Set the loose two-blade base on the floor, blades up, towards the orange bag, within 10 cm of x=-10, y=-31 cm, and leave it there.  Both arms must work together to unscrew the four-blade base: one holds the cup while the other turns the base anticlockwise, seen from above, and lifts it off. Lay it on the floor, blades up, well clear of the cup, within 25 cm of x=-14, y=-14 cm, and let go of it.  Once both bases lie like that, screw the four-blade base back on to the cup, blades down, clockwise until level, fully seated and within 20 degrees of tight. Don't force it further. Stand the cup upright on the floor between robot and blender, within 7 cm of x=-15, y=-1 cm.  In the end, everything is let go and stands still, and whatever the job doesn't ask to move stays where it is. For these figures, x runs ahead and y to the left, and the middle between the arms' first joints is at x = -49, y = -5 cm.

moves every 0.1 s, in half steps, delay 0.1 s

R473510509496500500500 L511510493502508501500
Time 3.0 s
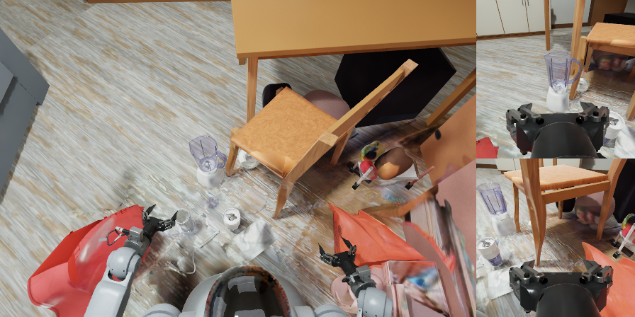C562 R592801317479560577597501526097e580764172 L427793347525555580596499471096e389752198

R446520516492500498500 L526522485503514502500
R423518523491496499500e605458505 L530534478503518502500e476456497
R440510517493496500500e624440501 L522526483502512501500e475458503
R436522508489492495500 L518528483501512503500
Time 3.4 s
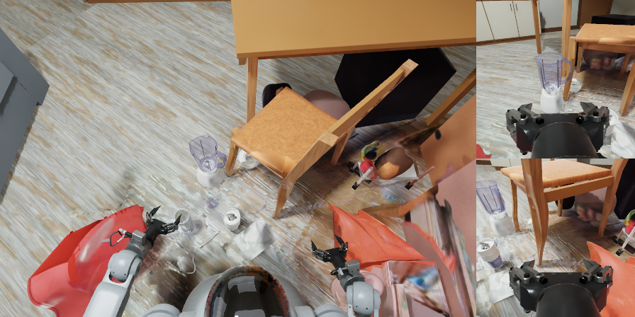C562 R584804320481563575597502523097e589761174 L432796345531553579593501463096e387747198

R431522517490496496500 L528526482503516502500
R416528514486492496500e672444598 L530534478502518501500
R436520508490492496500e618464584 L519524484502512501500
R438518509490490496500 L519524484502512501500
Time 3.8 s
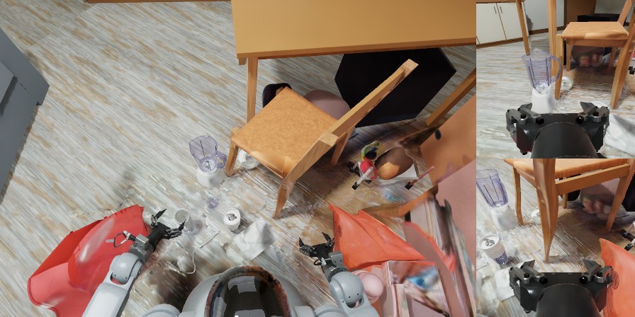C562 R573808324483569570597501523097e617751185 L437801342539551577588503453096e385744198

R434522516489496498500 L528528482503516502500
R424524517489494495500 L530534478503518502500
R443524505490494496500e549506600 L519524484502512501500
R446526504490494496500 L518524485501510503500
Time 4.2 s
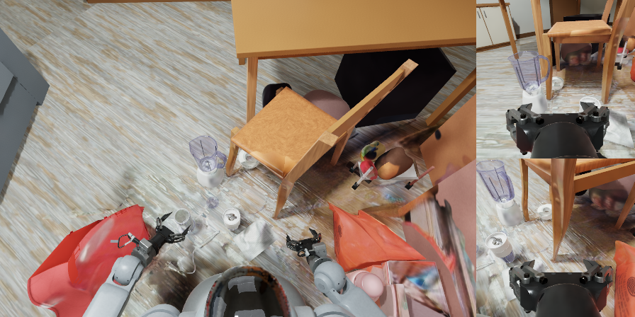C562 R561811327483573566597501524097e630754207 L442805339546549574583505444096e383742200

R441528513489498498500 L527526483503516502500
R428530515488498497500e504542627 L531530479503518502500
R447526505490498496500e504522594 L517522487502512501500
R449526504490496496500 L520520486502512501500
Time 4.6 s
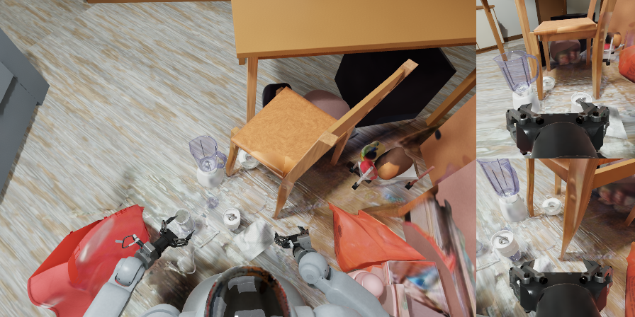C562 R550815331484577561597501524097e633760228 L447810336553548570577508436096e382742202

R440530510488498497500 L524524484505516503500
R426528518488498500500e461546603 L530530478505518503500
R445522509491498499500e476522574 L520522486502512501500
R448524508491498499500 L520522486502512501500
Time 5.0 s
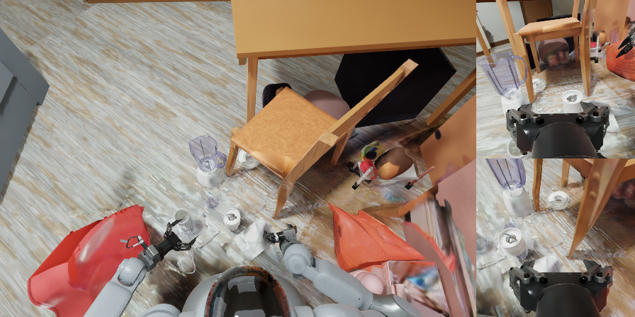C562 R540819334485582556597501525097e627768245 L452814332559547565570511429096e381742204

R440526515489498498500 L526524485505516503500
R425526520489498498500e438540582 L529530480503518502500
R447518514492498498500e463516569 L519520488502512501500
R447522510491498499500 L519522488503512502500
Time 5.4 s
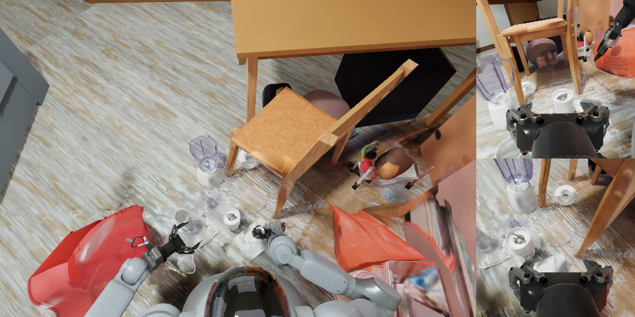C562 R530823337486585551597501525097e619774257 L457818329565546561562513423096e381744207

R441526516489500498500 L527524483506516501500
R427526519489500498500e434518574 L529530480503516502500
R445518513492500498500e463496569 L517522487502510501500
R452520513492498498500 L520520486502512501500
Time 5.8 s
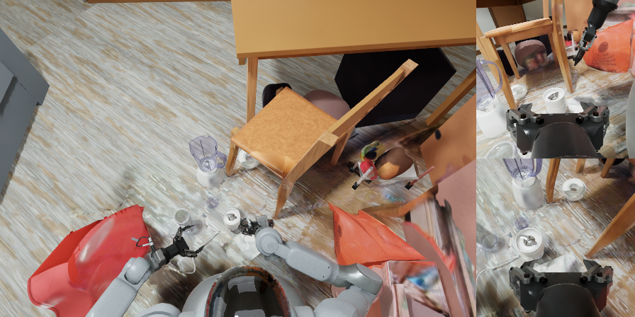C562 R517827340487588545597501525097e608778270 L462823326571545555553517417096e381747210

R442526514490498496500 L527524483503516502500
R434524520490500496500e438498567 L529526483504516500500
R445518513491500499500e460482565 L520520486504512500500
R461516514493498496500 L515518491502510501500
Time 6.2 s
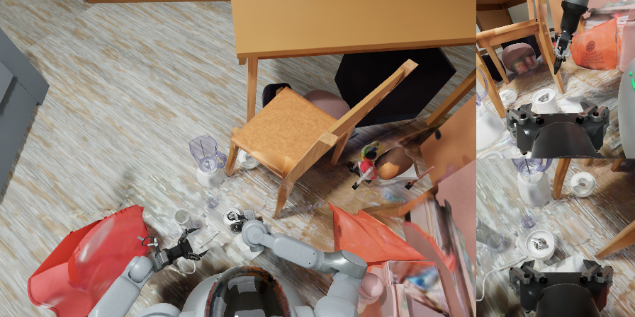C562 R507831343488591539597501525097e598777282 L467827323576544548544520413096e382750213

R465518507493498496500 L517516492502508501500
R463514508494500499500e473480544 L517514492502508501500
R470512507e484468549 L513512489502508501500
R482510510498500496500 L509508496
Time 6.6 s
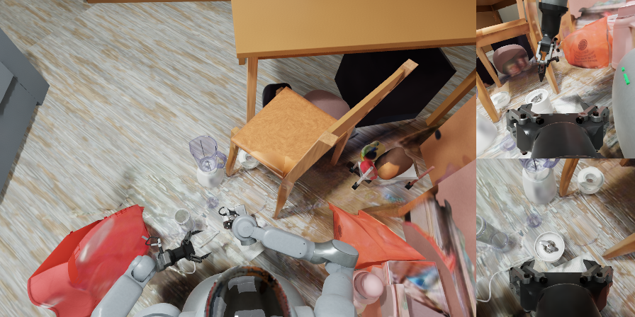C562 R499834346489593535597502525097e592774290 L470830321578544544538522410096e383753214

R486512501 L508508495500504500500
R485508502498498499500e495472532 L508506495
R488506504497498501500e499462539 L507506497502504501500
R494508506 L508506495
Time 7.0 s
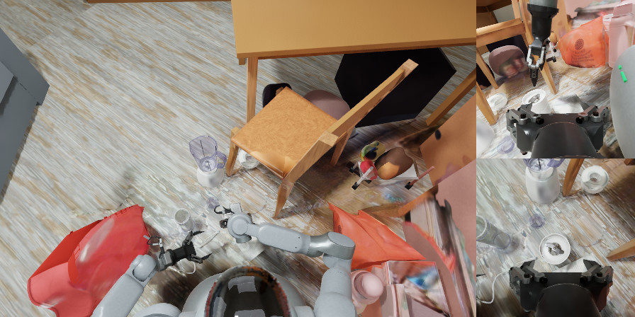C562 R495835346489594534597502526097e590770296 L471832320579544542536522409096e383754215

R498512503498502496500 L507504497501502498500
R492508502e492468533 L507504497501504498500
R492502502e497466531 L504504498
R501502503
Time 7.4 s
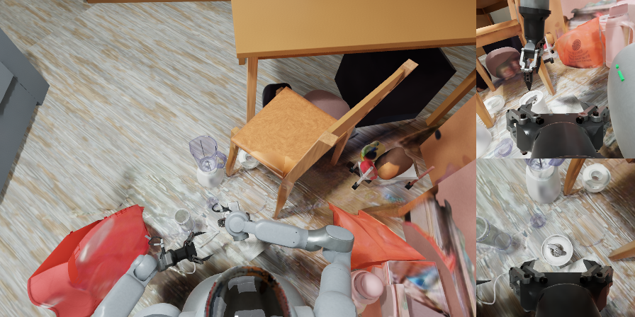C562 R494836347490594533597501525097e589766301 L472832319580543541534523409096e384755215

R502508497
R501504498
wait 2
R498530508
R492558516
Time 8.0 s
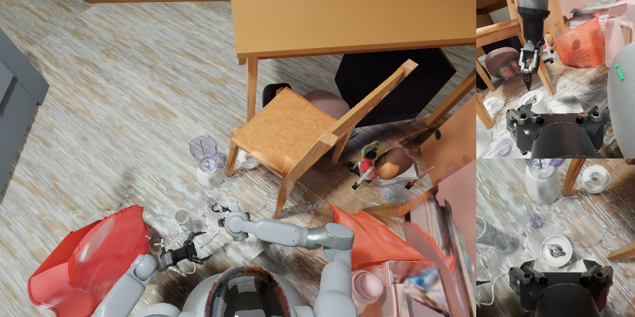C562 R494837348490594533597501525097e589764303 L472833319580543541534523409096e384755216

R497566517e487490513
R496556514e487482520
R500544519
R500540512
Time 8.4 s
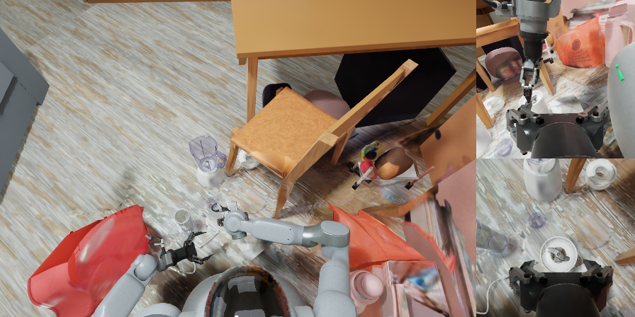C562 R492848351490594533597501525097e586763305 L472833319580543541534523409096e384755216

R500526507
R500522504e493488512
R499520506e493484515
R502518508
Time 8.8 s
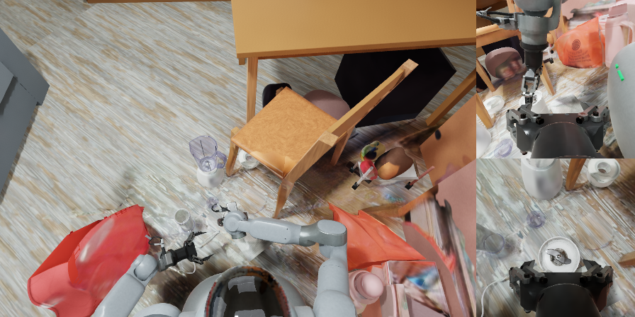C562 R492853353490594533597501525097e584763305 L472833319581543541534523409096e384755216

R500516504
R499512506
R498512503
R500514504
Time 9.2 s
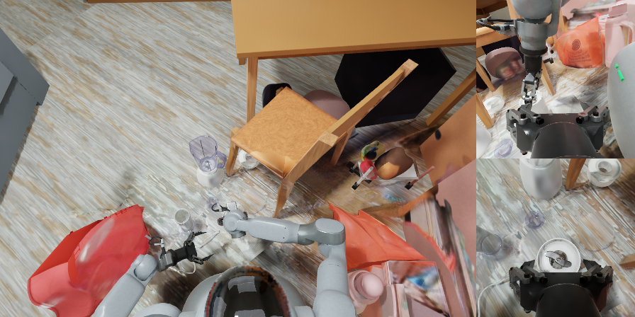C562 R492856354491594533597501525097e583762306 L472833319581543541534523409096e384755216

R500514504e495492509
R501508503498498499460e498490508
R502502501500498500460
R500500500500500500460
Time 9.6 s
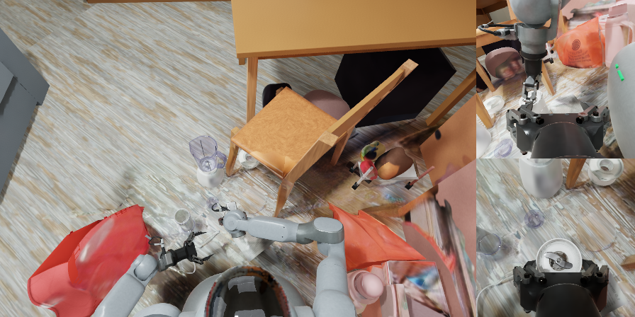C562 R492858354491594532597501526087e582761307 L472833319581543541534523409096e384755216

R500500500500500500460
R500500500500500500460
R500500500500500500460
hold
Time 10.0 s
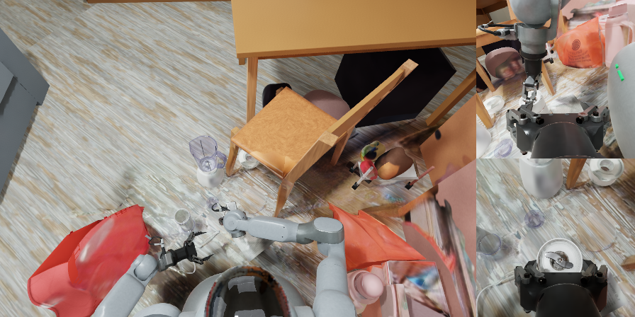C562 R492858354491594532597501526085e584761307 L472833319581543541534523409096e384755216

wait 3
R535478493
R568456488
R585464491
R580484492
R577498486
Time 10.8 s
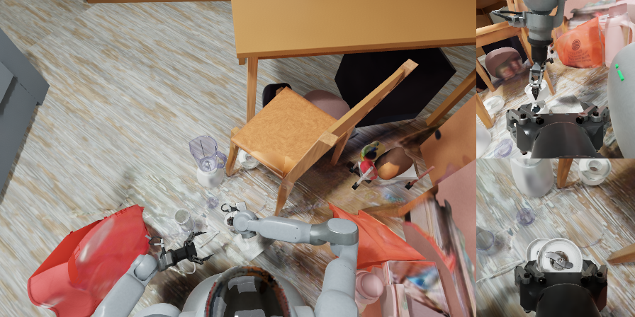C562 R503853352491594532597501526085e594758305 L472833319581543541534523409096e384755216

R551500489
R551502489
R559502487
R581506486
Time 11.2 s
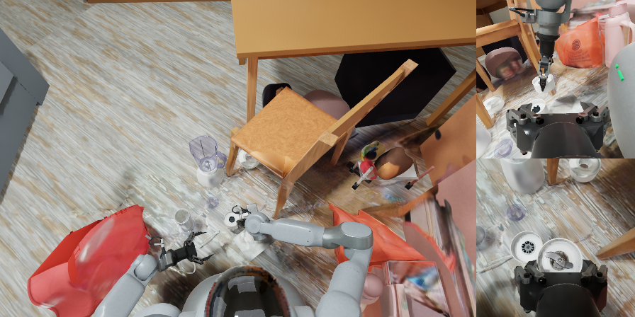C562 R514853350490594532597501526085e604755301 L472833319581543541534523409096e384755216

R556504489
R553508490
R558512486
R579518485499504497490
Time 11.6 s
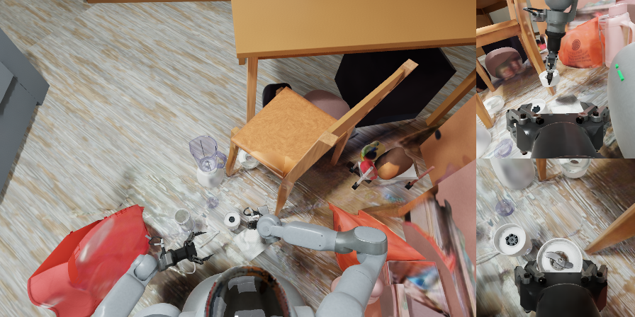C562 R526854348490594532597501526085e613752296 L472833319581543541534523409096e384755216

R554512488
R548514490
R554520488
R577530486500504500490
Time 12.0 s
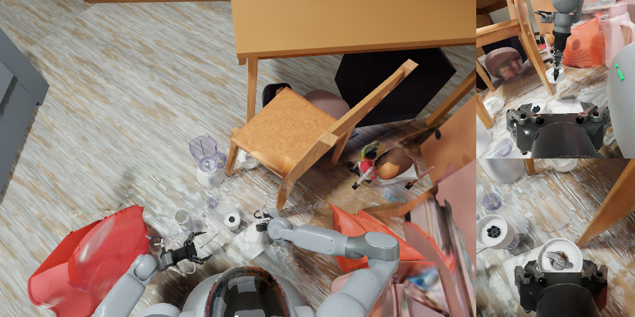C562 R537857346491594532597501525085e620749291 L472833319581543541534523409096e384755216

R553520490
R552522492
R554528493500504500490
R576538488499506497490
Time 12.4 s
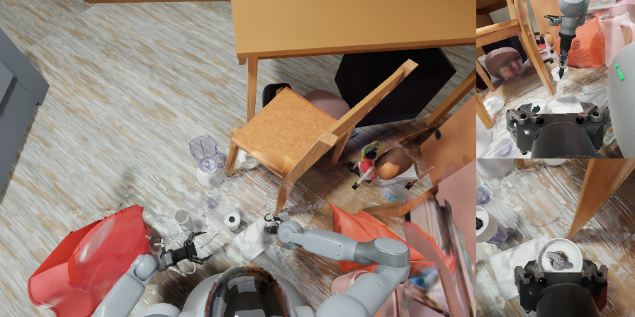C562 R547862344490594533597502523085e626747285 L472833319581543541534523409096e384755216

R552526492
R551526494501504498490
R555532491
R574540487499506497490
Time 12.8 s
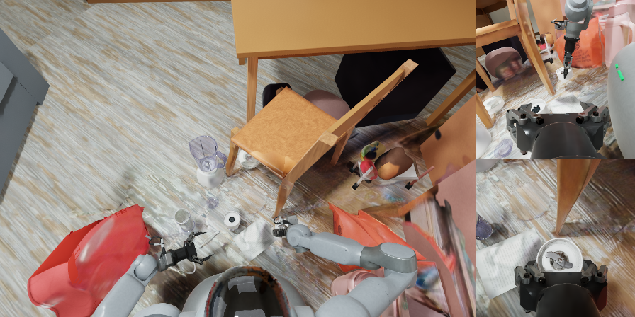C562 R555867343491594533598502522085e629746281 L472833319581543541534523409096e384755216

R553526490
R545528495
R551538494500502500490
R568550488
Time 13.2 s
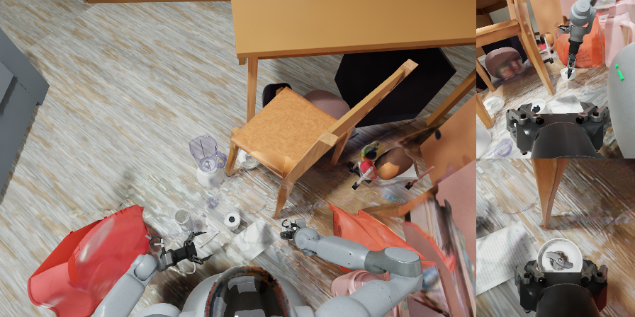C562 R566874340492594533598502519085e632746277 L472833319581543541534523409096e384755216

R549532493e507508481
R527534498501504498490e497518486
R511536505
R509538505
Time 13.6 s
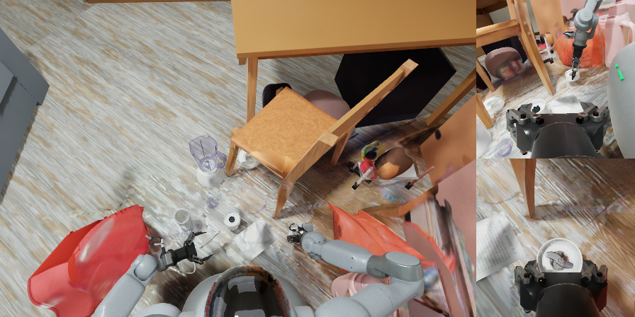C562 R575882338494594533598501517085e632748274 L472833319581543541534523409096e384755216

R507532504
R506528501
R505524499
R503518499
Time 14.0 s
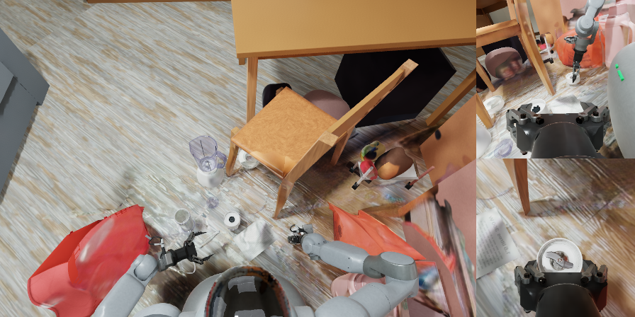C562 R576888339494594533599501517085e630751275 L472833319581543541534523409096e384755216

R502510501
R501508503
R499510502
R499514502
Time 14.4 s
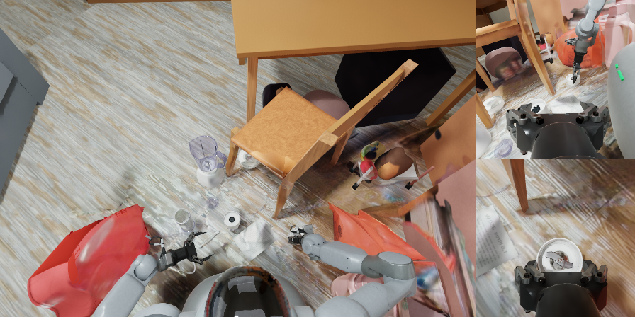C562 R577891339494594533599501517085e630752275 L472833319581543541534523409096e384755216

R497514501
R499510502
R499506502500500500514
R499502502500500500513
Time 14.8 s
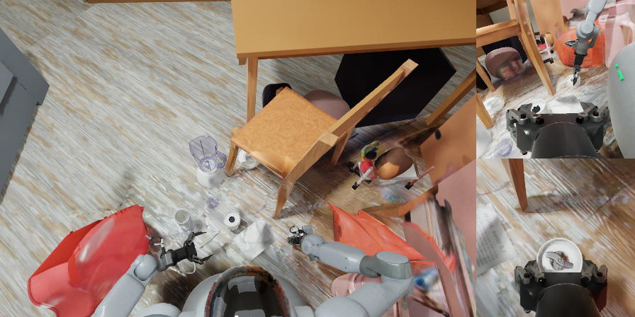C562 R577893339494594533599501517085e629753276 L472833319581543541534523409096e384755216

R497500501500500500511
hold
hold
hold
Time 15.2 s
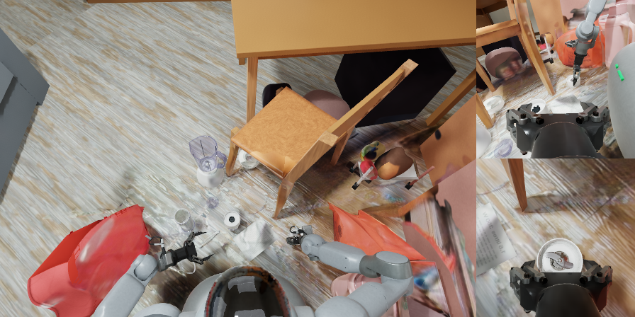C562 R576893339494594533599501517096e628753276 L472833319581543541534523409096e384755216

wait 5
R502472489 L504500500501508505500
R503444480 L508500498502518508500
R507430476 L509496501504520509500
R480444487505490503500 L507500500504520512500
R448456496509482508500 L509500496503522511500
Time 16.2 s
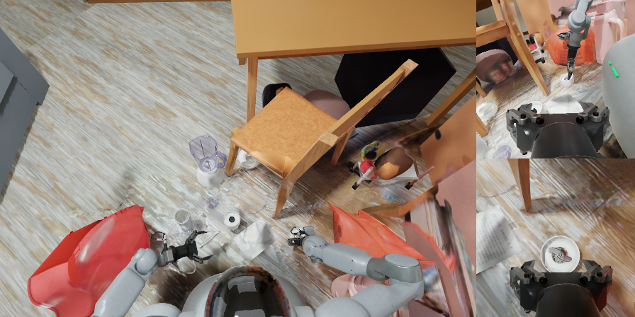C562 R576884335493594533598500518096e633748273 L474833319582547532522526406096e383756220

R438468497509482508500e507502485 L510498499504520509500
R439480500510482506500e500512488 L507500500504520509500
R434486509512480507500 L509500496503522511500
R429488513511480509500 L507498500503520511500
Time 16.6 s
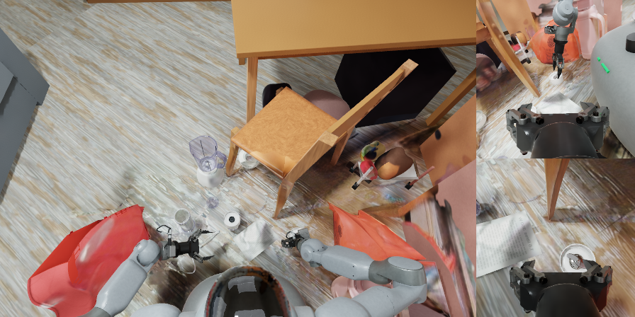C562 R564878336484591539595503531096e634748271 L476833318583552520505529404096e382757226

R427492509509480508500 L507498500503520511500
R427496509510478506500 L510498499503522511500
R429498508510480506500 L509498501504520509500
R433498510510480506500e483526501 L512498500504520509500
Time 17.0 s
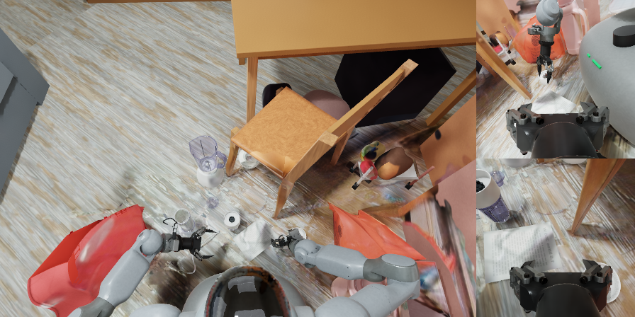C562 R549876338473587542589505545096e631751274 L478832317580559509488531406096e383759233

R430498511512478507500e481528500 L511500497502522508500
R433498513511482509500 L512498500502520508500
R433496518509482508500 L510500499504520509500
R431498514510480506500 L511498497504520509500
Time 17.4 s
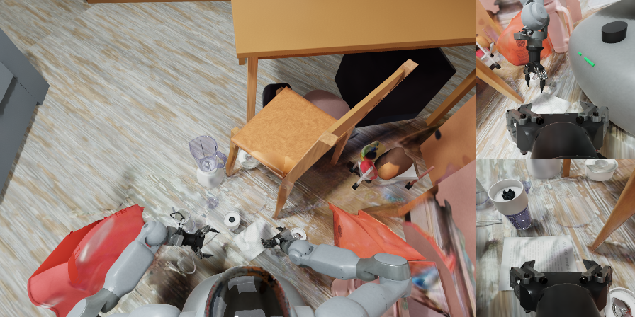C562 R535875340463582544581506558096e627756276 L480833317577564498472531409096e385762240

R432498512512480507500 L512498500504520509500
R432500508510478506500 L512498500504520509500
R434500511510478506500e474528508 L513498498502520508500
R438498514510482506500e474528505 L510498499502520508500
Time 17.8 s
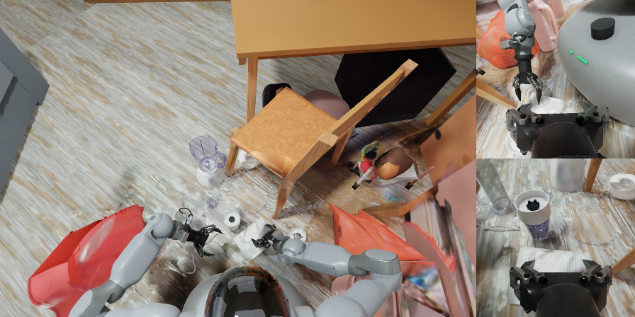C562 R521875342452576543571505571096e622759279 L482832316571569488457530415096e387764247

R463500510507492504500 L506500501501512505500e496488533
R468498511505492503500 L504500500502508504500e488480530
R469498509505490503500 L498502496501510505500
R469498509505490503500 L501500498501510505500
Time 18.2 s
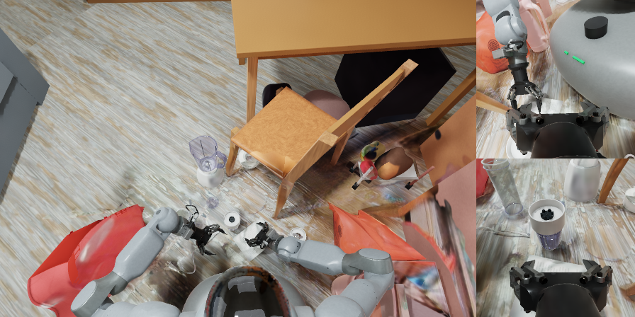C562 R512874343446572543564503576096e618763281 L484832316567572482448529420096e387763253

R476502504504492500500 L504500500502508504500
R482502503504494500500 L505500499501506503500e494484522
R485500502503496502500 Le490478524
R489502503502496501500 L495500501501504503500
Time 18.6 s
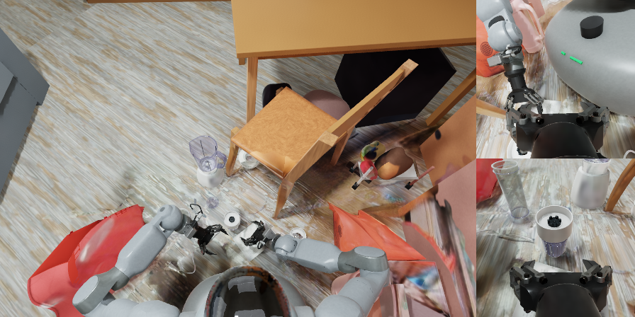C562 R507874344442570542560502580096e616764283 L485832315565574480443529423096e387762257

R489502503502496501500 L497502498501504503500
R488500504502496501500 L500500500501504503500
R489500503502496501500 Le496486518
R493500503e496508495 L503500499501504503500e492480521
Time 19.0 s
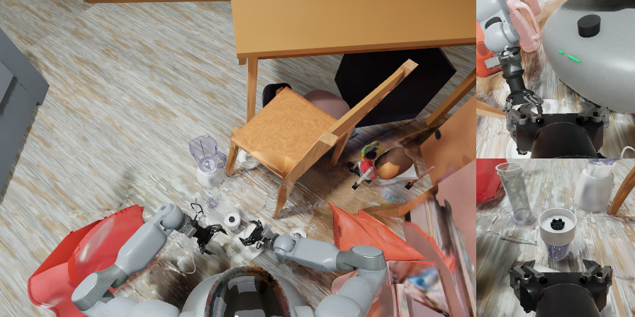C562 R504874344441569541558502581096e615764283 L485832315563575478441528425096e387761259

Re500508493 L496502500
R502502504
R501500505
R502502504
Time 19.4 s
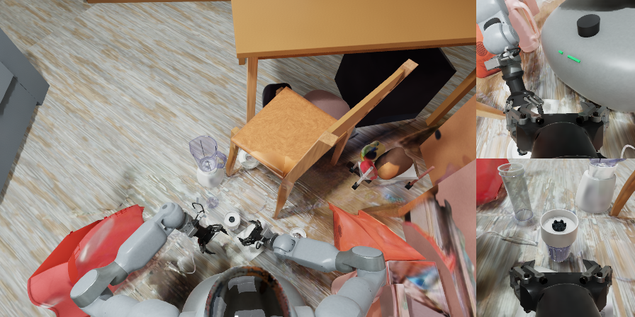C562 R503874344440569541558502582096e614765283 L485832316562575478439528426096e386759261

hold
hold
hold
hold
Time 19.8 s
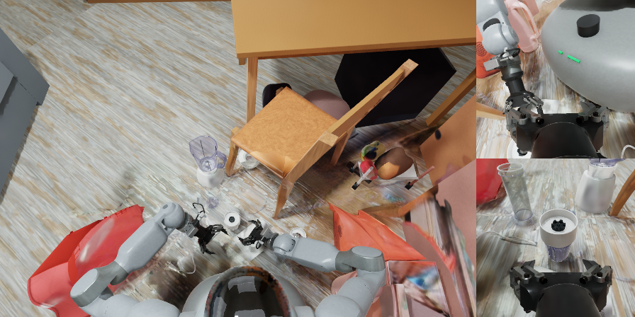C562 R503874345440569541558502582096e614766283 L485832315562575478439528426096e386759261

hold
R479516515504498505500
R460530527508498510500
R460534527506500509500
R467530524506500506500
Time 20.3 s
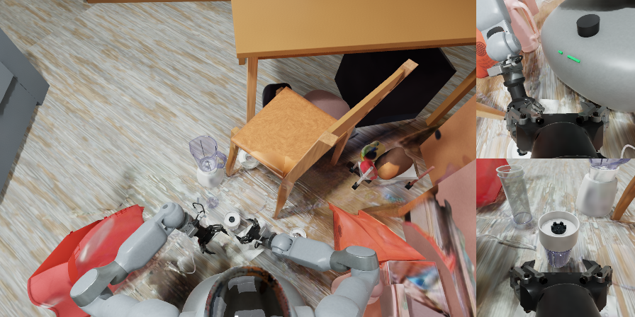C562 R500876347437565542557501582096e610768283 L485832315562576477439528426096e386759261

R472524523504502505500
R475522518504502505500
R485512509
R488510509
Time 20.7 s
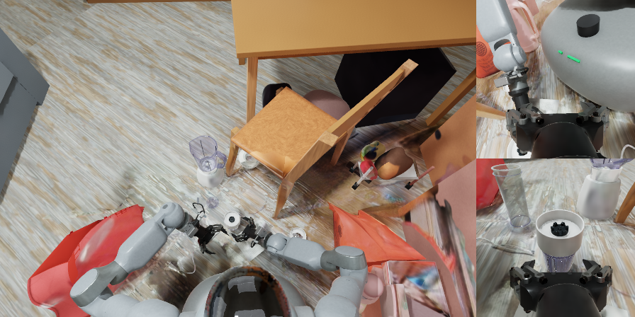C562 R494882351435561545557501582096e602774284 L485832315562576478439528426096e386759261

R487508511502500504500
R485508509
R491510506
R490506508501500503500
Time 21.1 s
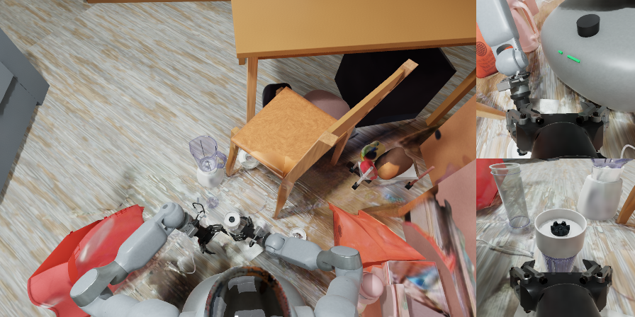C562 R492884353434560546557501582096e599776284 L485832315562576478439528426096e386759261

R489504507e486512492
R493508507502500501500e486512492
R493506507
R496502507502500501460
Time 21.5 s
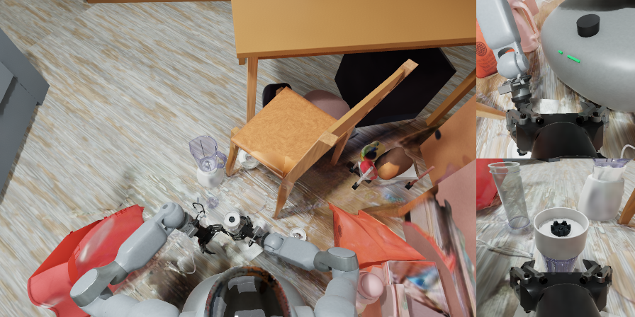C562 R490885354433559546557501582096e596777284 L485832315562576478439528426096e386759261

R497498501501500503460
R500500500501500503460
R500500500500500500460
R502500501500500500460
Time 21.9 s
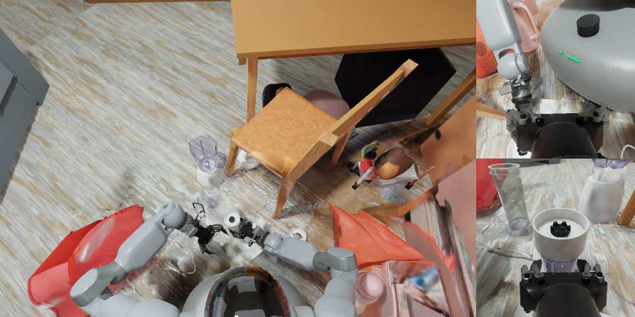C562 R489885354432558546557501582068e595778284 L485832315562576478439528426096e386759261

R500500500500500500460
hold
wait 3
R500474496 L503504499508514502500
R501448491 L504508500515528507500
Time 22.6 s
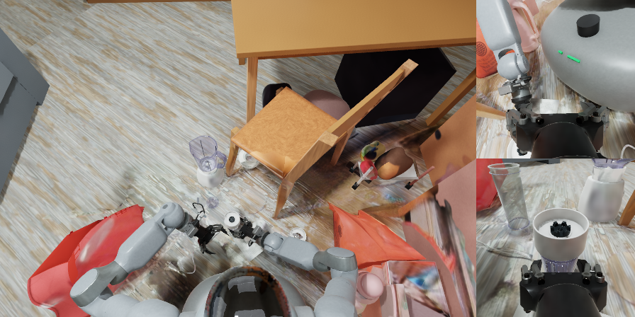C562 R489885354433558546557501582068e596777284 L485832315561576477437528427096e386759262

R497434482502494501490 L513506501516534508500
R496436472501490503490 L514506499516534508500e514492546
R497458458499484502490 L512508500518536509500e510484548
R498476450500478500490 L508508498517536510500
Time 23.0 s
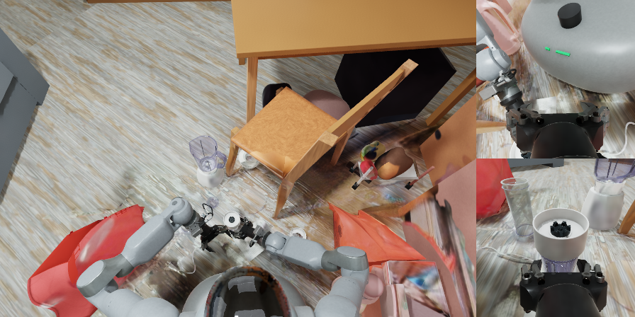C562 R489874350431558543553501585068e604773284 L486834316550582474421531447096e389759269

R501490449500476500490e523490489 L514508497517536510500
R500492451500478500490e519494488 L513508498518536509500
R501494456500480500490 L513506498516536508500e511478547
R499492455502478501490 L513506498516534508500e508468552
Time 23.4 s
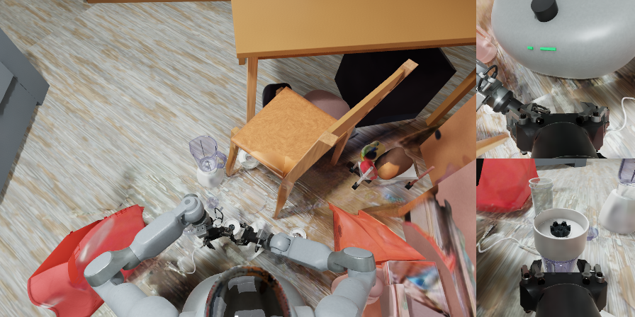C562 R489873340425558531539501592068e608770283 L487836316537589474409530473096e393759276

R499496452502478501490 L509508501518536509500
R500498451500478500490 L512508496518536509500
R498498450499478502490 L514506497518536509500
R499500452499478502490 L514506497516536508500e517476545
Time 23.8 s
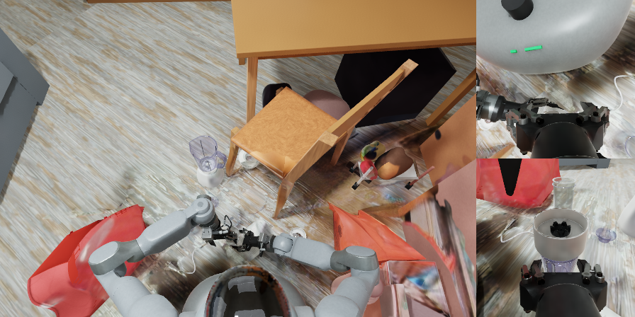C562 R489872330421558519524501597068e610768283 L488838316525594478403525500096e396755284

R501510449500478500490 L514508497515536509500e518468551
R503516453501480498490e498508492 L507506500517534510500
R501512468500486500490e499510490 L510504495510522506500
R498514485 L509502496507516504500e509476527
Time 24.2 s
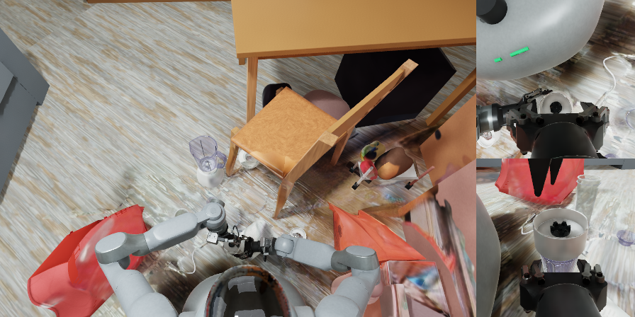C562 R490875320419558507510501600068e610768283 L490840316514598484405518524096e399751291

R498518496 L506502501508516502500e508466533
R495522490 L504502500508516502500
R495518490 L505504496507514504500
R495514490 L507502497505512503500e512474526
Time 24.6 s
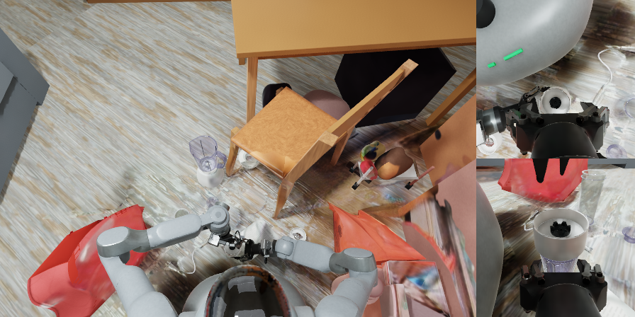C562 R490879318419558507509501600068e609770282 L490841316510599488407514534096e400747296

R496512491 L507500497503510502500e509462531
R496506495 L502502504510520506500
R497500498 L510508499515532509500
R497498498 L515508495516536508500
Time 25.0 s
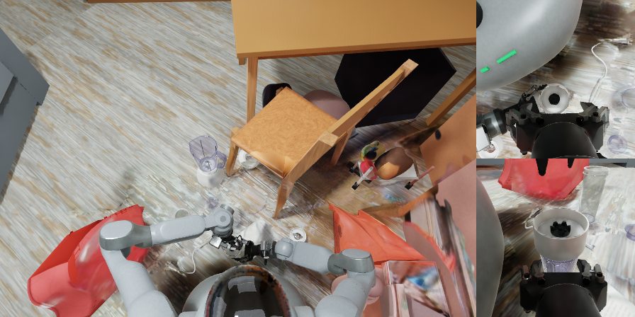C562 R490881317419558507509501600068e608771282 L490841317505600493411508545096e403743300

R497498498 L514506497516536508500e531470538
R497498498 L509504494509520505500e522468532
R495498497 L504498498503508502500
R497498498
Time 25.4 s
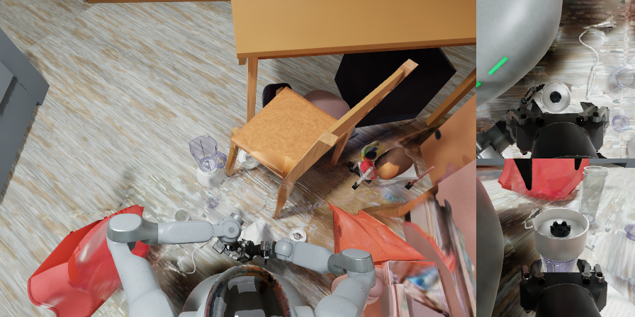C562 R490881317419558507509501600068e608771282 L492842317500600501421500561096e407740305

R497498498
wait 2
L502530501
L502560504
L501572498e525510513
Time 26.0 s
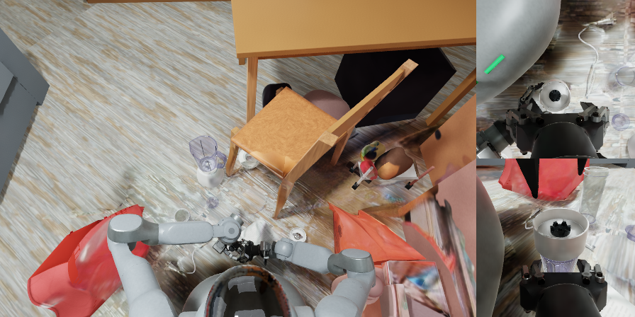C562 R490881317419558506509501600068e607772282 L493846318501600502421499562096e408741306

L501544498e524486522
L497532505
L500534504
L499538497e524492519
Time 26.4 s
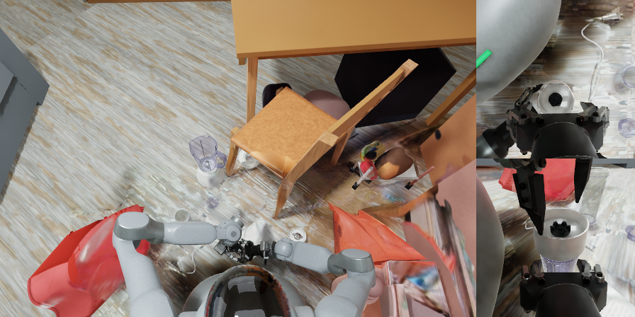C562 R489881317419558506509501600068e607772282 L493855318501600502421499562096e412741308

L502524497e525476525
L498516503
L499518502
L501520498e520486517
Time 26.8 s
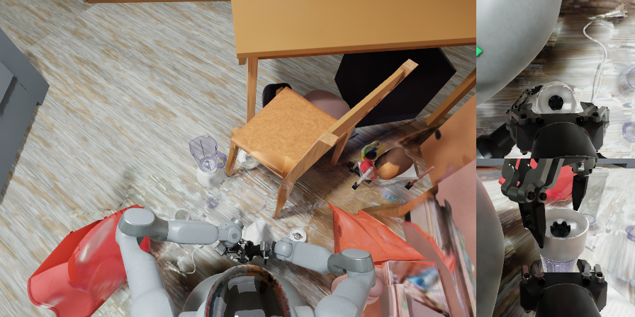C562 R489881317419558506509501600068e607772282 L493860318501600502421499561096e415739311

L502518497e525480520
L501514503
L499516502
L503514499
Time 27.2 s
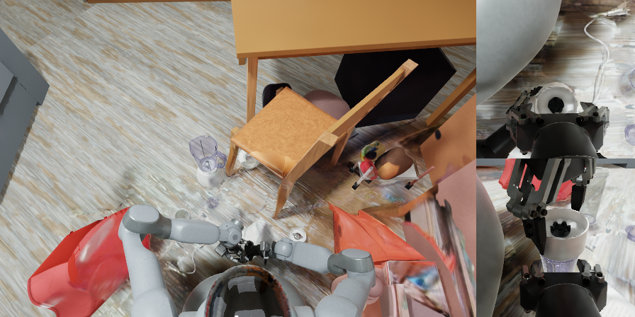C562 R489881317419558506509501600068e607772282 L493863318500600502421499561096e418737313

L502510497500500500460e516490512
L502504497500500500460e514486511
L500500500500500500460
L502500501500500500460
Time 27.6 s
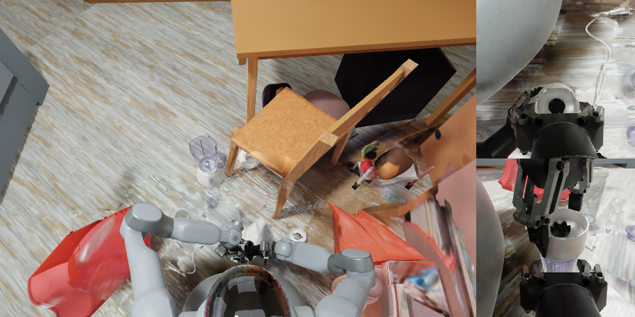C562 R489881317419558507509501600068e607772282 L493865317501600501421500561085e420736314

L502500501500500500460
L502500501500500500460
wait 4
L502500501500472500490
L502500501500442500490
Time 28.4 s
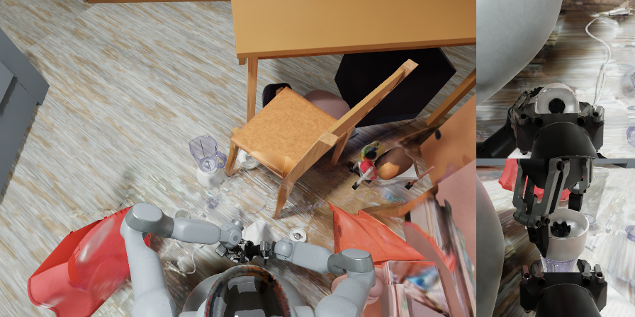C562 R489881317419558506508501600068e607772282 L493865317500600501419499558085e420737314

L501500503500430500490
L501500503500430500490
L501500503501432498490
L500500500501432498490
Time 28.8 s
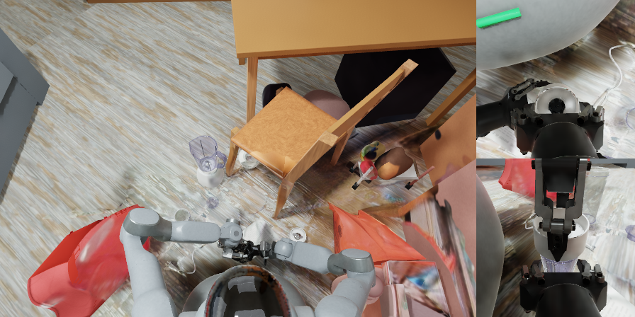C562 R490881317419558506509501600068e607772282 L493865317499600501401499514085e417742310

L500498500500432500490e479542466
L500500500500432500490e481542465
L500500500499430497490
L500500500499430497490
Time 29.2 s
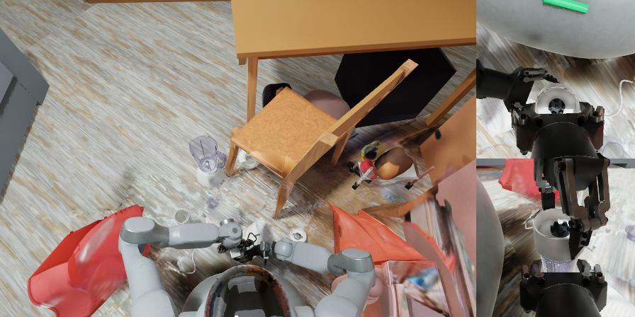C562 R490881317419558507509501600068e607772282 L493865317499600501407499464085e414750304

L500500500500432500490
L500500500500432500490
L500492500500460500490
L500484500500490500490e491512485
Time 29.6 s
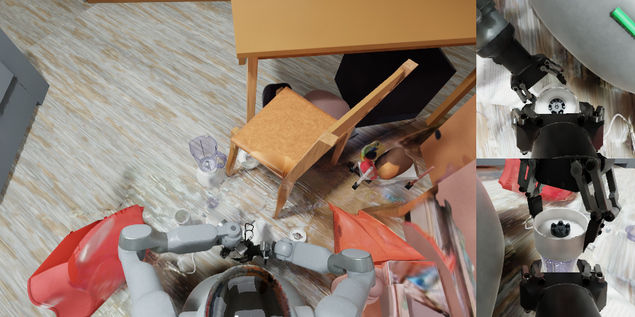C562 R489881317419558506509501600068e607772282 L493865317498600500433499426085e412755300

L500476500e488504488
L500472500
L499452502
L499434502
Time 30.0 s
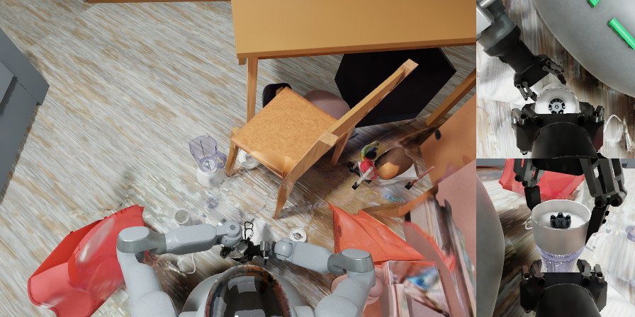C562 R489881317418558506508501600068e607772282 L493860317498600500434499425085e411756298

L503454502
L503484499
L498500496
L498500496
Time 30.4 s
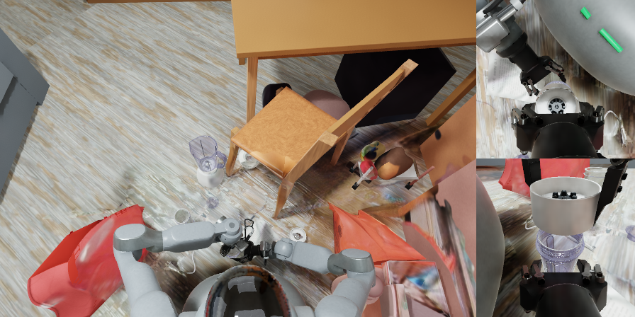C562 R489881317418558506508501600068e607772282 L493853318498600501434500425085e408752299

L498500496
L498500496
L498500496
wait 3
R500514500 L494474499491494488490
R500526500 L488448497481488477490
R501526498 L484440511484484472490
R501520498 L492446509485486470490
R501510498500500500530 L492458502485486470490
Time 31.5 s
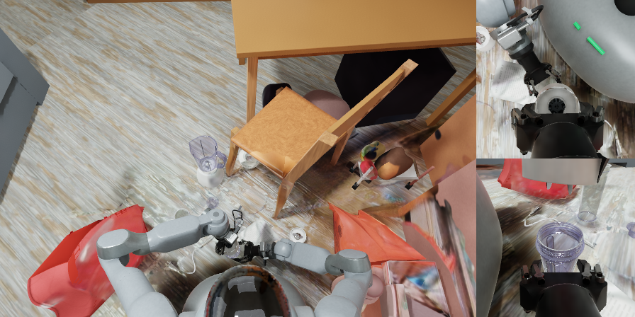C562 R489884317418557507509501600068e605773282 L491843317515598489440500420085e398749292

R501506498500500500530 L493464507491484469490
R501502498501500498526 L494472506491484469490
R501502498499500497510 L495474504491484469490
R525484494 L496480507492486474490
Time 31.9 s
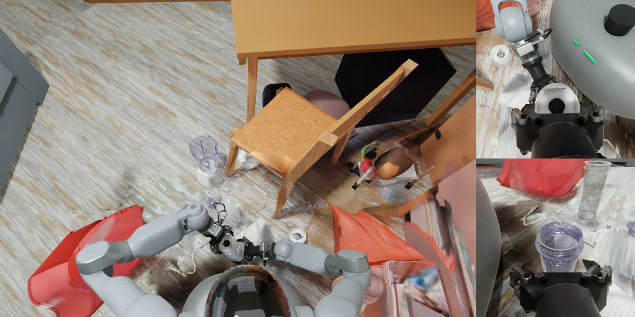C562 R489885317419558507509501600096e606773281 L490836317539591484450506414085e388746281

R551466496 L492486505494488480490
R569460498 L497486505495488481490
R549474497 L494492506498492487490
R541466495495502504500e540480477 L497492505497492486490
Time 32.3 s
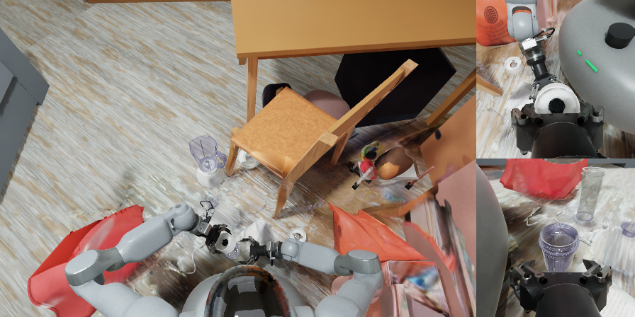C562 R498879317419558507509501600096e613768280 L489833317553583483458509410085e383745274

R543452496489502507500e544476473 L501486503495490481490
R552444506489506507500 L492490505495488481490
R538436511483508513500 L494486506494488475490
R521430508472510518500 L496482507493486470490
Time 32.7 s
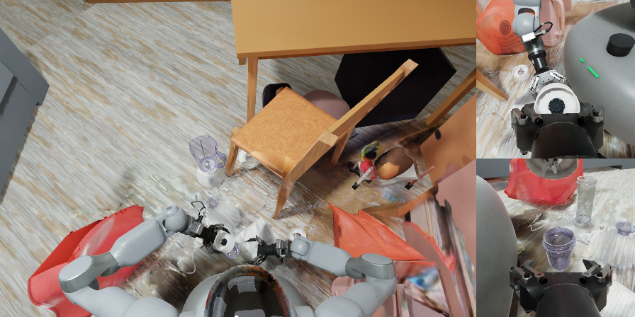C562 R505870315416554503510510599096e621764276 L490830317566574484465511407085e380744269

R509432515470510519500 L490484508493482470490
R505436515471510520500 L491484506493482470490
R503440514471510520500e509502482 L492484505493484470490
R503446514470512519500e507504481 L492484505493484470490
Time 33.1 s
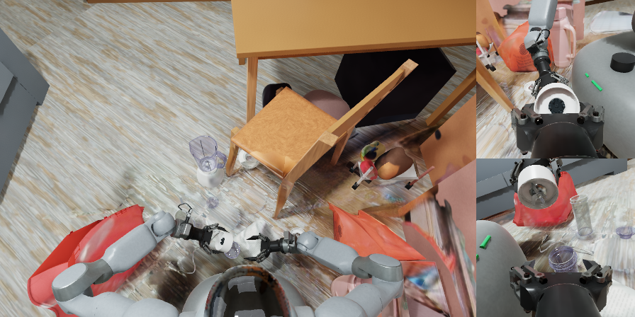C562 R506855316408540498513534593096e624761274 L489825317582556489479512403085e378743263

R500444516470512519500 L491484506491482469490
R496444514470510519500 L492484505491482469490
R497446512470510519500 L491486506493484470490
R496448510469510521500 L492486505493484470490
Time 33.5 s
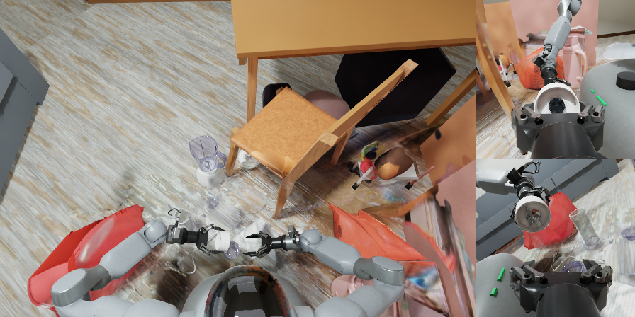C562 R504843318403526497513556582096e625761272 L489821318594534497493509401085e377745258

R496448510467510520500 L494484506493484470490e509534473
R495448511468510518500e502512478 L496484502491484469490e514540469
R494444510470510519500e501512475 L497482505492482467490
R493440512470512522500 L495484504491484469490
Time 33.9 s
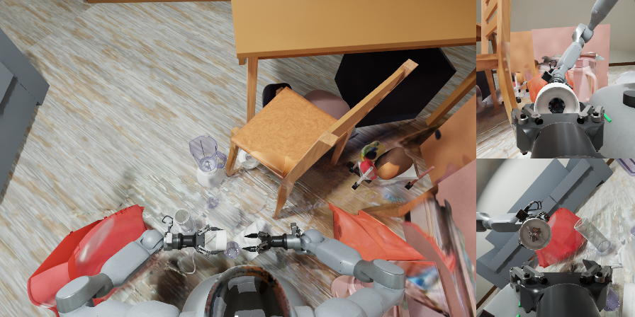C562 R503832319401511500508575565096e625763269 L487816318599512507506504400085e379750254

R498464508483506513500 L496494502494492482490
R498472503484504511500 Le511524478
R496466507480506514500 L500498504e508522475
R495464504481506512500 L502498504
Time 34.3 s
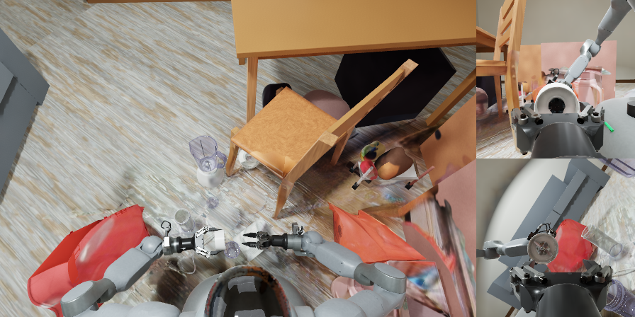C562 R502824321400500505503585553096e625764267 L487815318599502511511499401085e381755251

R497478501490504505500 L502498504
R499482502492502505500
R501482503489502507500 Le508518479
R498480503490502508500 Le511520474
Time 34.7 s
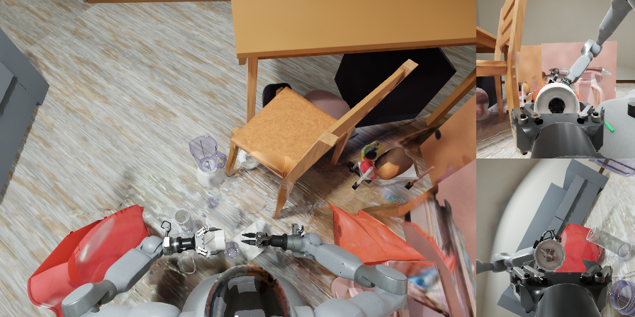C562 R502819321400495508499589545096e626764266 L487815319599501511511500401085e381756249

R497484501492502505500
R497484501492502505500
R499484502492502505500
R501486503492502505500 Le510518476
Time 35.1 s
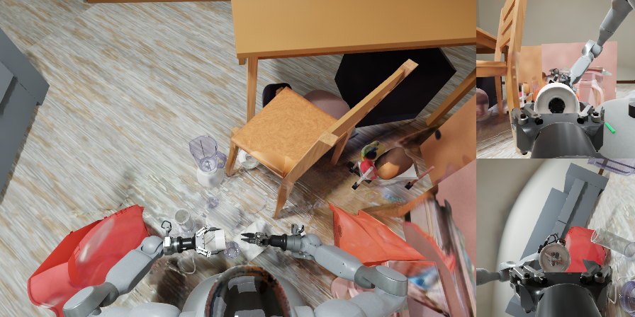C562 R501816322401492509496592540096e626764265 L487815319599501512512500401085e383759247

R499488502493502503500e501506487 Le513522471
R500494500e500506488
R502496501
hold
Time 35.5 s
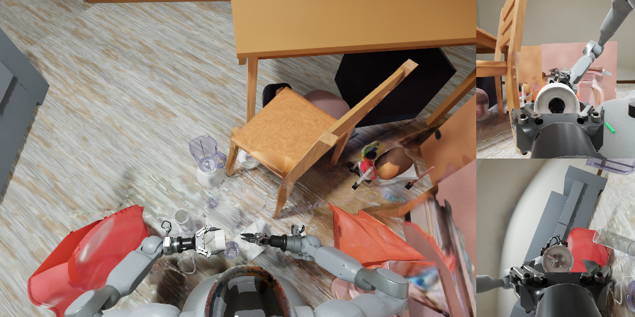C562 R501815322401490511495593536096e626765263 L487815319599501511511500401085e384761244

hold
hold
hold
hold
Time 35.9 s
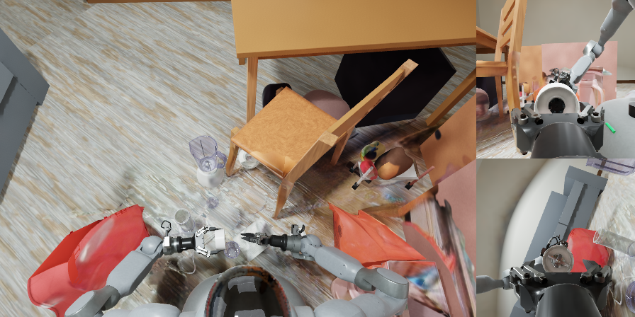C562 R501814322401490511495593536096e626765263 L487815319599501512512500401085e384761244

hold
hold
R470500496
R441500492
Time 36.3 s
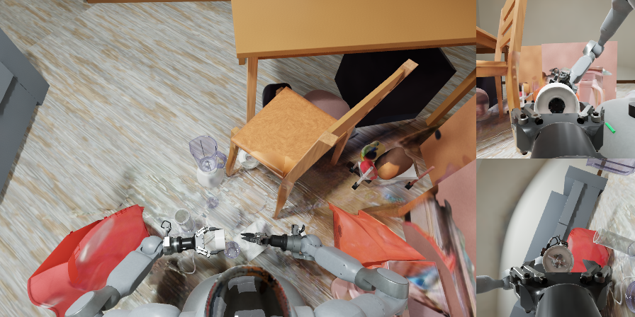C562 R501815322401491511496593536096e626765263 L487815319599501512512500401085e384761243

R429492489
R450492490 Le509514482
R460498492 Le513518480
R463500491e480522495
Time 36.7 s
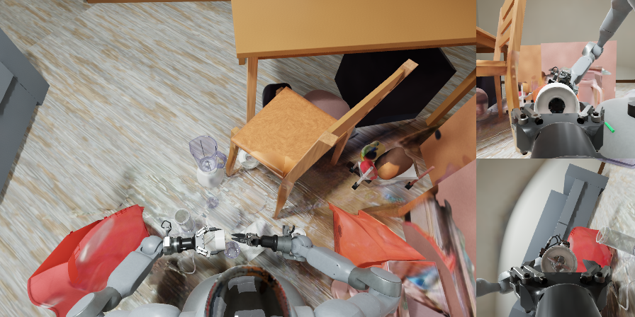C562 R490814322401491511496593537096e622769264 L487815319599501511511500401085e385762242

R463498491e480522495
R476494497
R481496500 Le513516480
R482498498 Le515520476
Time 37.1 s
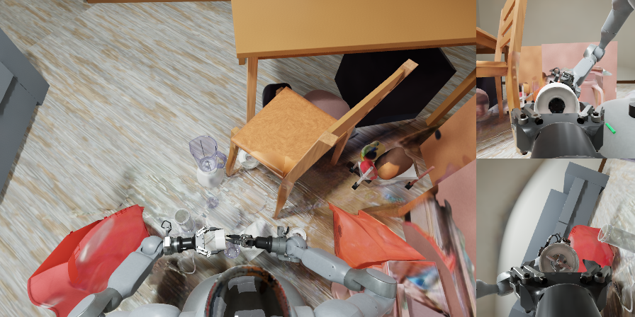C562 R485814320401491511495593536096e619771264 L487815319599501511511500401085e386763241

R480498497
R483498497
R483498497
R483500497
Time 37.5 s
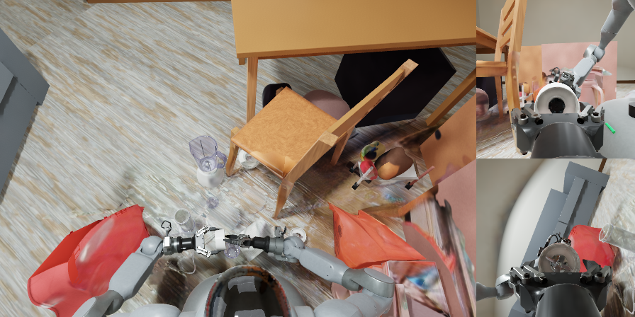C562 R483814320401491511495593536096e618772264 L487815319599501512512500401085e387765240

R483498497 Le514516481
R489500495499500502460 Le513516482
R493500496499500502460
R497500498499500502460
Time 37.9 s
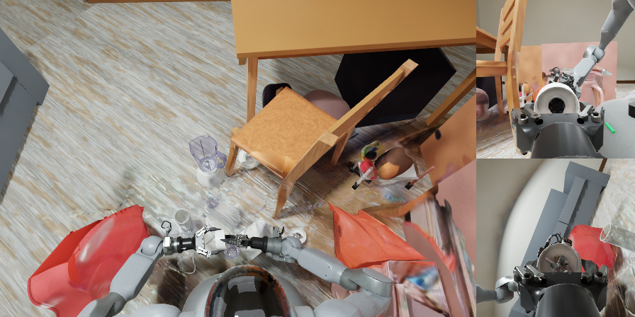C562 R480814320401491511495593536086e617773264 L487815319599501511511500401085e389767238

R497498498501500503460
R497498498502500501460
R498500496500500500460
R498500496 L500500500500498500514
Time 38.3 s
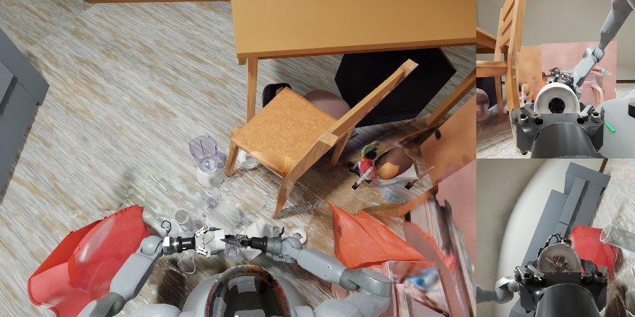C562 R480814320401490512495593537085e617774264 L487815319599501511511500401085e389767238

L500500500500500500512
L500500500500500500510
hold
hold
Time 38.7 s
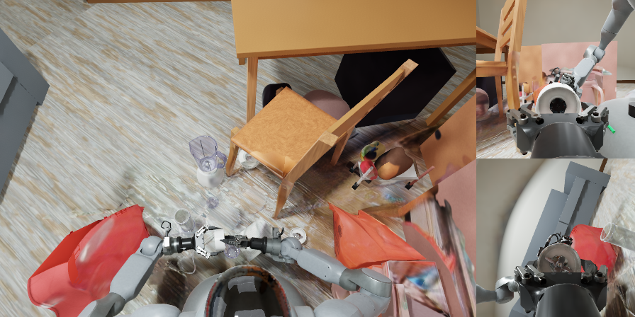C562 R480814320401490511495593536085e617774264 L487815319599501512512500401095e389767237

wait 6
R524500503 L479500496
R550500507 L456500495
R566516510500502488490 L440504494
R569532509501502479490 L440504494
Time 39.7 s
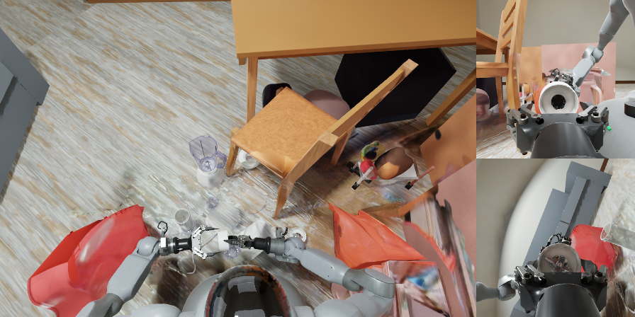C562 R484814319401489510494593536085e619772264 L483815318599501511511500401095e388766237

R566538503503502472490 L464504497e499498490
R561546500502504466490e543460475 L487504502e505506491
R542528497502502478490e528474477
R540528499503502476490
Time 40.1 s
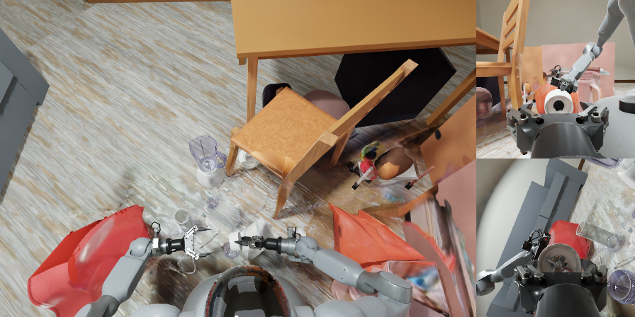C562 R497824320401511513515592537085e628764260 L476815317599501512512500401095e387765235

R547542500502502466490
R538528500502502478490
R536526499502502478490
R544544497501502468490
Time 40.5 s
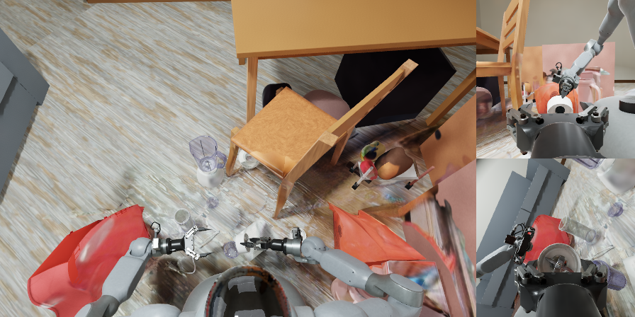C562 R505831320405528514532587537085e633758258 L476815317599501512512500401095e387765235

R535528496502500478490
R534528495502502478490
R544546494502502466490
R532528494502500478490
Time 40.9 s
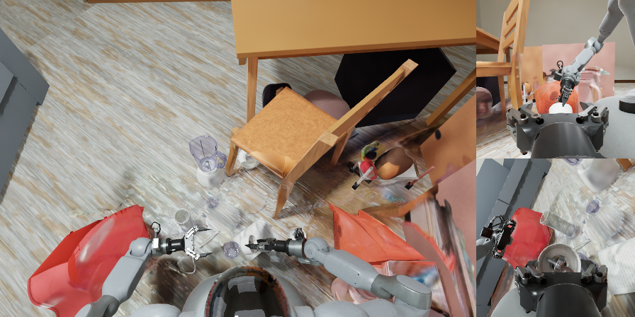C562 R512839319413547516549579537085e636754256 L476815317599501512512500401095e387765235

R531526495502502478490e507492488
R543546496502502466490e507492488
R530526497501502479490
R528522501503502480490
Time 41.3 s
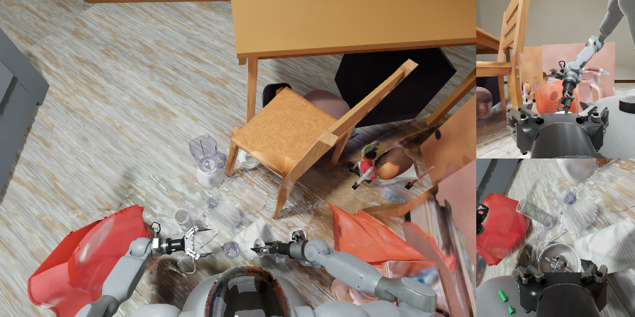C562 R520847317424563517564567537085e637752255 L476815317599501512512500401095e387765235

R545542499504504467490
R528528496502500478490
R526528492499500478490 Le506506494
R544546497501502468490 Le506506494
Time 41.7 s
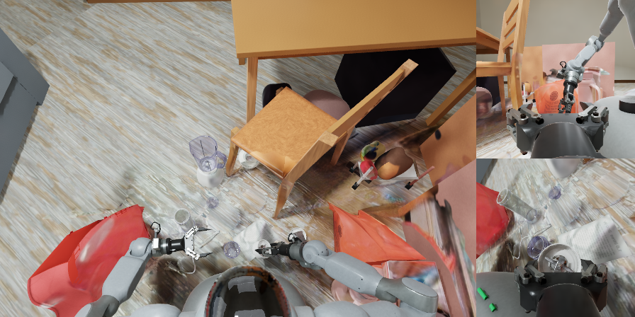C562 R527854317437575520575554537085e638751254 L476815317599501512512500401095e387765235

R524528496501500479490
R520528494501500479490
R540544496503502469490e490510520
R521530492501502479490e494504522
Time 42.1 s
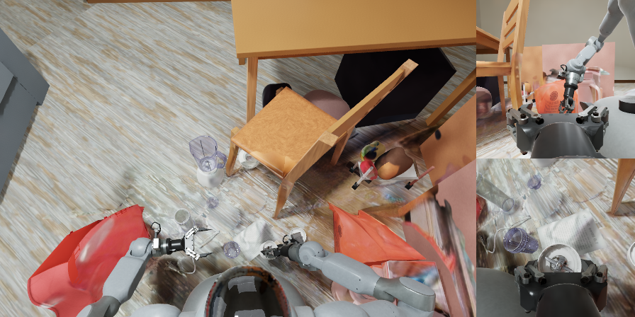C562 R536862317453586521585537536085e637753256 L476815317599501512512500401095e388766235

R521532489499502478490
R537548492500502469490
R521536492501500479490
R523538493501500479490
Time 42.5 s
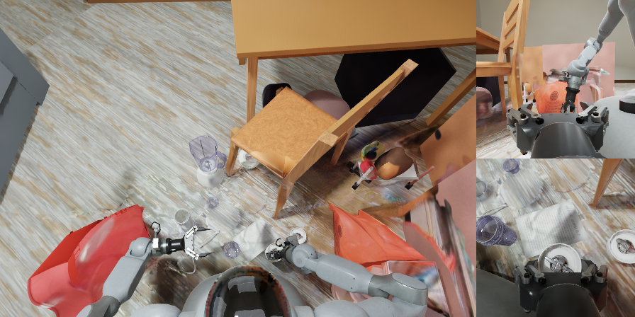C562 R542870316470593523591521535085e634755259 L476815318599501512512500401095e388766235

R538552495500502469490e474526527
R527544493500502477490e477520530
R510542495500500488490
R509546496500500493490
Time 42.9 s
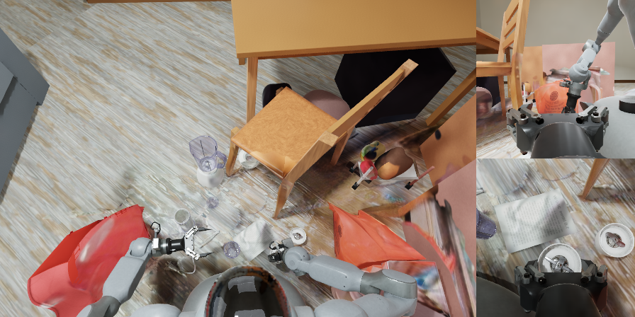C562 R548878315485596523594506534085e630760263 L476815317599501512512500401095e388766234

R512546500500500493490
R508538498
R505532499500500496490
R505526499e489504522
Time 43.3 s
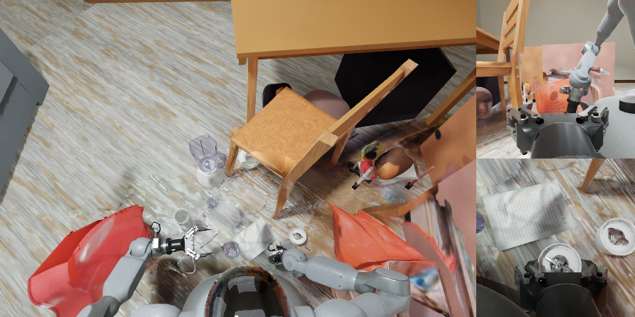C562 R549885315489597523594503534085e627763264 L476815317599501512512500401095e388766234

R503520499499502497490e490500524
R504516500
R503516499
R502516501
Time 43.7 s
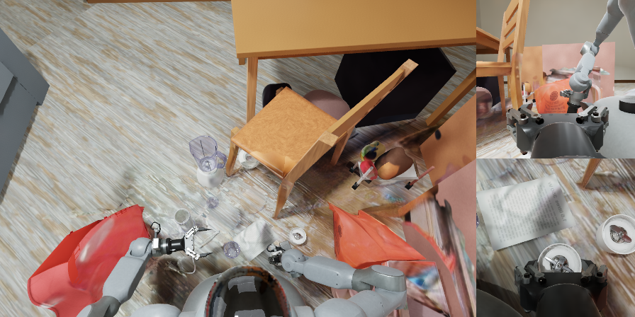C562 R550889315490597523594501533085e626763267 L476815317599501512512500401095e388766234

R503516502
R503514499
R503508499e496496514
R503506499e499496513
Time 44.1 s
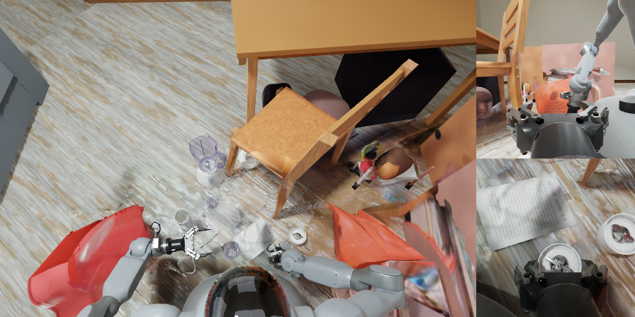C562 R550891315490597524594501533085e625764267 L476815317599501512512500401095e388766234

R502506497
R504506498
R504506498
R504506498
R504504498
R504504498
R502504497
R504504498
R504504498
R502504497
R502504497
R504504498498500499514
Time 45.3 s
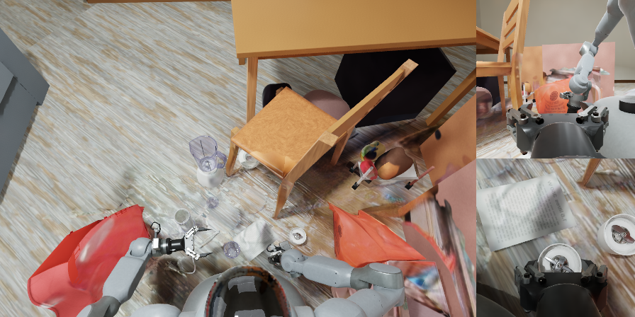C562 R550891315490597524594501533085e625764269 L476815317599501512512500401095e388766234

R504504498498500499513
R504504498500500500511
hold
hold
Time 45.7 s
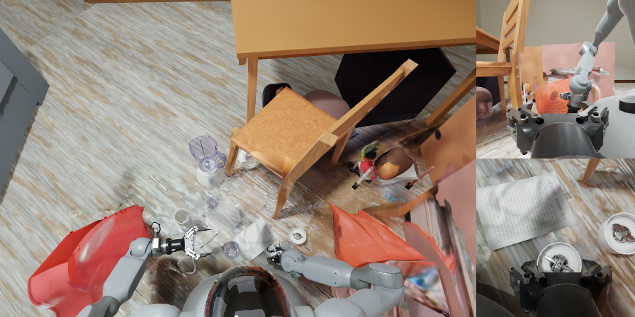C562 R550891315490597523594501533096e625763269 L476815317599501512512500401095e388766234

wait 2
R502466492
R508432484
R504412482
R504410486
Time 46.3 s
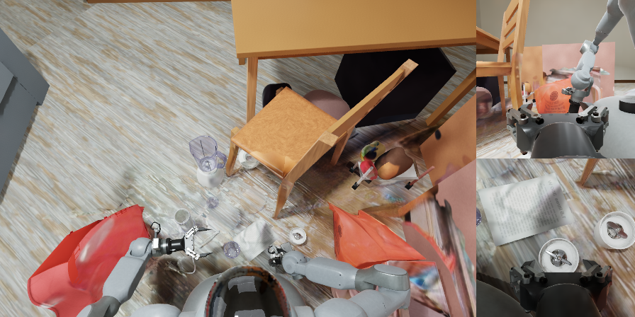C562 R551884312491597523594501534096e628760267 L476815317599501512512500401095e388766234

R500444493
R499478502
R501496503
R501496503
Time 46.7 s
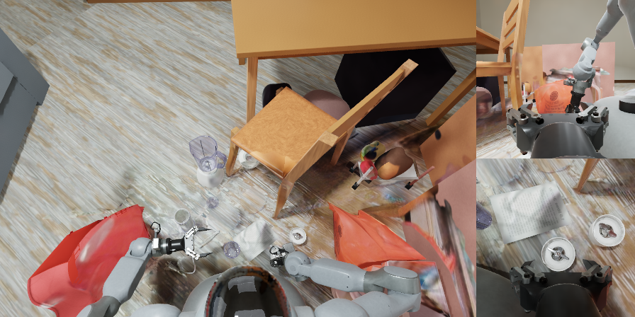C562 R552875310491597523594501534096e632755265 L476815317599501512512500401095e388766234

R498496503
R498498503
R498498503
hold
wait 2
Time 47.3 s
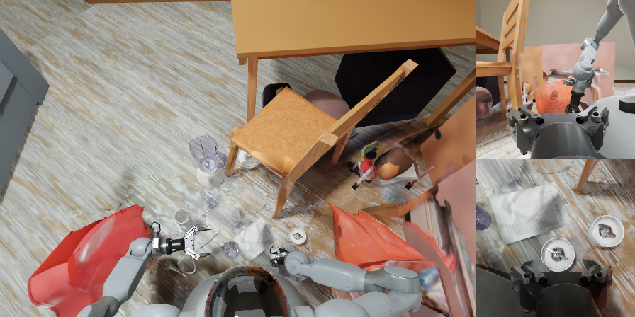C562 R552875310491597523594501533096e632756265 L476815317599501512512500401095e388766234

hold
R497528505
R496550510
R498558508
R499550502
R499540502
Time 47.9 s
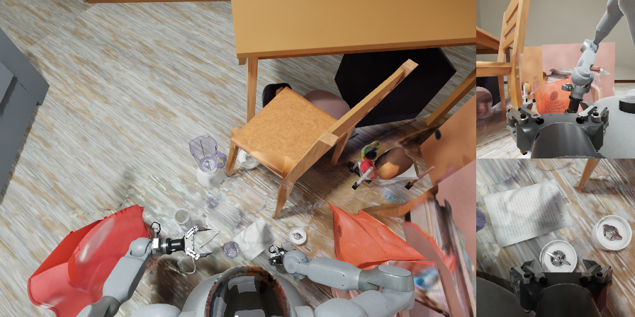C562 R551882313490597524594501533096e629759267 L476815317599501512512500401095e388766234

R499534502
R499528502
R500524500
R501520498e491502515
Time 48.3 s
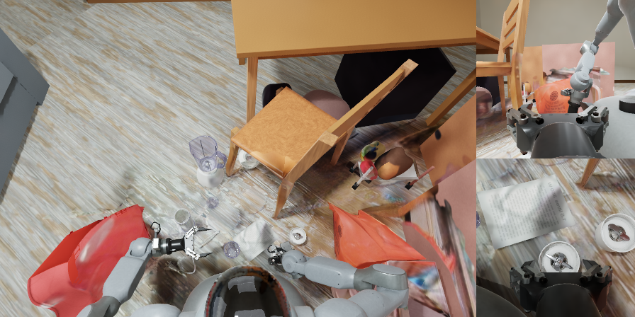C562 R550888314490597524594501533096e626762268 L476815317599501512512500401095e388766234

R501518498e491502515
R501516498
R501516498
R500516500
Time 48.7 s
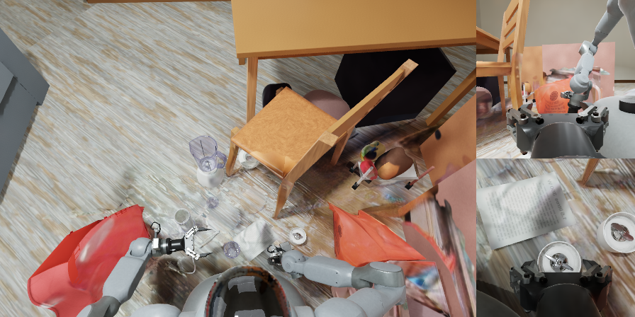C562 R550890314490597524594501533096e625762270 L476815317599501512512500401095e388766234

R501512498499498497460
R500506496499498497460
R500504496500500500460
R500504496500500500460
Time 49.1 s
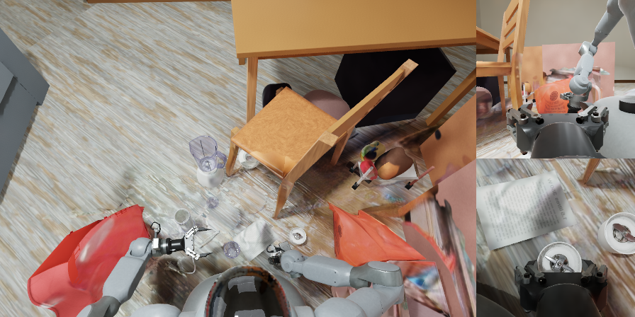C562 R550892315491597523594501534085e624763270 L476815317599501512512500401095e388766234

R502504497500500500460
R504504498500500500460
R502504497
R502502497
R502502497
R502502497
R502502497
R502502497
R502502497
R502502497
R502502497
R502502497
R502502497
R502502497
R502502497
R498456496499500502490
R494410499499498506490
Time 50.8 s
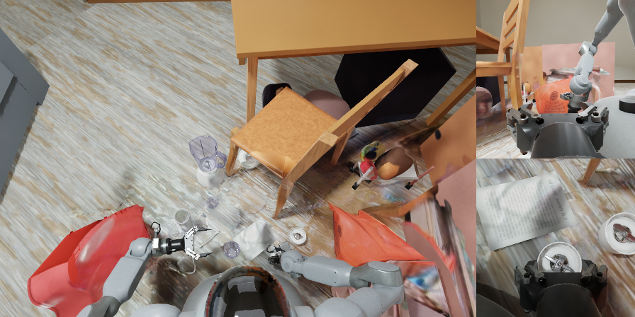C562 R550891314491597523594501533085e625762270 L476815317599501512512500401095e388766234

R468396511500498523490
R452408517501498536490
R452424513500498538490
R456428515500498538490
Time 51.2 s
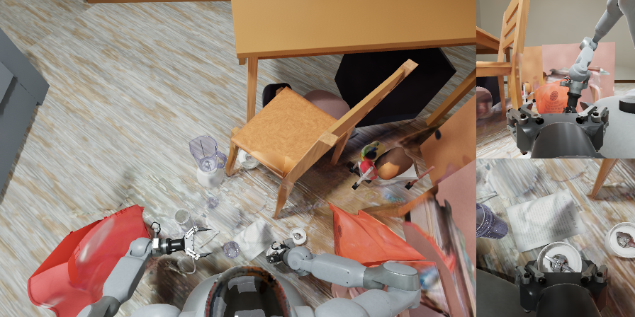C562 R542874313473594521592519535085e633753267 L476815317599501512512500401095e388766234

R452432517500498538490
R455436517501500536490
R452438517500500538490
R451438515500498538490
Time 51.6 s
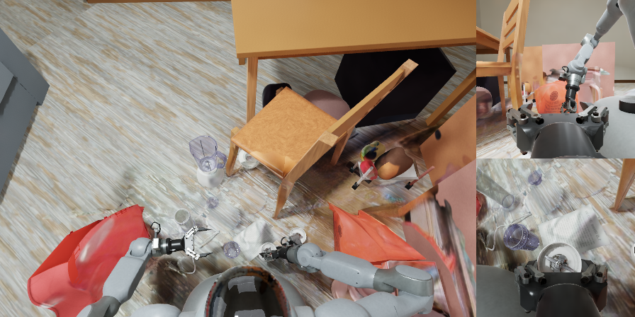C562 R531861315448583519582543537085e637747264 L476815317599501512512500401095e388766234

R457442516500498538490
R457444516500498538490
R457446516500500535490e498512487
R453444516499500537490e495520490
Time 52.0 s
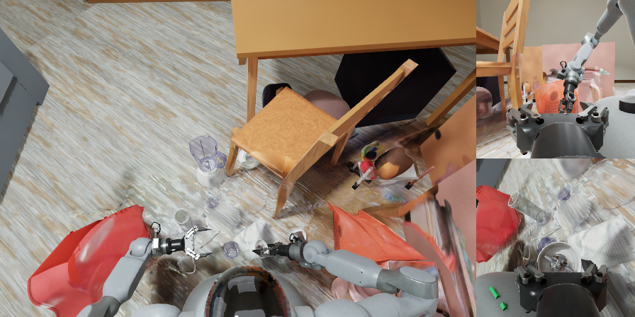C562 R521849316426565517566565538085e638746262 L476815317599501512512500401095e388766234

R447440517499498539490
R448442520500498538490
R448444515500498538490
R447442514499498539490
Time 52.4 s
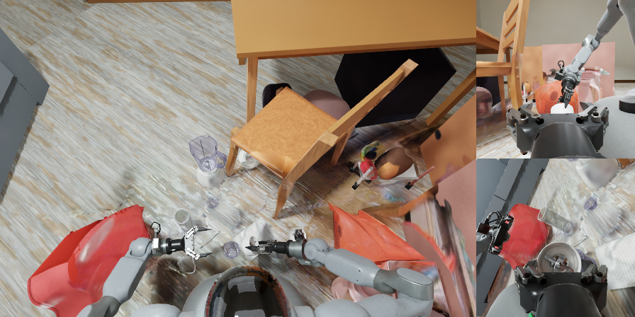C562 R511838317411543515545581538085e636750262 L476815317599501512512500401095e388766234

R447444514498498538490
R447444514499498539490
R447442514499498539490e464552501
R448444513498500538490e460556501
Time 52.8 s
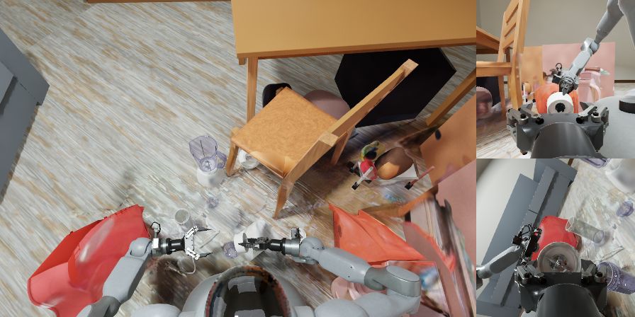C562 R501827319403520513523590538085e632756264 L476815317599501512512500401095e388766234

R446440516499500539490
R446440516499498539490
R467464512500500523490
R487488511500502507490
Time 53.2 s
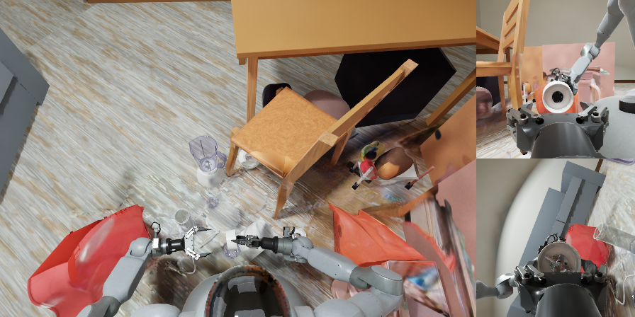C562 R491816320401493511497593536085e624766265 L476815317599501512512500401095e388766234

R500494507
R500494507
R499492506
R500492504
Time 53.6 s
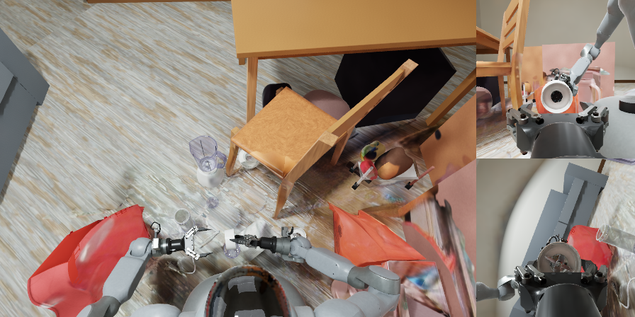C562 R490815320401491511495593536085e622768266 L476815317599501512512500401095e388766234

R498494503
R499496502
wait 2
L528500503
L557500507
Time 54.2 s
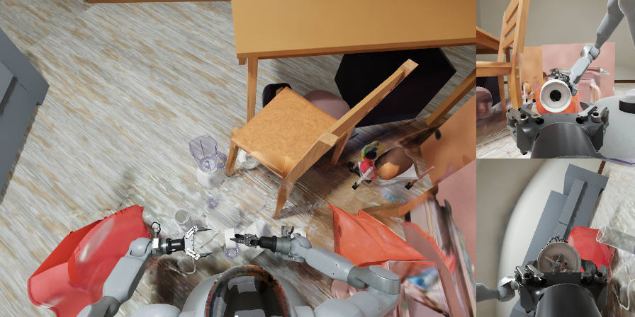C562 R490815321401490511495593536085e622768266 L476815318599502512512500401095e388766234

L568494504
L545494504
L535496505
L534498506
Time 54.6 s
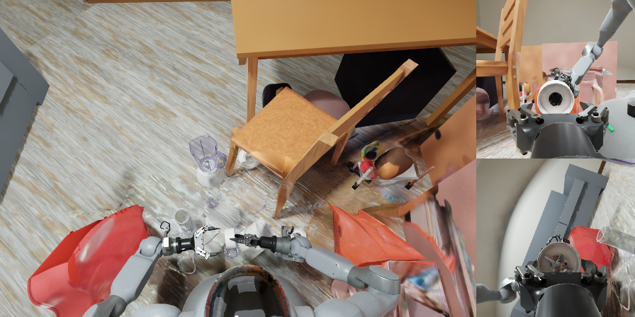C562 R490814321401490511495593536085e622768266 L487815319599502512512500401095e391769235

L536496503
L520496503e515514495
L515496502e516514493
L514498504
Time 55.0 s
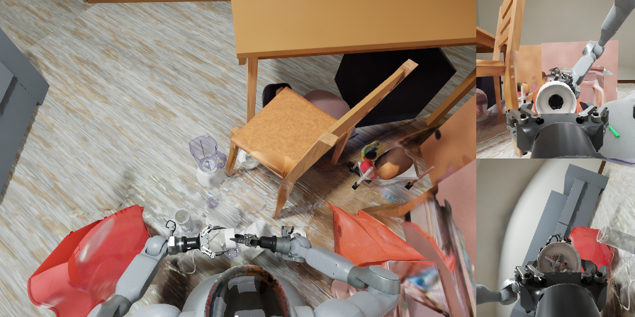C562 R490814321401490511495593536085e622768266 L492815319599501512512500401095e393772235

L515498502
L513498501
L513498501
L515498502
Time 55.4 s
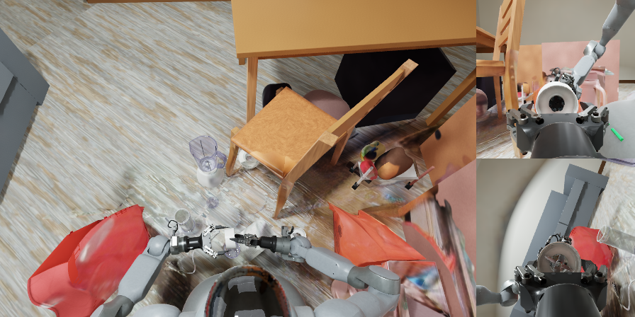C562 R490814321401490511495593536085e622768266 L494815320599501512512500401095e395773235

L515498502
L511498502
L504498500500500500460
L502500501500500500460e508506495
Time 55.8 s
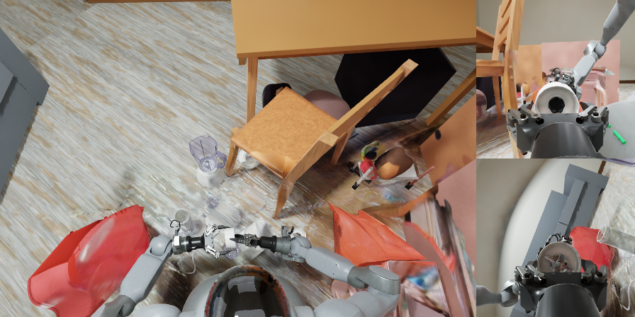C562 R490814321401490511495593536085e622768266 L497815320599501512512500401090e396774235

L500500500500500500460e508506495
L501500498500500500460
L501500498500500500460
hold
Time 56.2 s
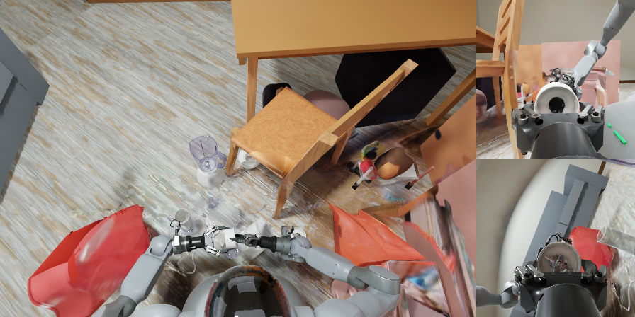C562 R490814321401490512495593536085e622768266 L497815320599501512512500401085e396775235

R499500497500498500514
R499500497500498500513
R500500500500500500511
R500504500
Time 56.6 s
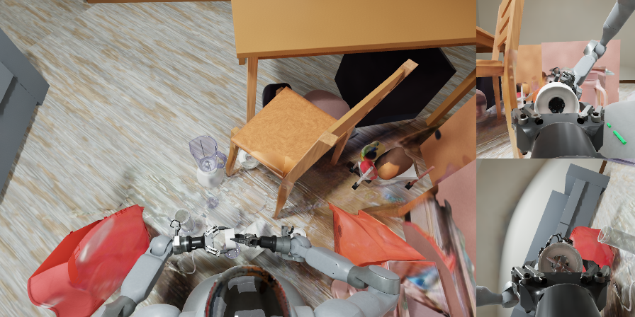C562 R490814321401489511494593536094e622768266 L497815320599501512512500401085e396775234

hold
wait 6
R528500503 L476500497
R555500506 L450502493501502503490
R569518509509498494500 L453516497505508519490
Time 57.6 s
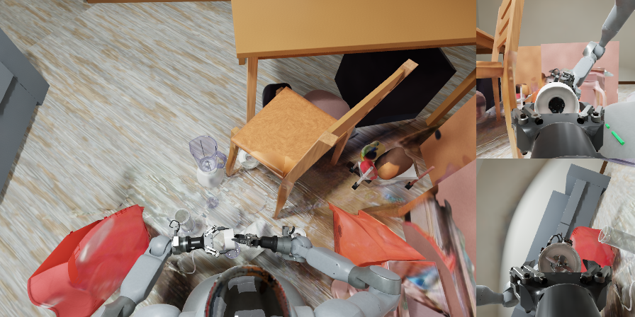C562 R492813321401489511493593536096e623767266 L494815319599501511511500401085e395774234

R566530510515496488500 L472522499509514531490
R549546509523494481500 L490512501510516534490
R532558501530492478500e500498500 L497514498510516534490
R520560498531492479500e496506500 L499514497510518534490
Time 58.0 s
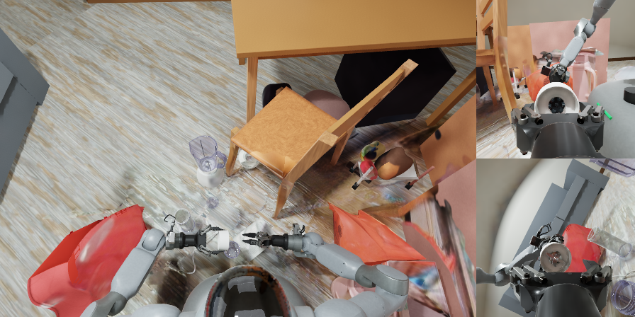C562 R503821321400498506501588548096e626763266 L489820318597522503501506400085e390768238

R513554501530492481500 L501514498510518534490
R509554501531492479500 L503514499511518532490
R507556500531492479500 L504514498511518532490
R504558493531490479500 L504516498510518534490
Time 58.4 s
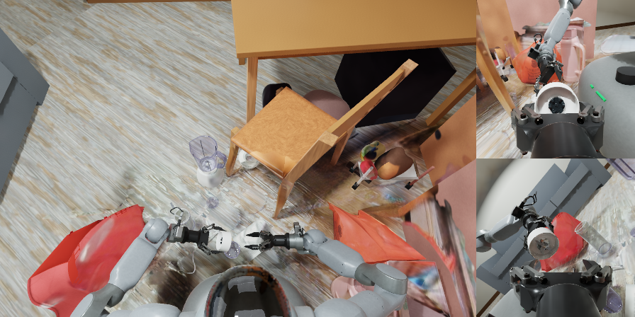C562 R506832320401512501509573567096e625764267 L489824318589546493487511401085e387765244

R504558493531490479500 L503514499510518534490
R504556493531490479500 L504514498510518534490
R504558493530490478500e496506495 L504514498510518534490
R504556493531490479500e495508492 L508514498511518532490
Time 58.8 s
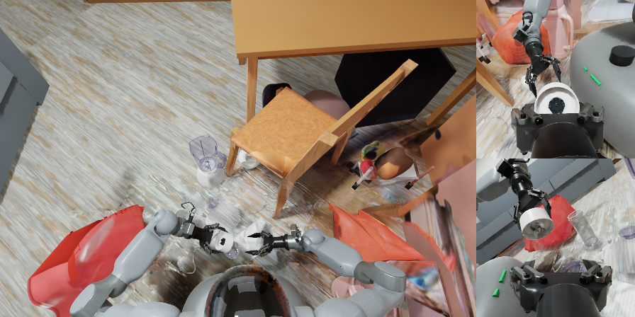C562 R507845318404528498514554583096e625764268 L488828317572568487472511405085e387763252

R499548497532492482500 L508514498511518532490e507490558
R499548497530492481500 L508516495510518534490e508486564
R499552490529490480500 L504518498510518534490
R499552490531488479500 L508518495509518531490
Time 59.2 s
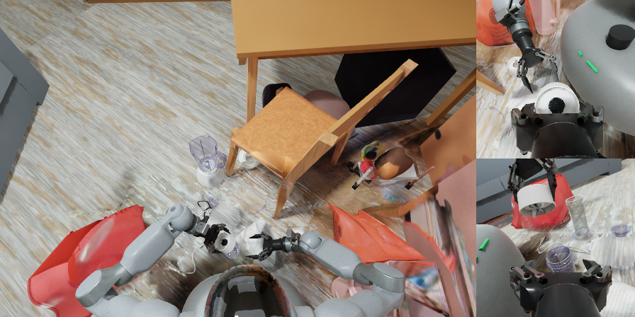C562 R508857317410543500515531594096e624765267 L489832317551585485458509409085e389762263

R499552490531488479500 L507520497511518532490
R499552490530490481500 L508522498510518534490e526482577
R499552490530490481500e491516488 L509524496511518532490e528474585
R497532489516494489500e494514487 L502516501508512521490
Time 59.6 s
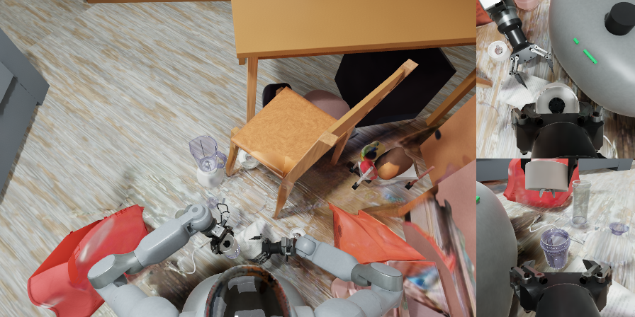C562 R510869316417556505510505599096e624765268 L490837317528595486447503416085e395762275

R493504496 L503524495507512519490
R496494510 L502532504513512524490
R499498506 L509526496510510518490e524480552
R501500505 L505522499507506511490e514472546
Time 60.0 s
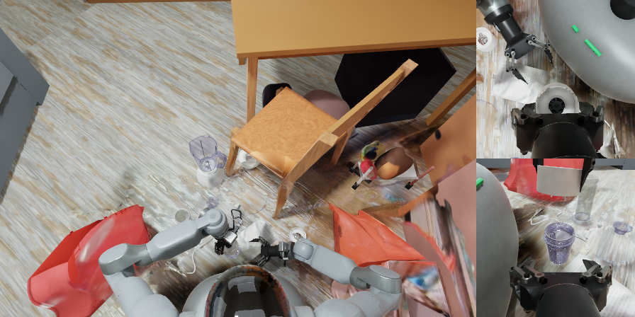C562 R509871315419558506509501600096e623767266 L492842316512599492439500420085e401761284

R500498504 L494522506509506512490
L500522500505506510490
L503516499505504508490
L500514504505502508490e510484525
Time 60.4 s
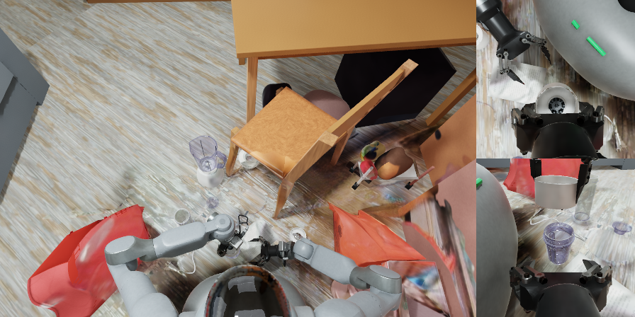C562 R509871315419558507509501600096e623767266 L492846316505600496436500423085e404759290

L499514502505502508490e511480528
L499512506506504506490
L499514502506504506490
L498510503504502505490
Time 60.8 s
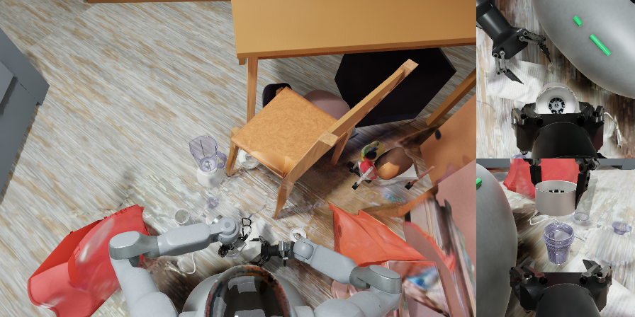C562 R509871315419558507509501600096e623767266 L493849316500600499435500424085e406757294

L499504502
L497500505e501488510
L497500505e501488510
L497500505
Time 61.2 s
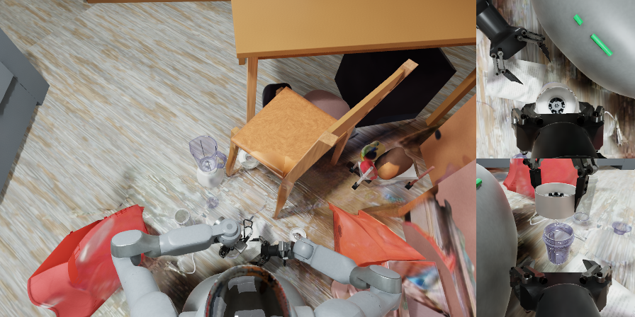C562 R509871315419558507509501600096e623767266 L493850316499600500435499424085e407756295

hold
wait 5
R476518504 L501506503
R451534507 L501512503
R440540506 L500516500
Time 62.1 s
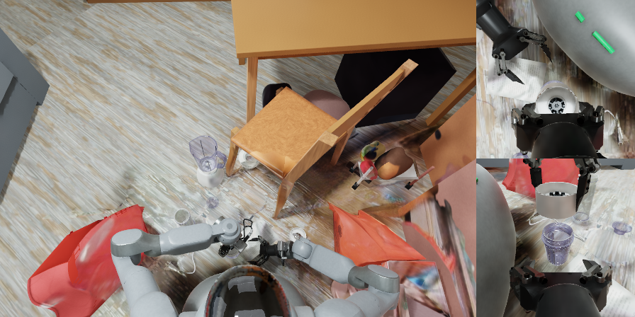C562 R506873316419558507509501600096e621769267 L493850317499600501435500424085e407756295

R442542500 L499520497
R449544499 L500520500
R463532496 L500514500e505494508
R470528496 L501514498e504494509
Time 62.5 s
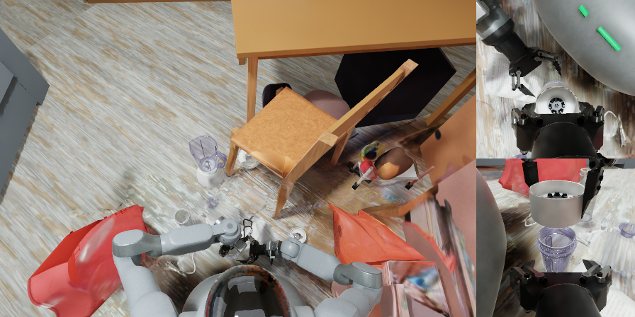C562 R495880318419558507509501600096e611776270 L493854317499600500435500424085e408757295

R474528496e469524497 L499512502
R473526495e468524495 L499512502
R478518498 L500510500
R491510504500500500460 L502508497
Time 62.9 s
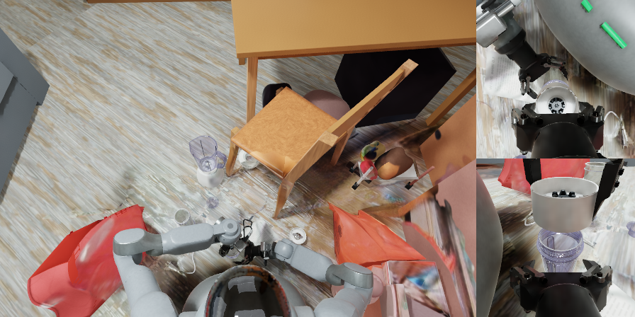C562 R490884317419558507509501600096e606779270 L492856318499600501435500424085e408756296

R498506499500500500460 L500504496
R503504499500500500460 L500502496
R503504499500500500460 L500502496
R501504498500500500460 L500502496
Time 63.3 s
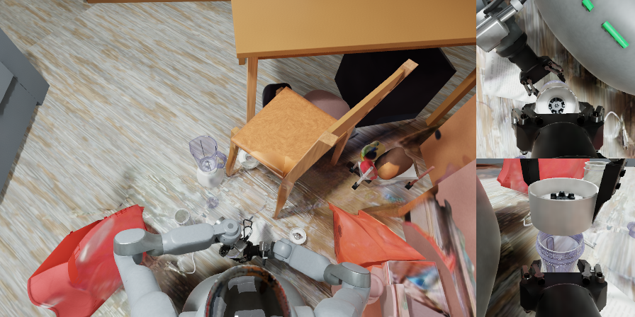C562 R489885318419558507509501600069e604780270 L492856318498600501435500424085e409757296

R502504497500500500460 L500502496
R502496497
R502490497
R501486498
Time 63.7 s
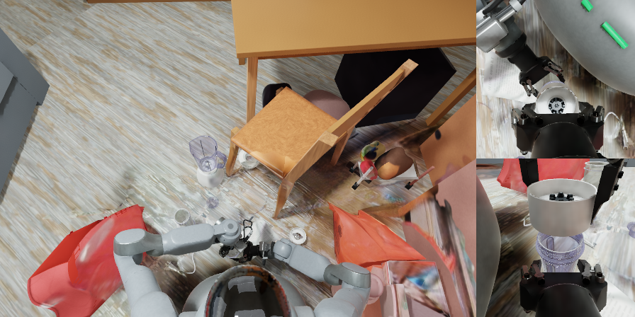C562 R489884317419558507509501600069e604780270 L492856318499600501435499424085e409757296

R502484501
R501484503
R500482504
R500484504
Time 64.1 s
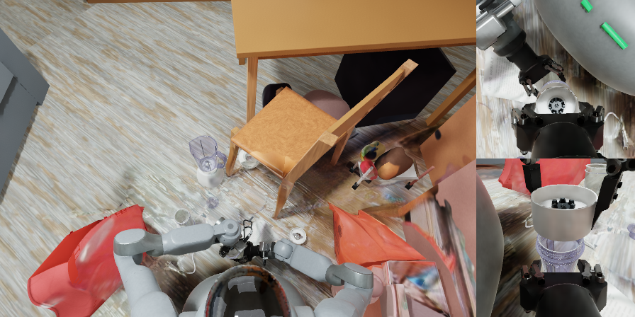C562 R489882317419558506508501600069e606779270 L493856318499600501435499424085e409757296

R500490504
R501494505
R500496504
R500496504
R501496503
R501496503
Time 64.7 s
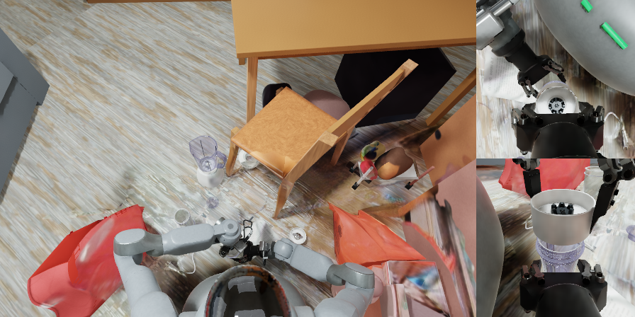C562 R489881317419558506509501600069e607779270 L493856318499600501435499424085e409757296

hold
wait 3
L501510498
L501520498
L501524498
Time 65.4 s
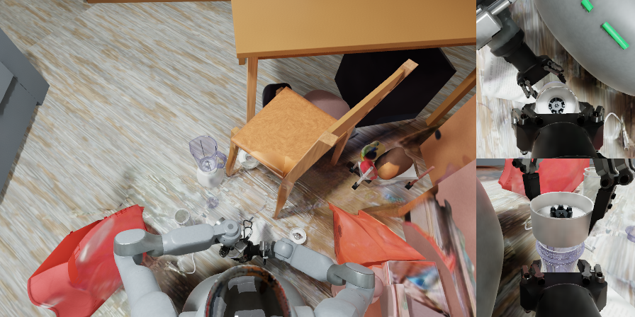C562 R489881317419558507509501600069e607779270 L493858317499600501435500424085e409757296

L502520501
L501512503
L499510502
L498514499
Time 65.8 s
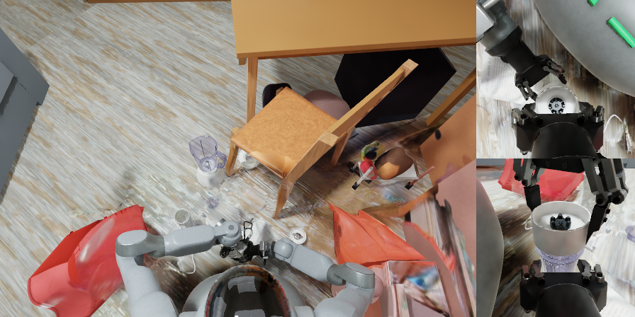C562 R489881317419558507509501600069e607779270 L493861318499600501435500424085e410759295

L498514499
L498514499
L500516500
L500514500
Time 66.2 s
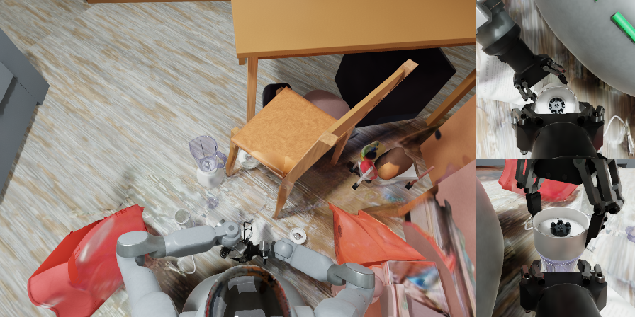C562 R489881317419558507509501600069e607779270 L493863318499600501435500424085e410760295

L498508499
L498504499
L498504499
L498504499
L497502498
L497502498
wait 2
L498502499500528500490
L498502499500554500490
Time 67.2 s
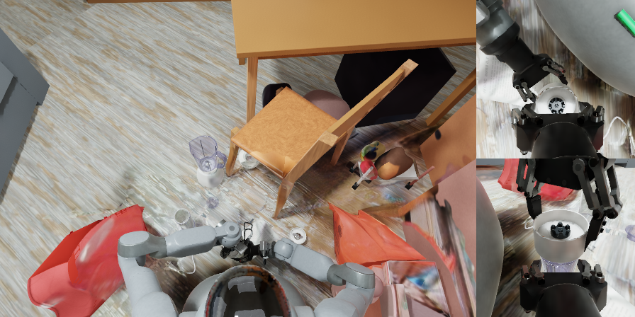C562 R489881317419558507509501600069e607779270 L493865318499600501431500427085e411760295

L496500500499562502490
L497500501499564502490
L497500501502564501490
L497500501502564501490
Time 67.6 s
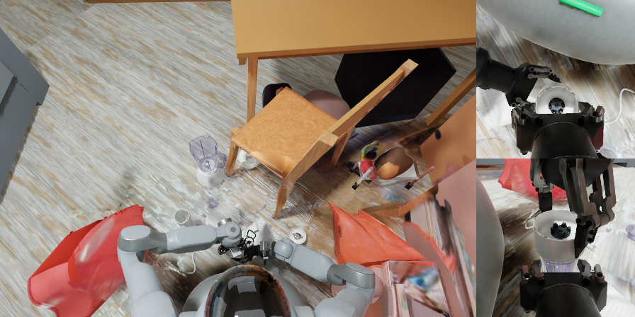C562 R489881317419558507509501600069e607779270 L493865317500600501407500464085e412755300

L496500500499564502490
L496500500499564502490
L497500501500564500490
L496500500500564500490
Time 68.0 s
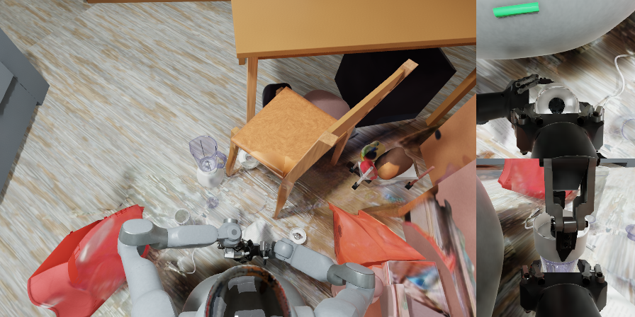C562 R489881317419558507509501600069e607779270 L493865317500600501401500511085e413750304

L496500500501562503490
L496500500501562503490
L497500498499538502490
L497500498499510502490
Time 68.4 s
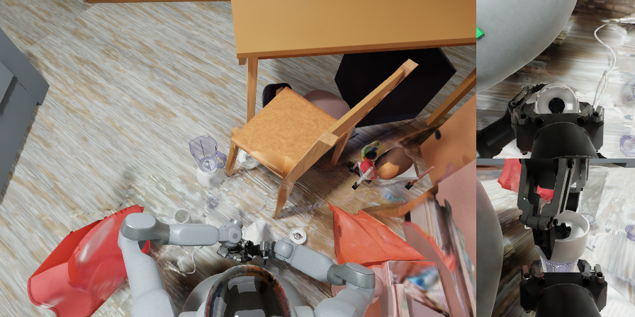C562 R489881317419558507509501600069e607779270 L493865318501600502414500552085e415745308

hold
hold
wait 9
L497502498500500500514
L497502498500500500512
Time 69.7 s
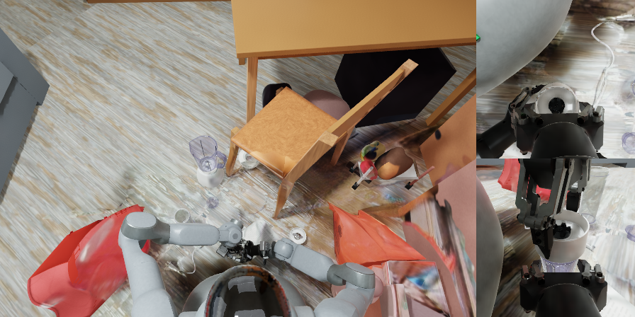C562 R489881317419558507509501600069e607779270 L493864318500600501416500554085e415745308

L497502498500500500511
R503504499
R508512495 L502496504
R508510495 L502496504
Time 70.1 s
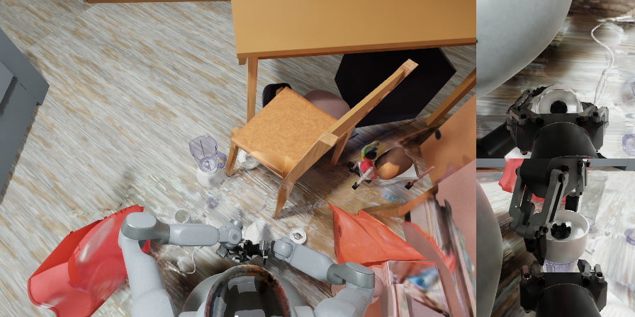C562 R488879318418557507508500600069e607779270 L492865317500600501416499554095e415745308

R507508497 L502496504
R504518498 L502480504
R504530498 L501466503
R500528496 L502458504
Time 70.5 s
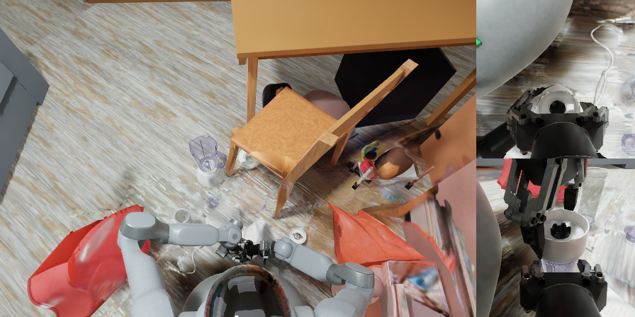C562 R489882318418557507509501600069e606779270 L492863317500600501415500553095e415743309

R499520495 L502458501e500458519
R498510496500498500529 L502456501e502452520
R499504495500498500529 L498456503
R500504496499498497526 L492452498
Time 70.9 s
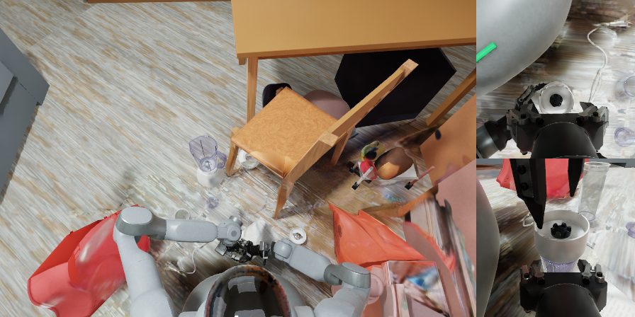C562 R489885318418557507509501600070e604780270 L492855318500600501415500553095e414737311

R502504497499498497509 L481448500
R532480494 L471442501e469444497
R562458491 L461440499e463436491
R588450495 L451440500
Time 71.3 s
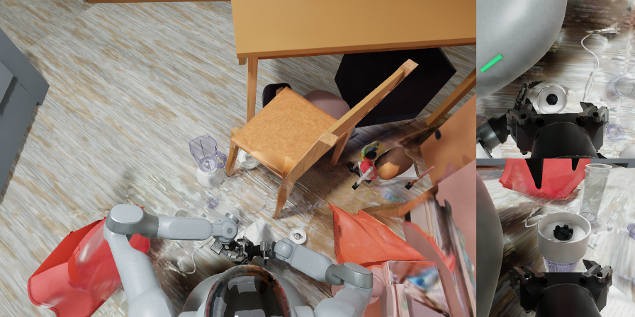C562 R491882317418557506508501600096e607778270 L488844318500600501415500553095e408728310

R590446499e576454464 L448442496
R566456500e554466470 L469466497
R546472502 L489490498e501468505
R528482501 L500500496e514470516
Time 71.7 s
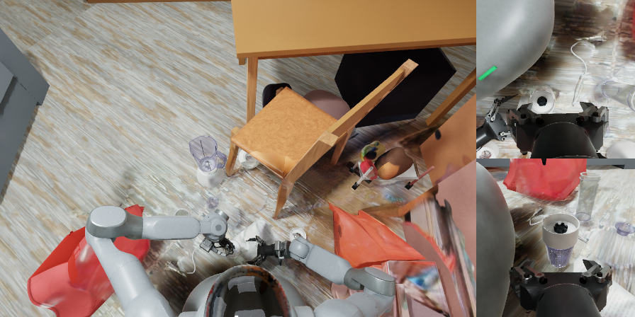C562 R506873316419558506508501600096e620771265 L480835318501600501415500553095e400719306

R523486497 L500500500
R519488500
R516490500
R513492501 Le513474513
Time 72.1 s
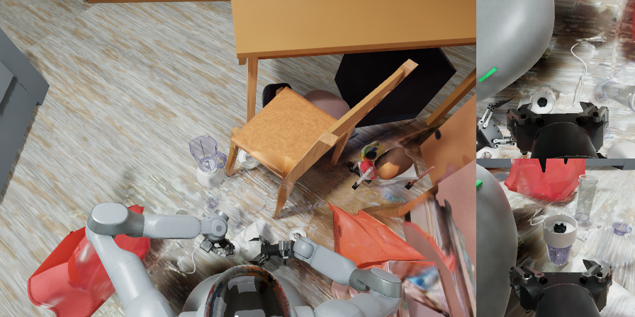C562 R509871315419558506508501600096e623768263 L480835317500600501415500553095e402716308

R513492501 Le517470515
R513492501 L496498502
R513492501
R509494501
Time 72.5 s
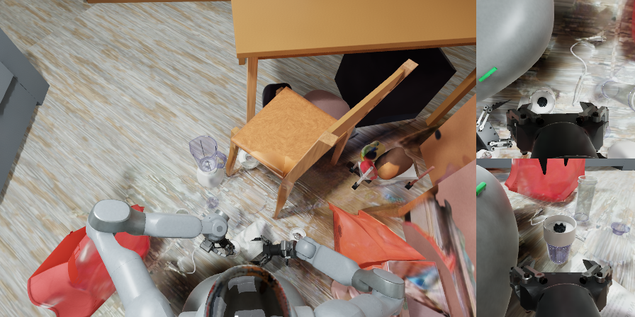C562 R511869315419558506508501600096e624767263 L480835317500600502416499554095e403713309

R504496500 Le509484508
Le509484508
hold
hold
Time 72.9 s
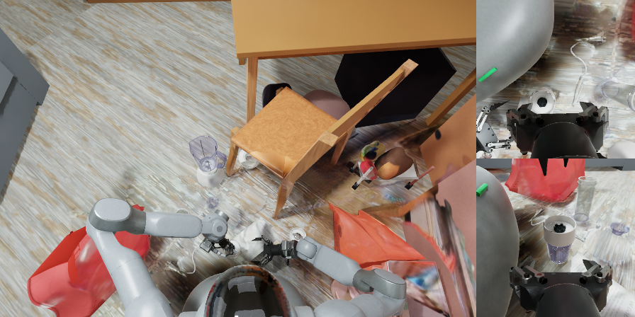C562 R512869315419558506508501600096e625766263 L480835317500600501416499554095e404711310

hold
hold
hold
hold
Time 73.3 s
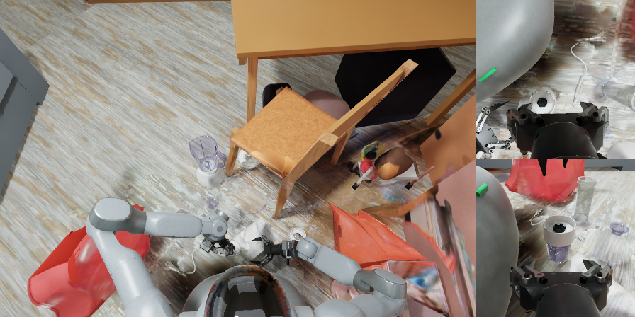C562 R512868315419558506508501600096e625766263 L480835317500600501416499553095e404711310

hold
hold
hold
hold
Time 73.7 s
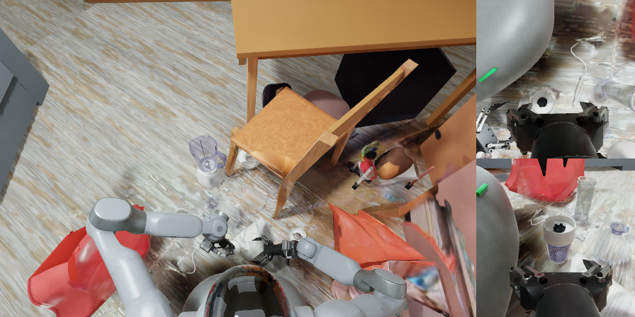C562 R512868315419558506508501600096e625766263 L480835317500600501416499553095e404711310

hold
hold
hold
hold
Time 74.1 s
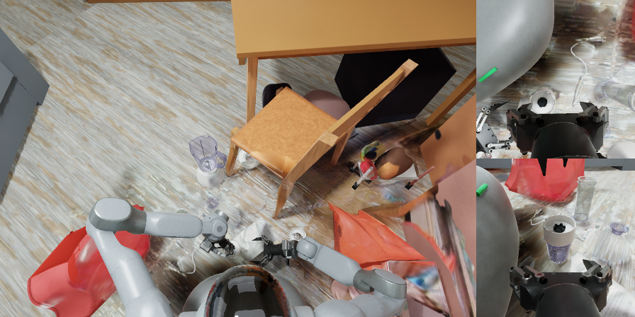C562 R512869315419558506508501600096e625766263 L480835317500600501416499554095e404711310

hold
hold
hold
hold
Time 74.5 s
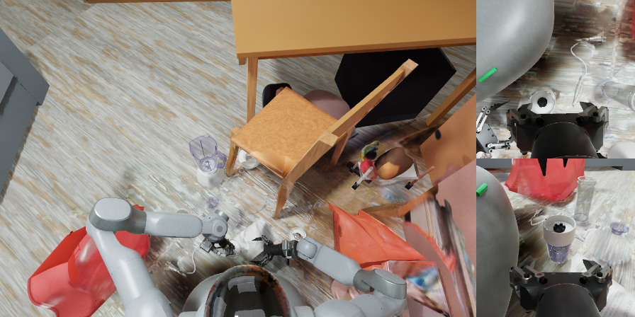C562 R512869315419558506508501600096e625766263 L480835317500600501416499554095e404711310

done
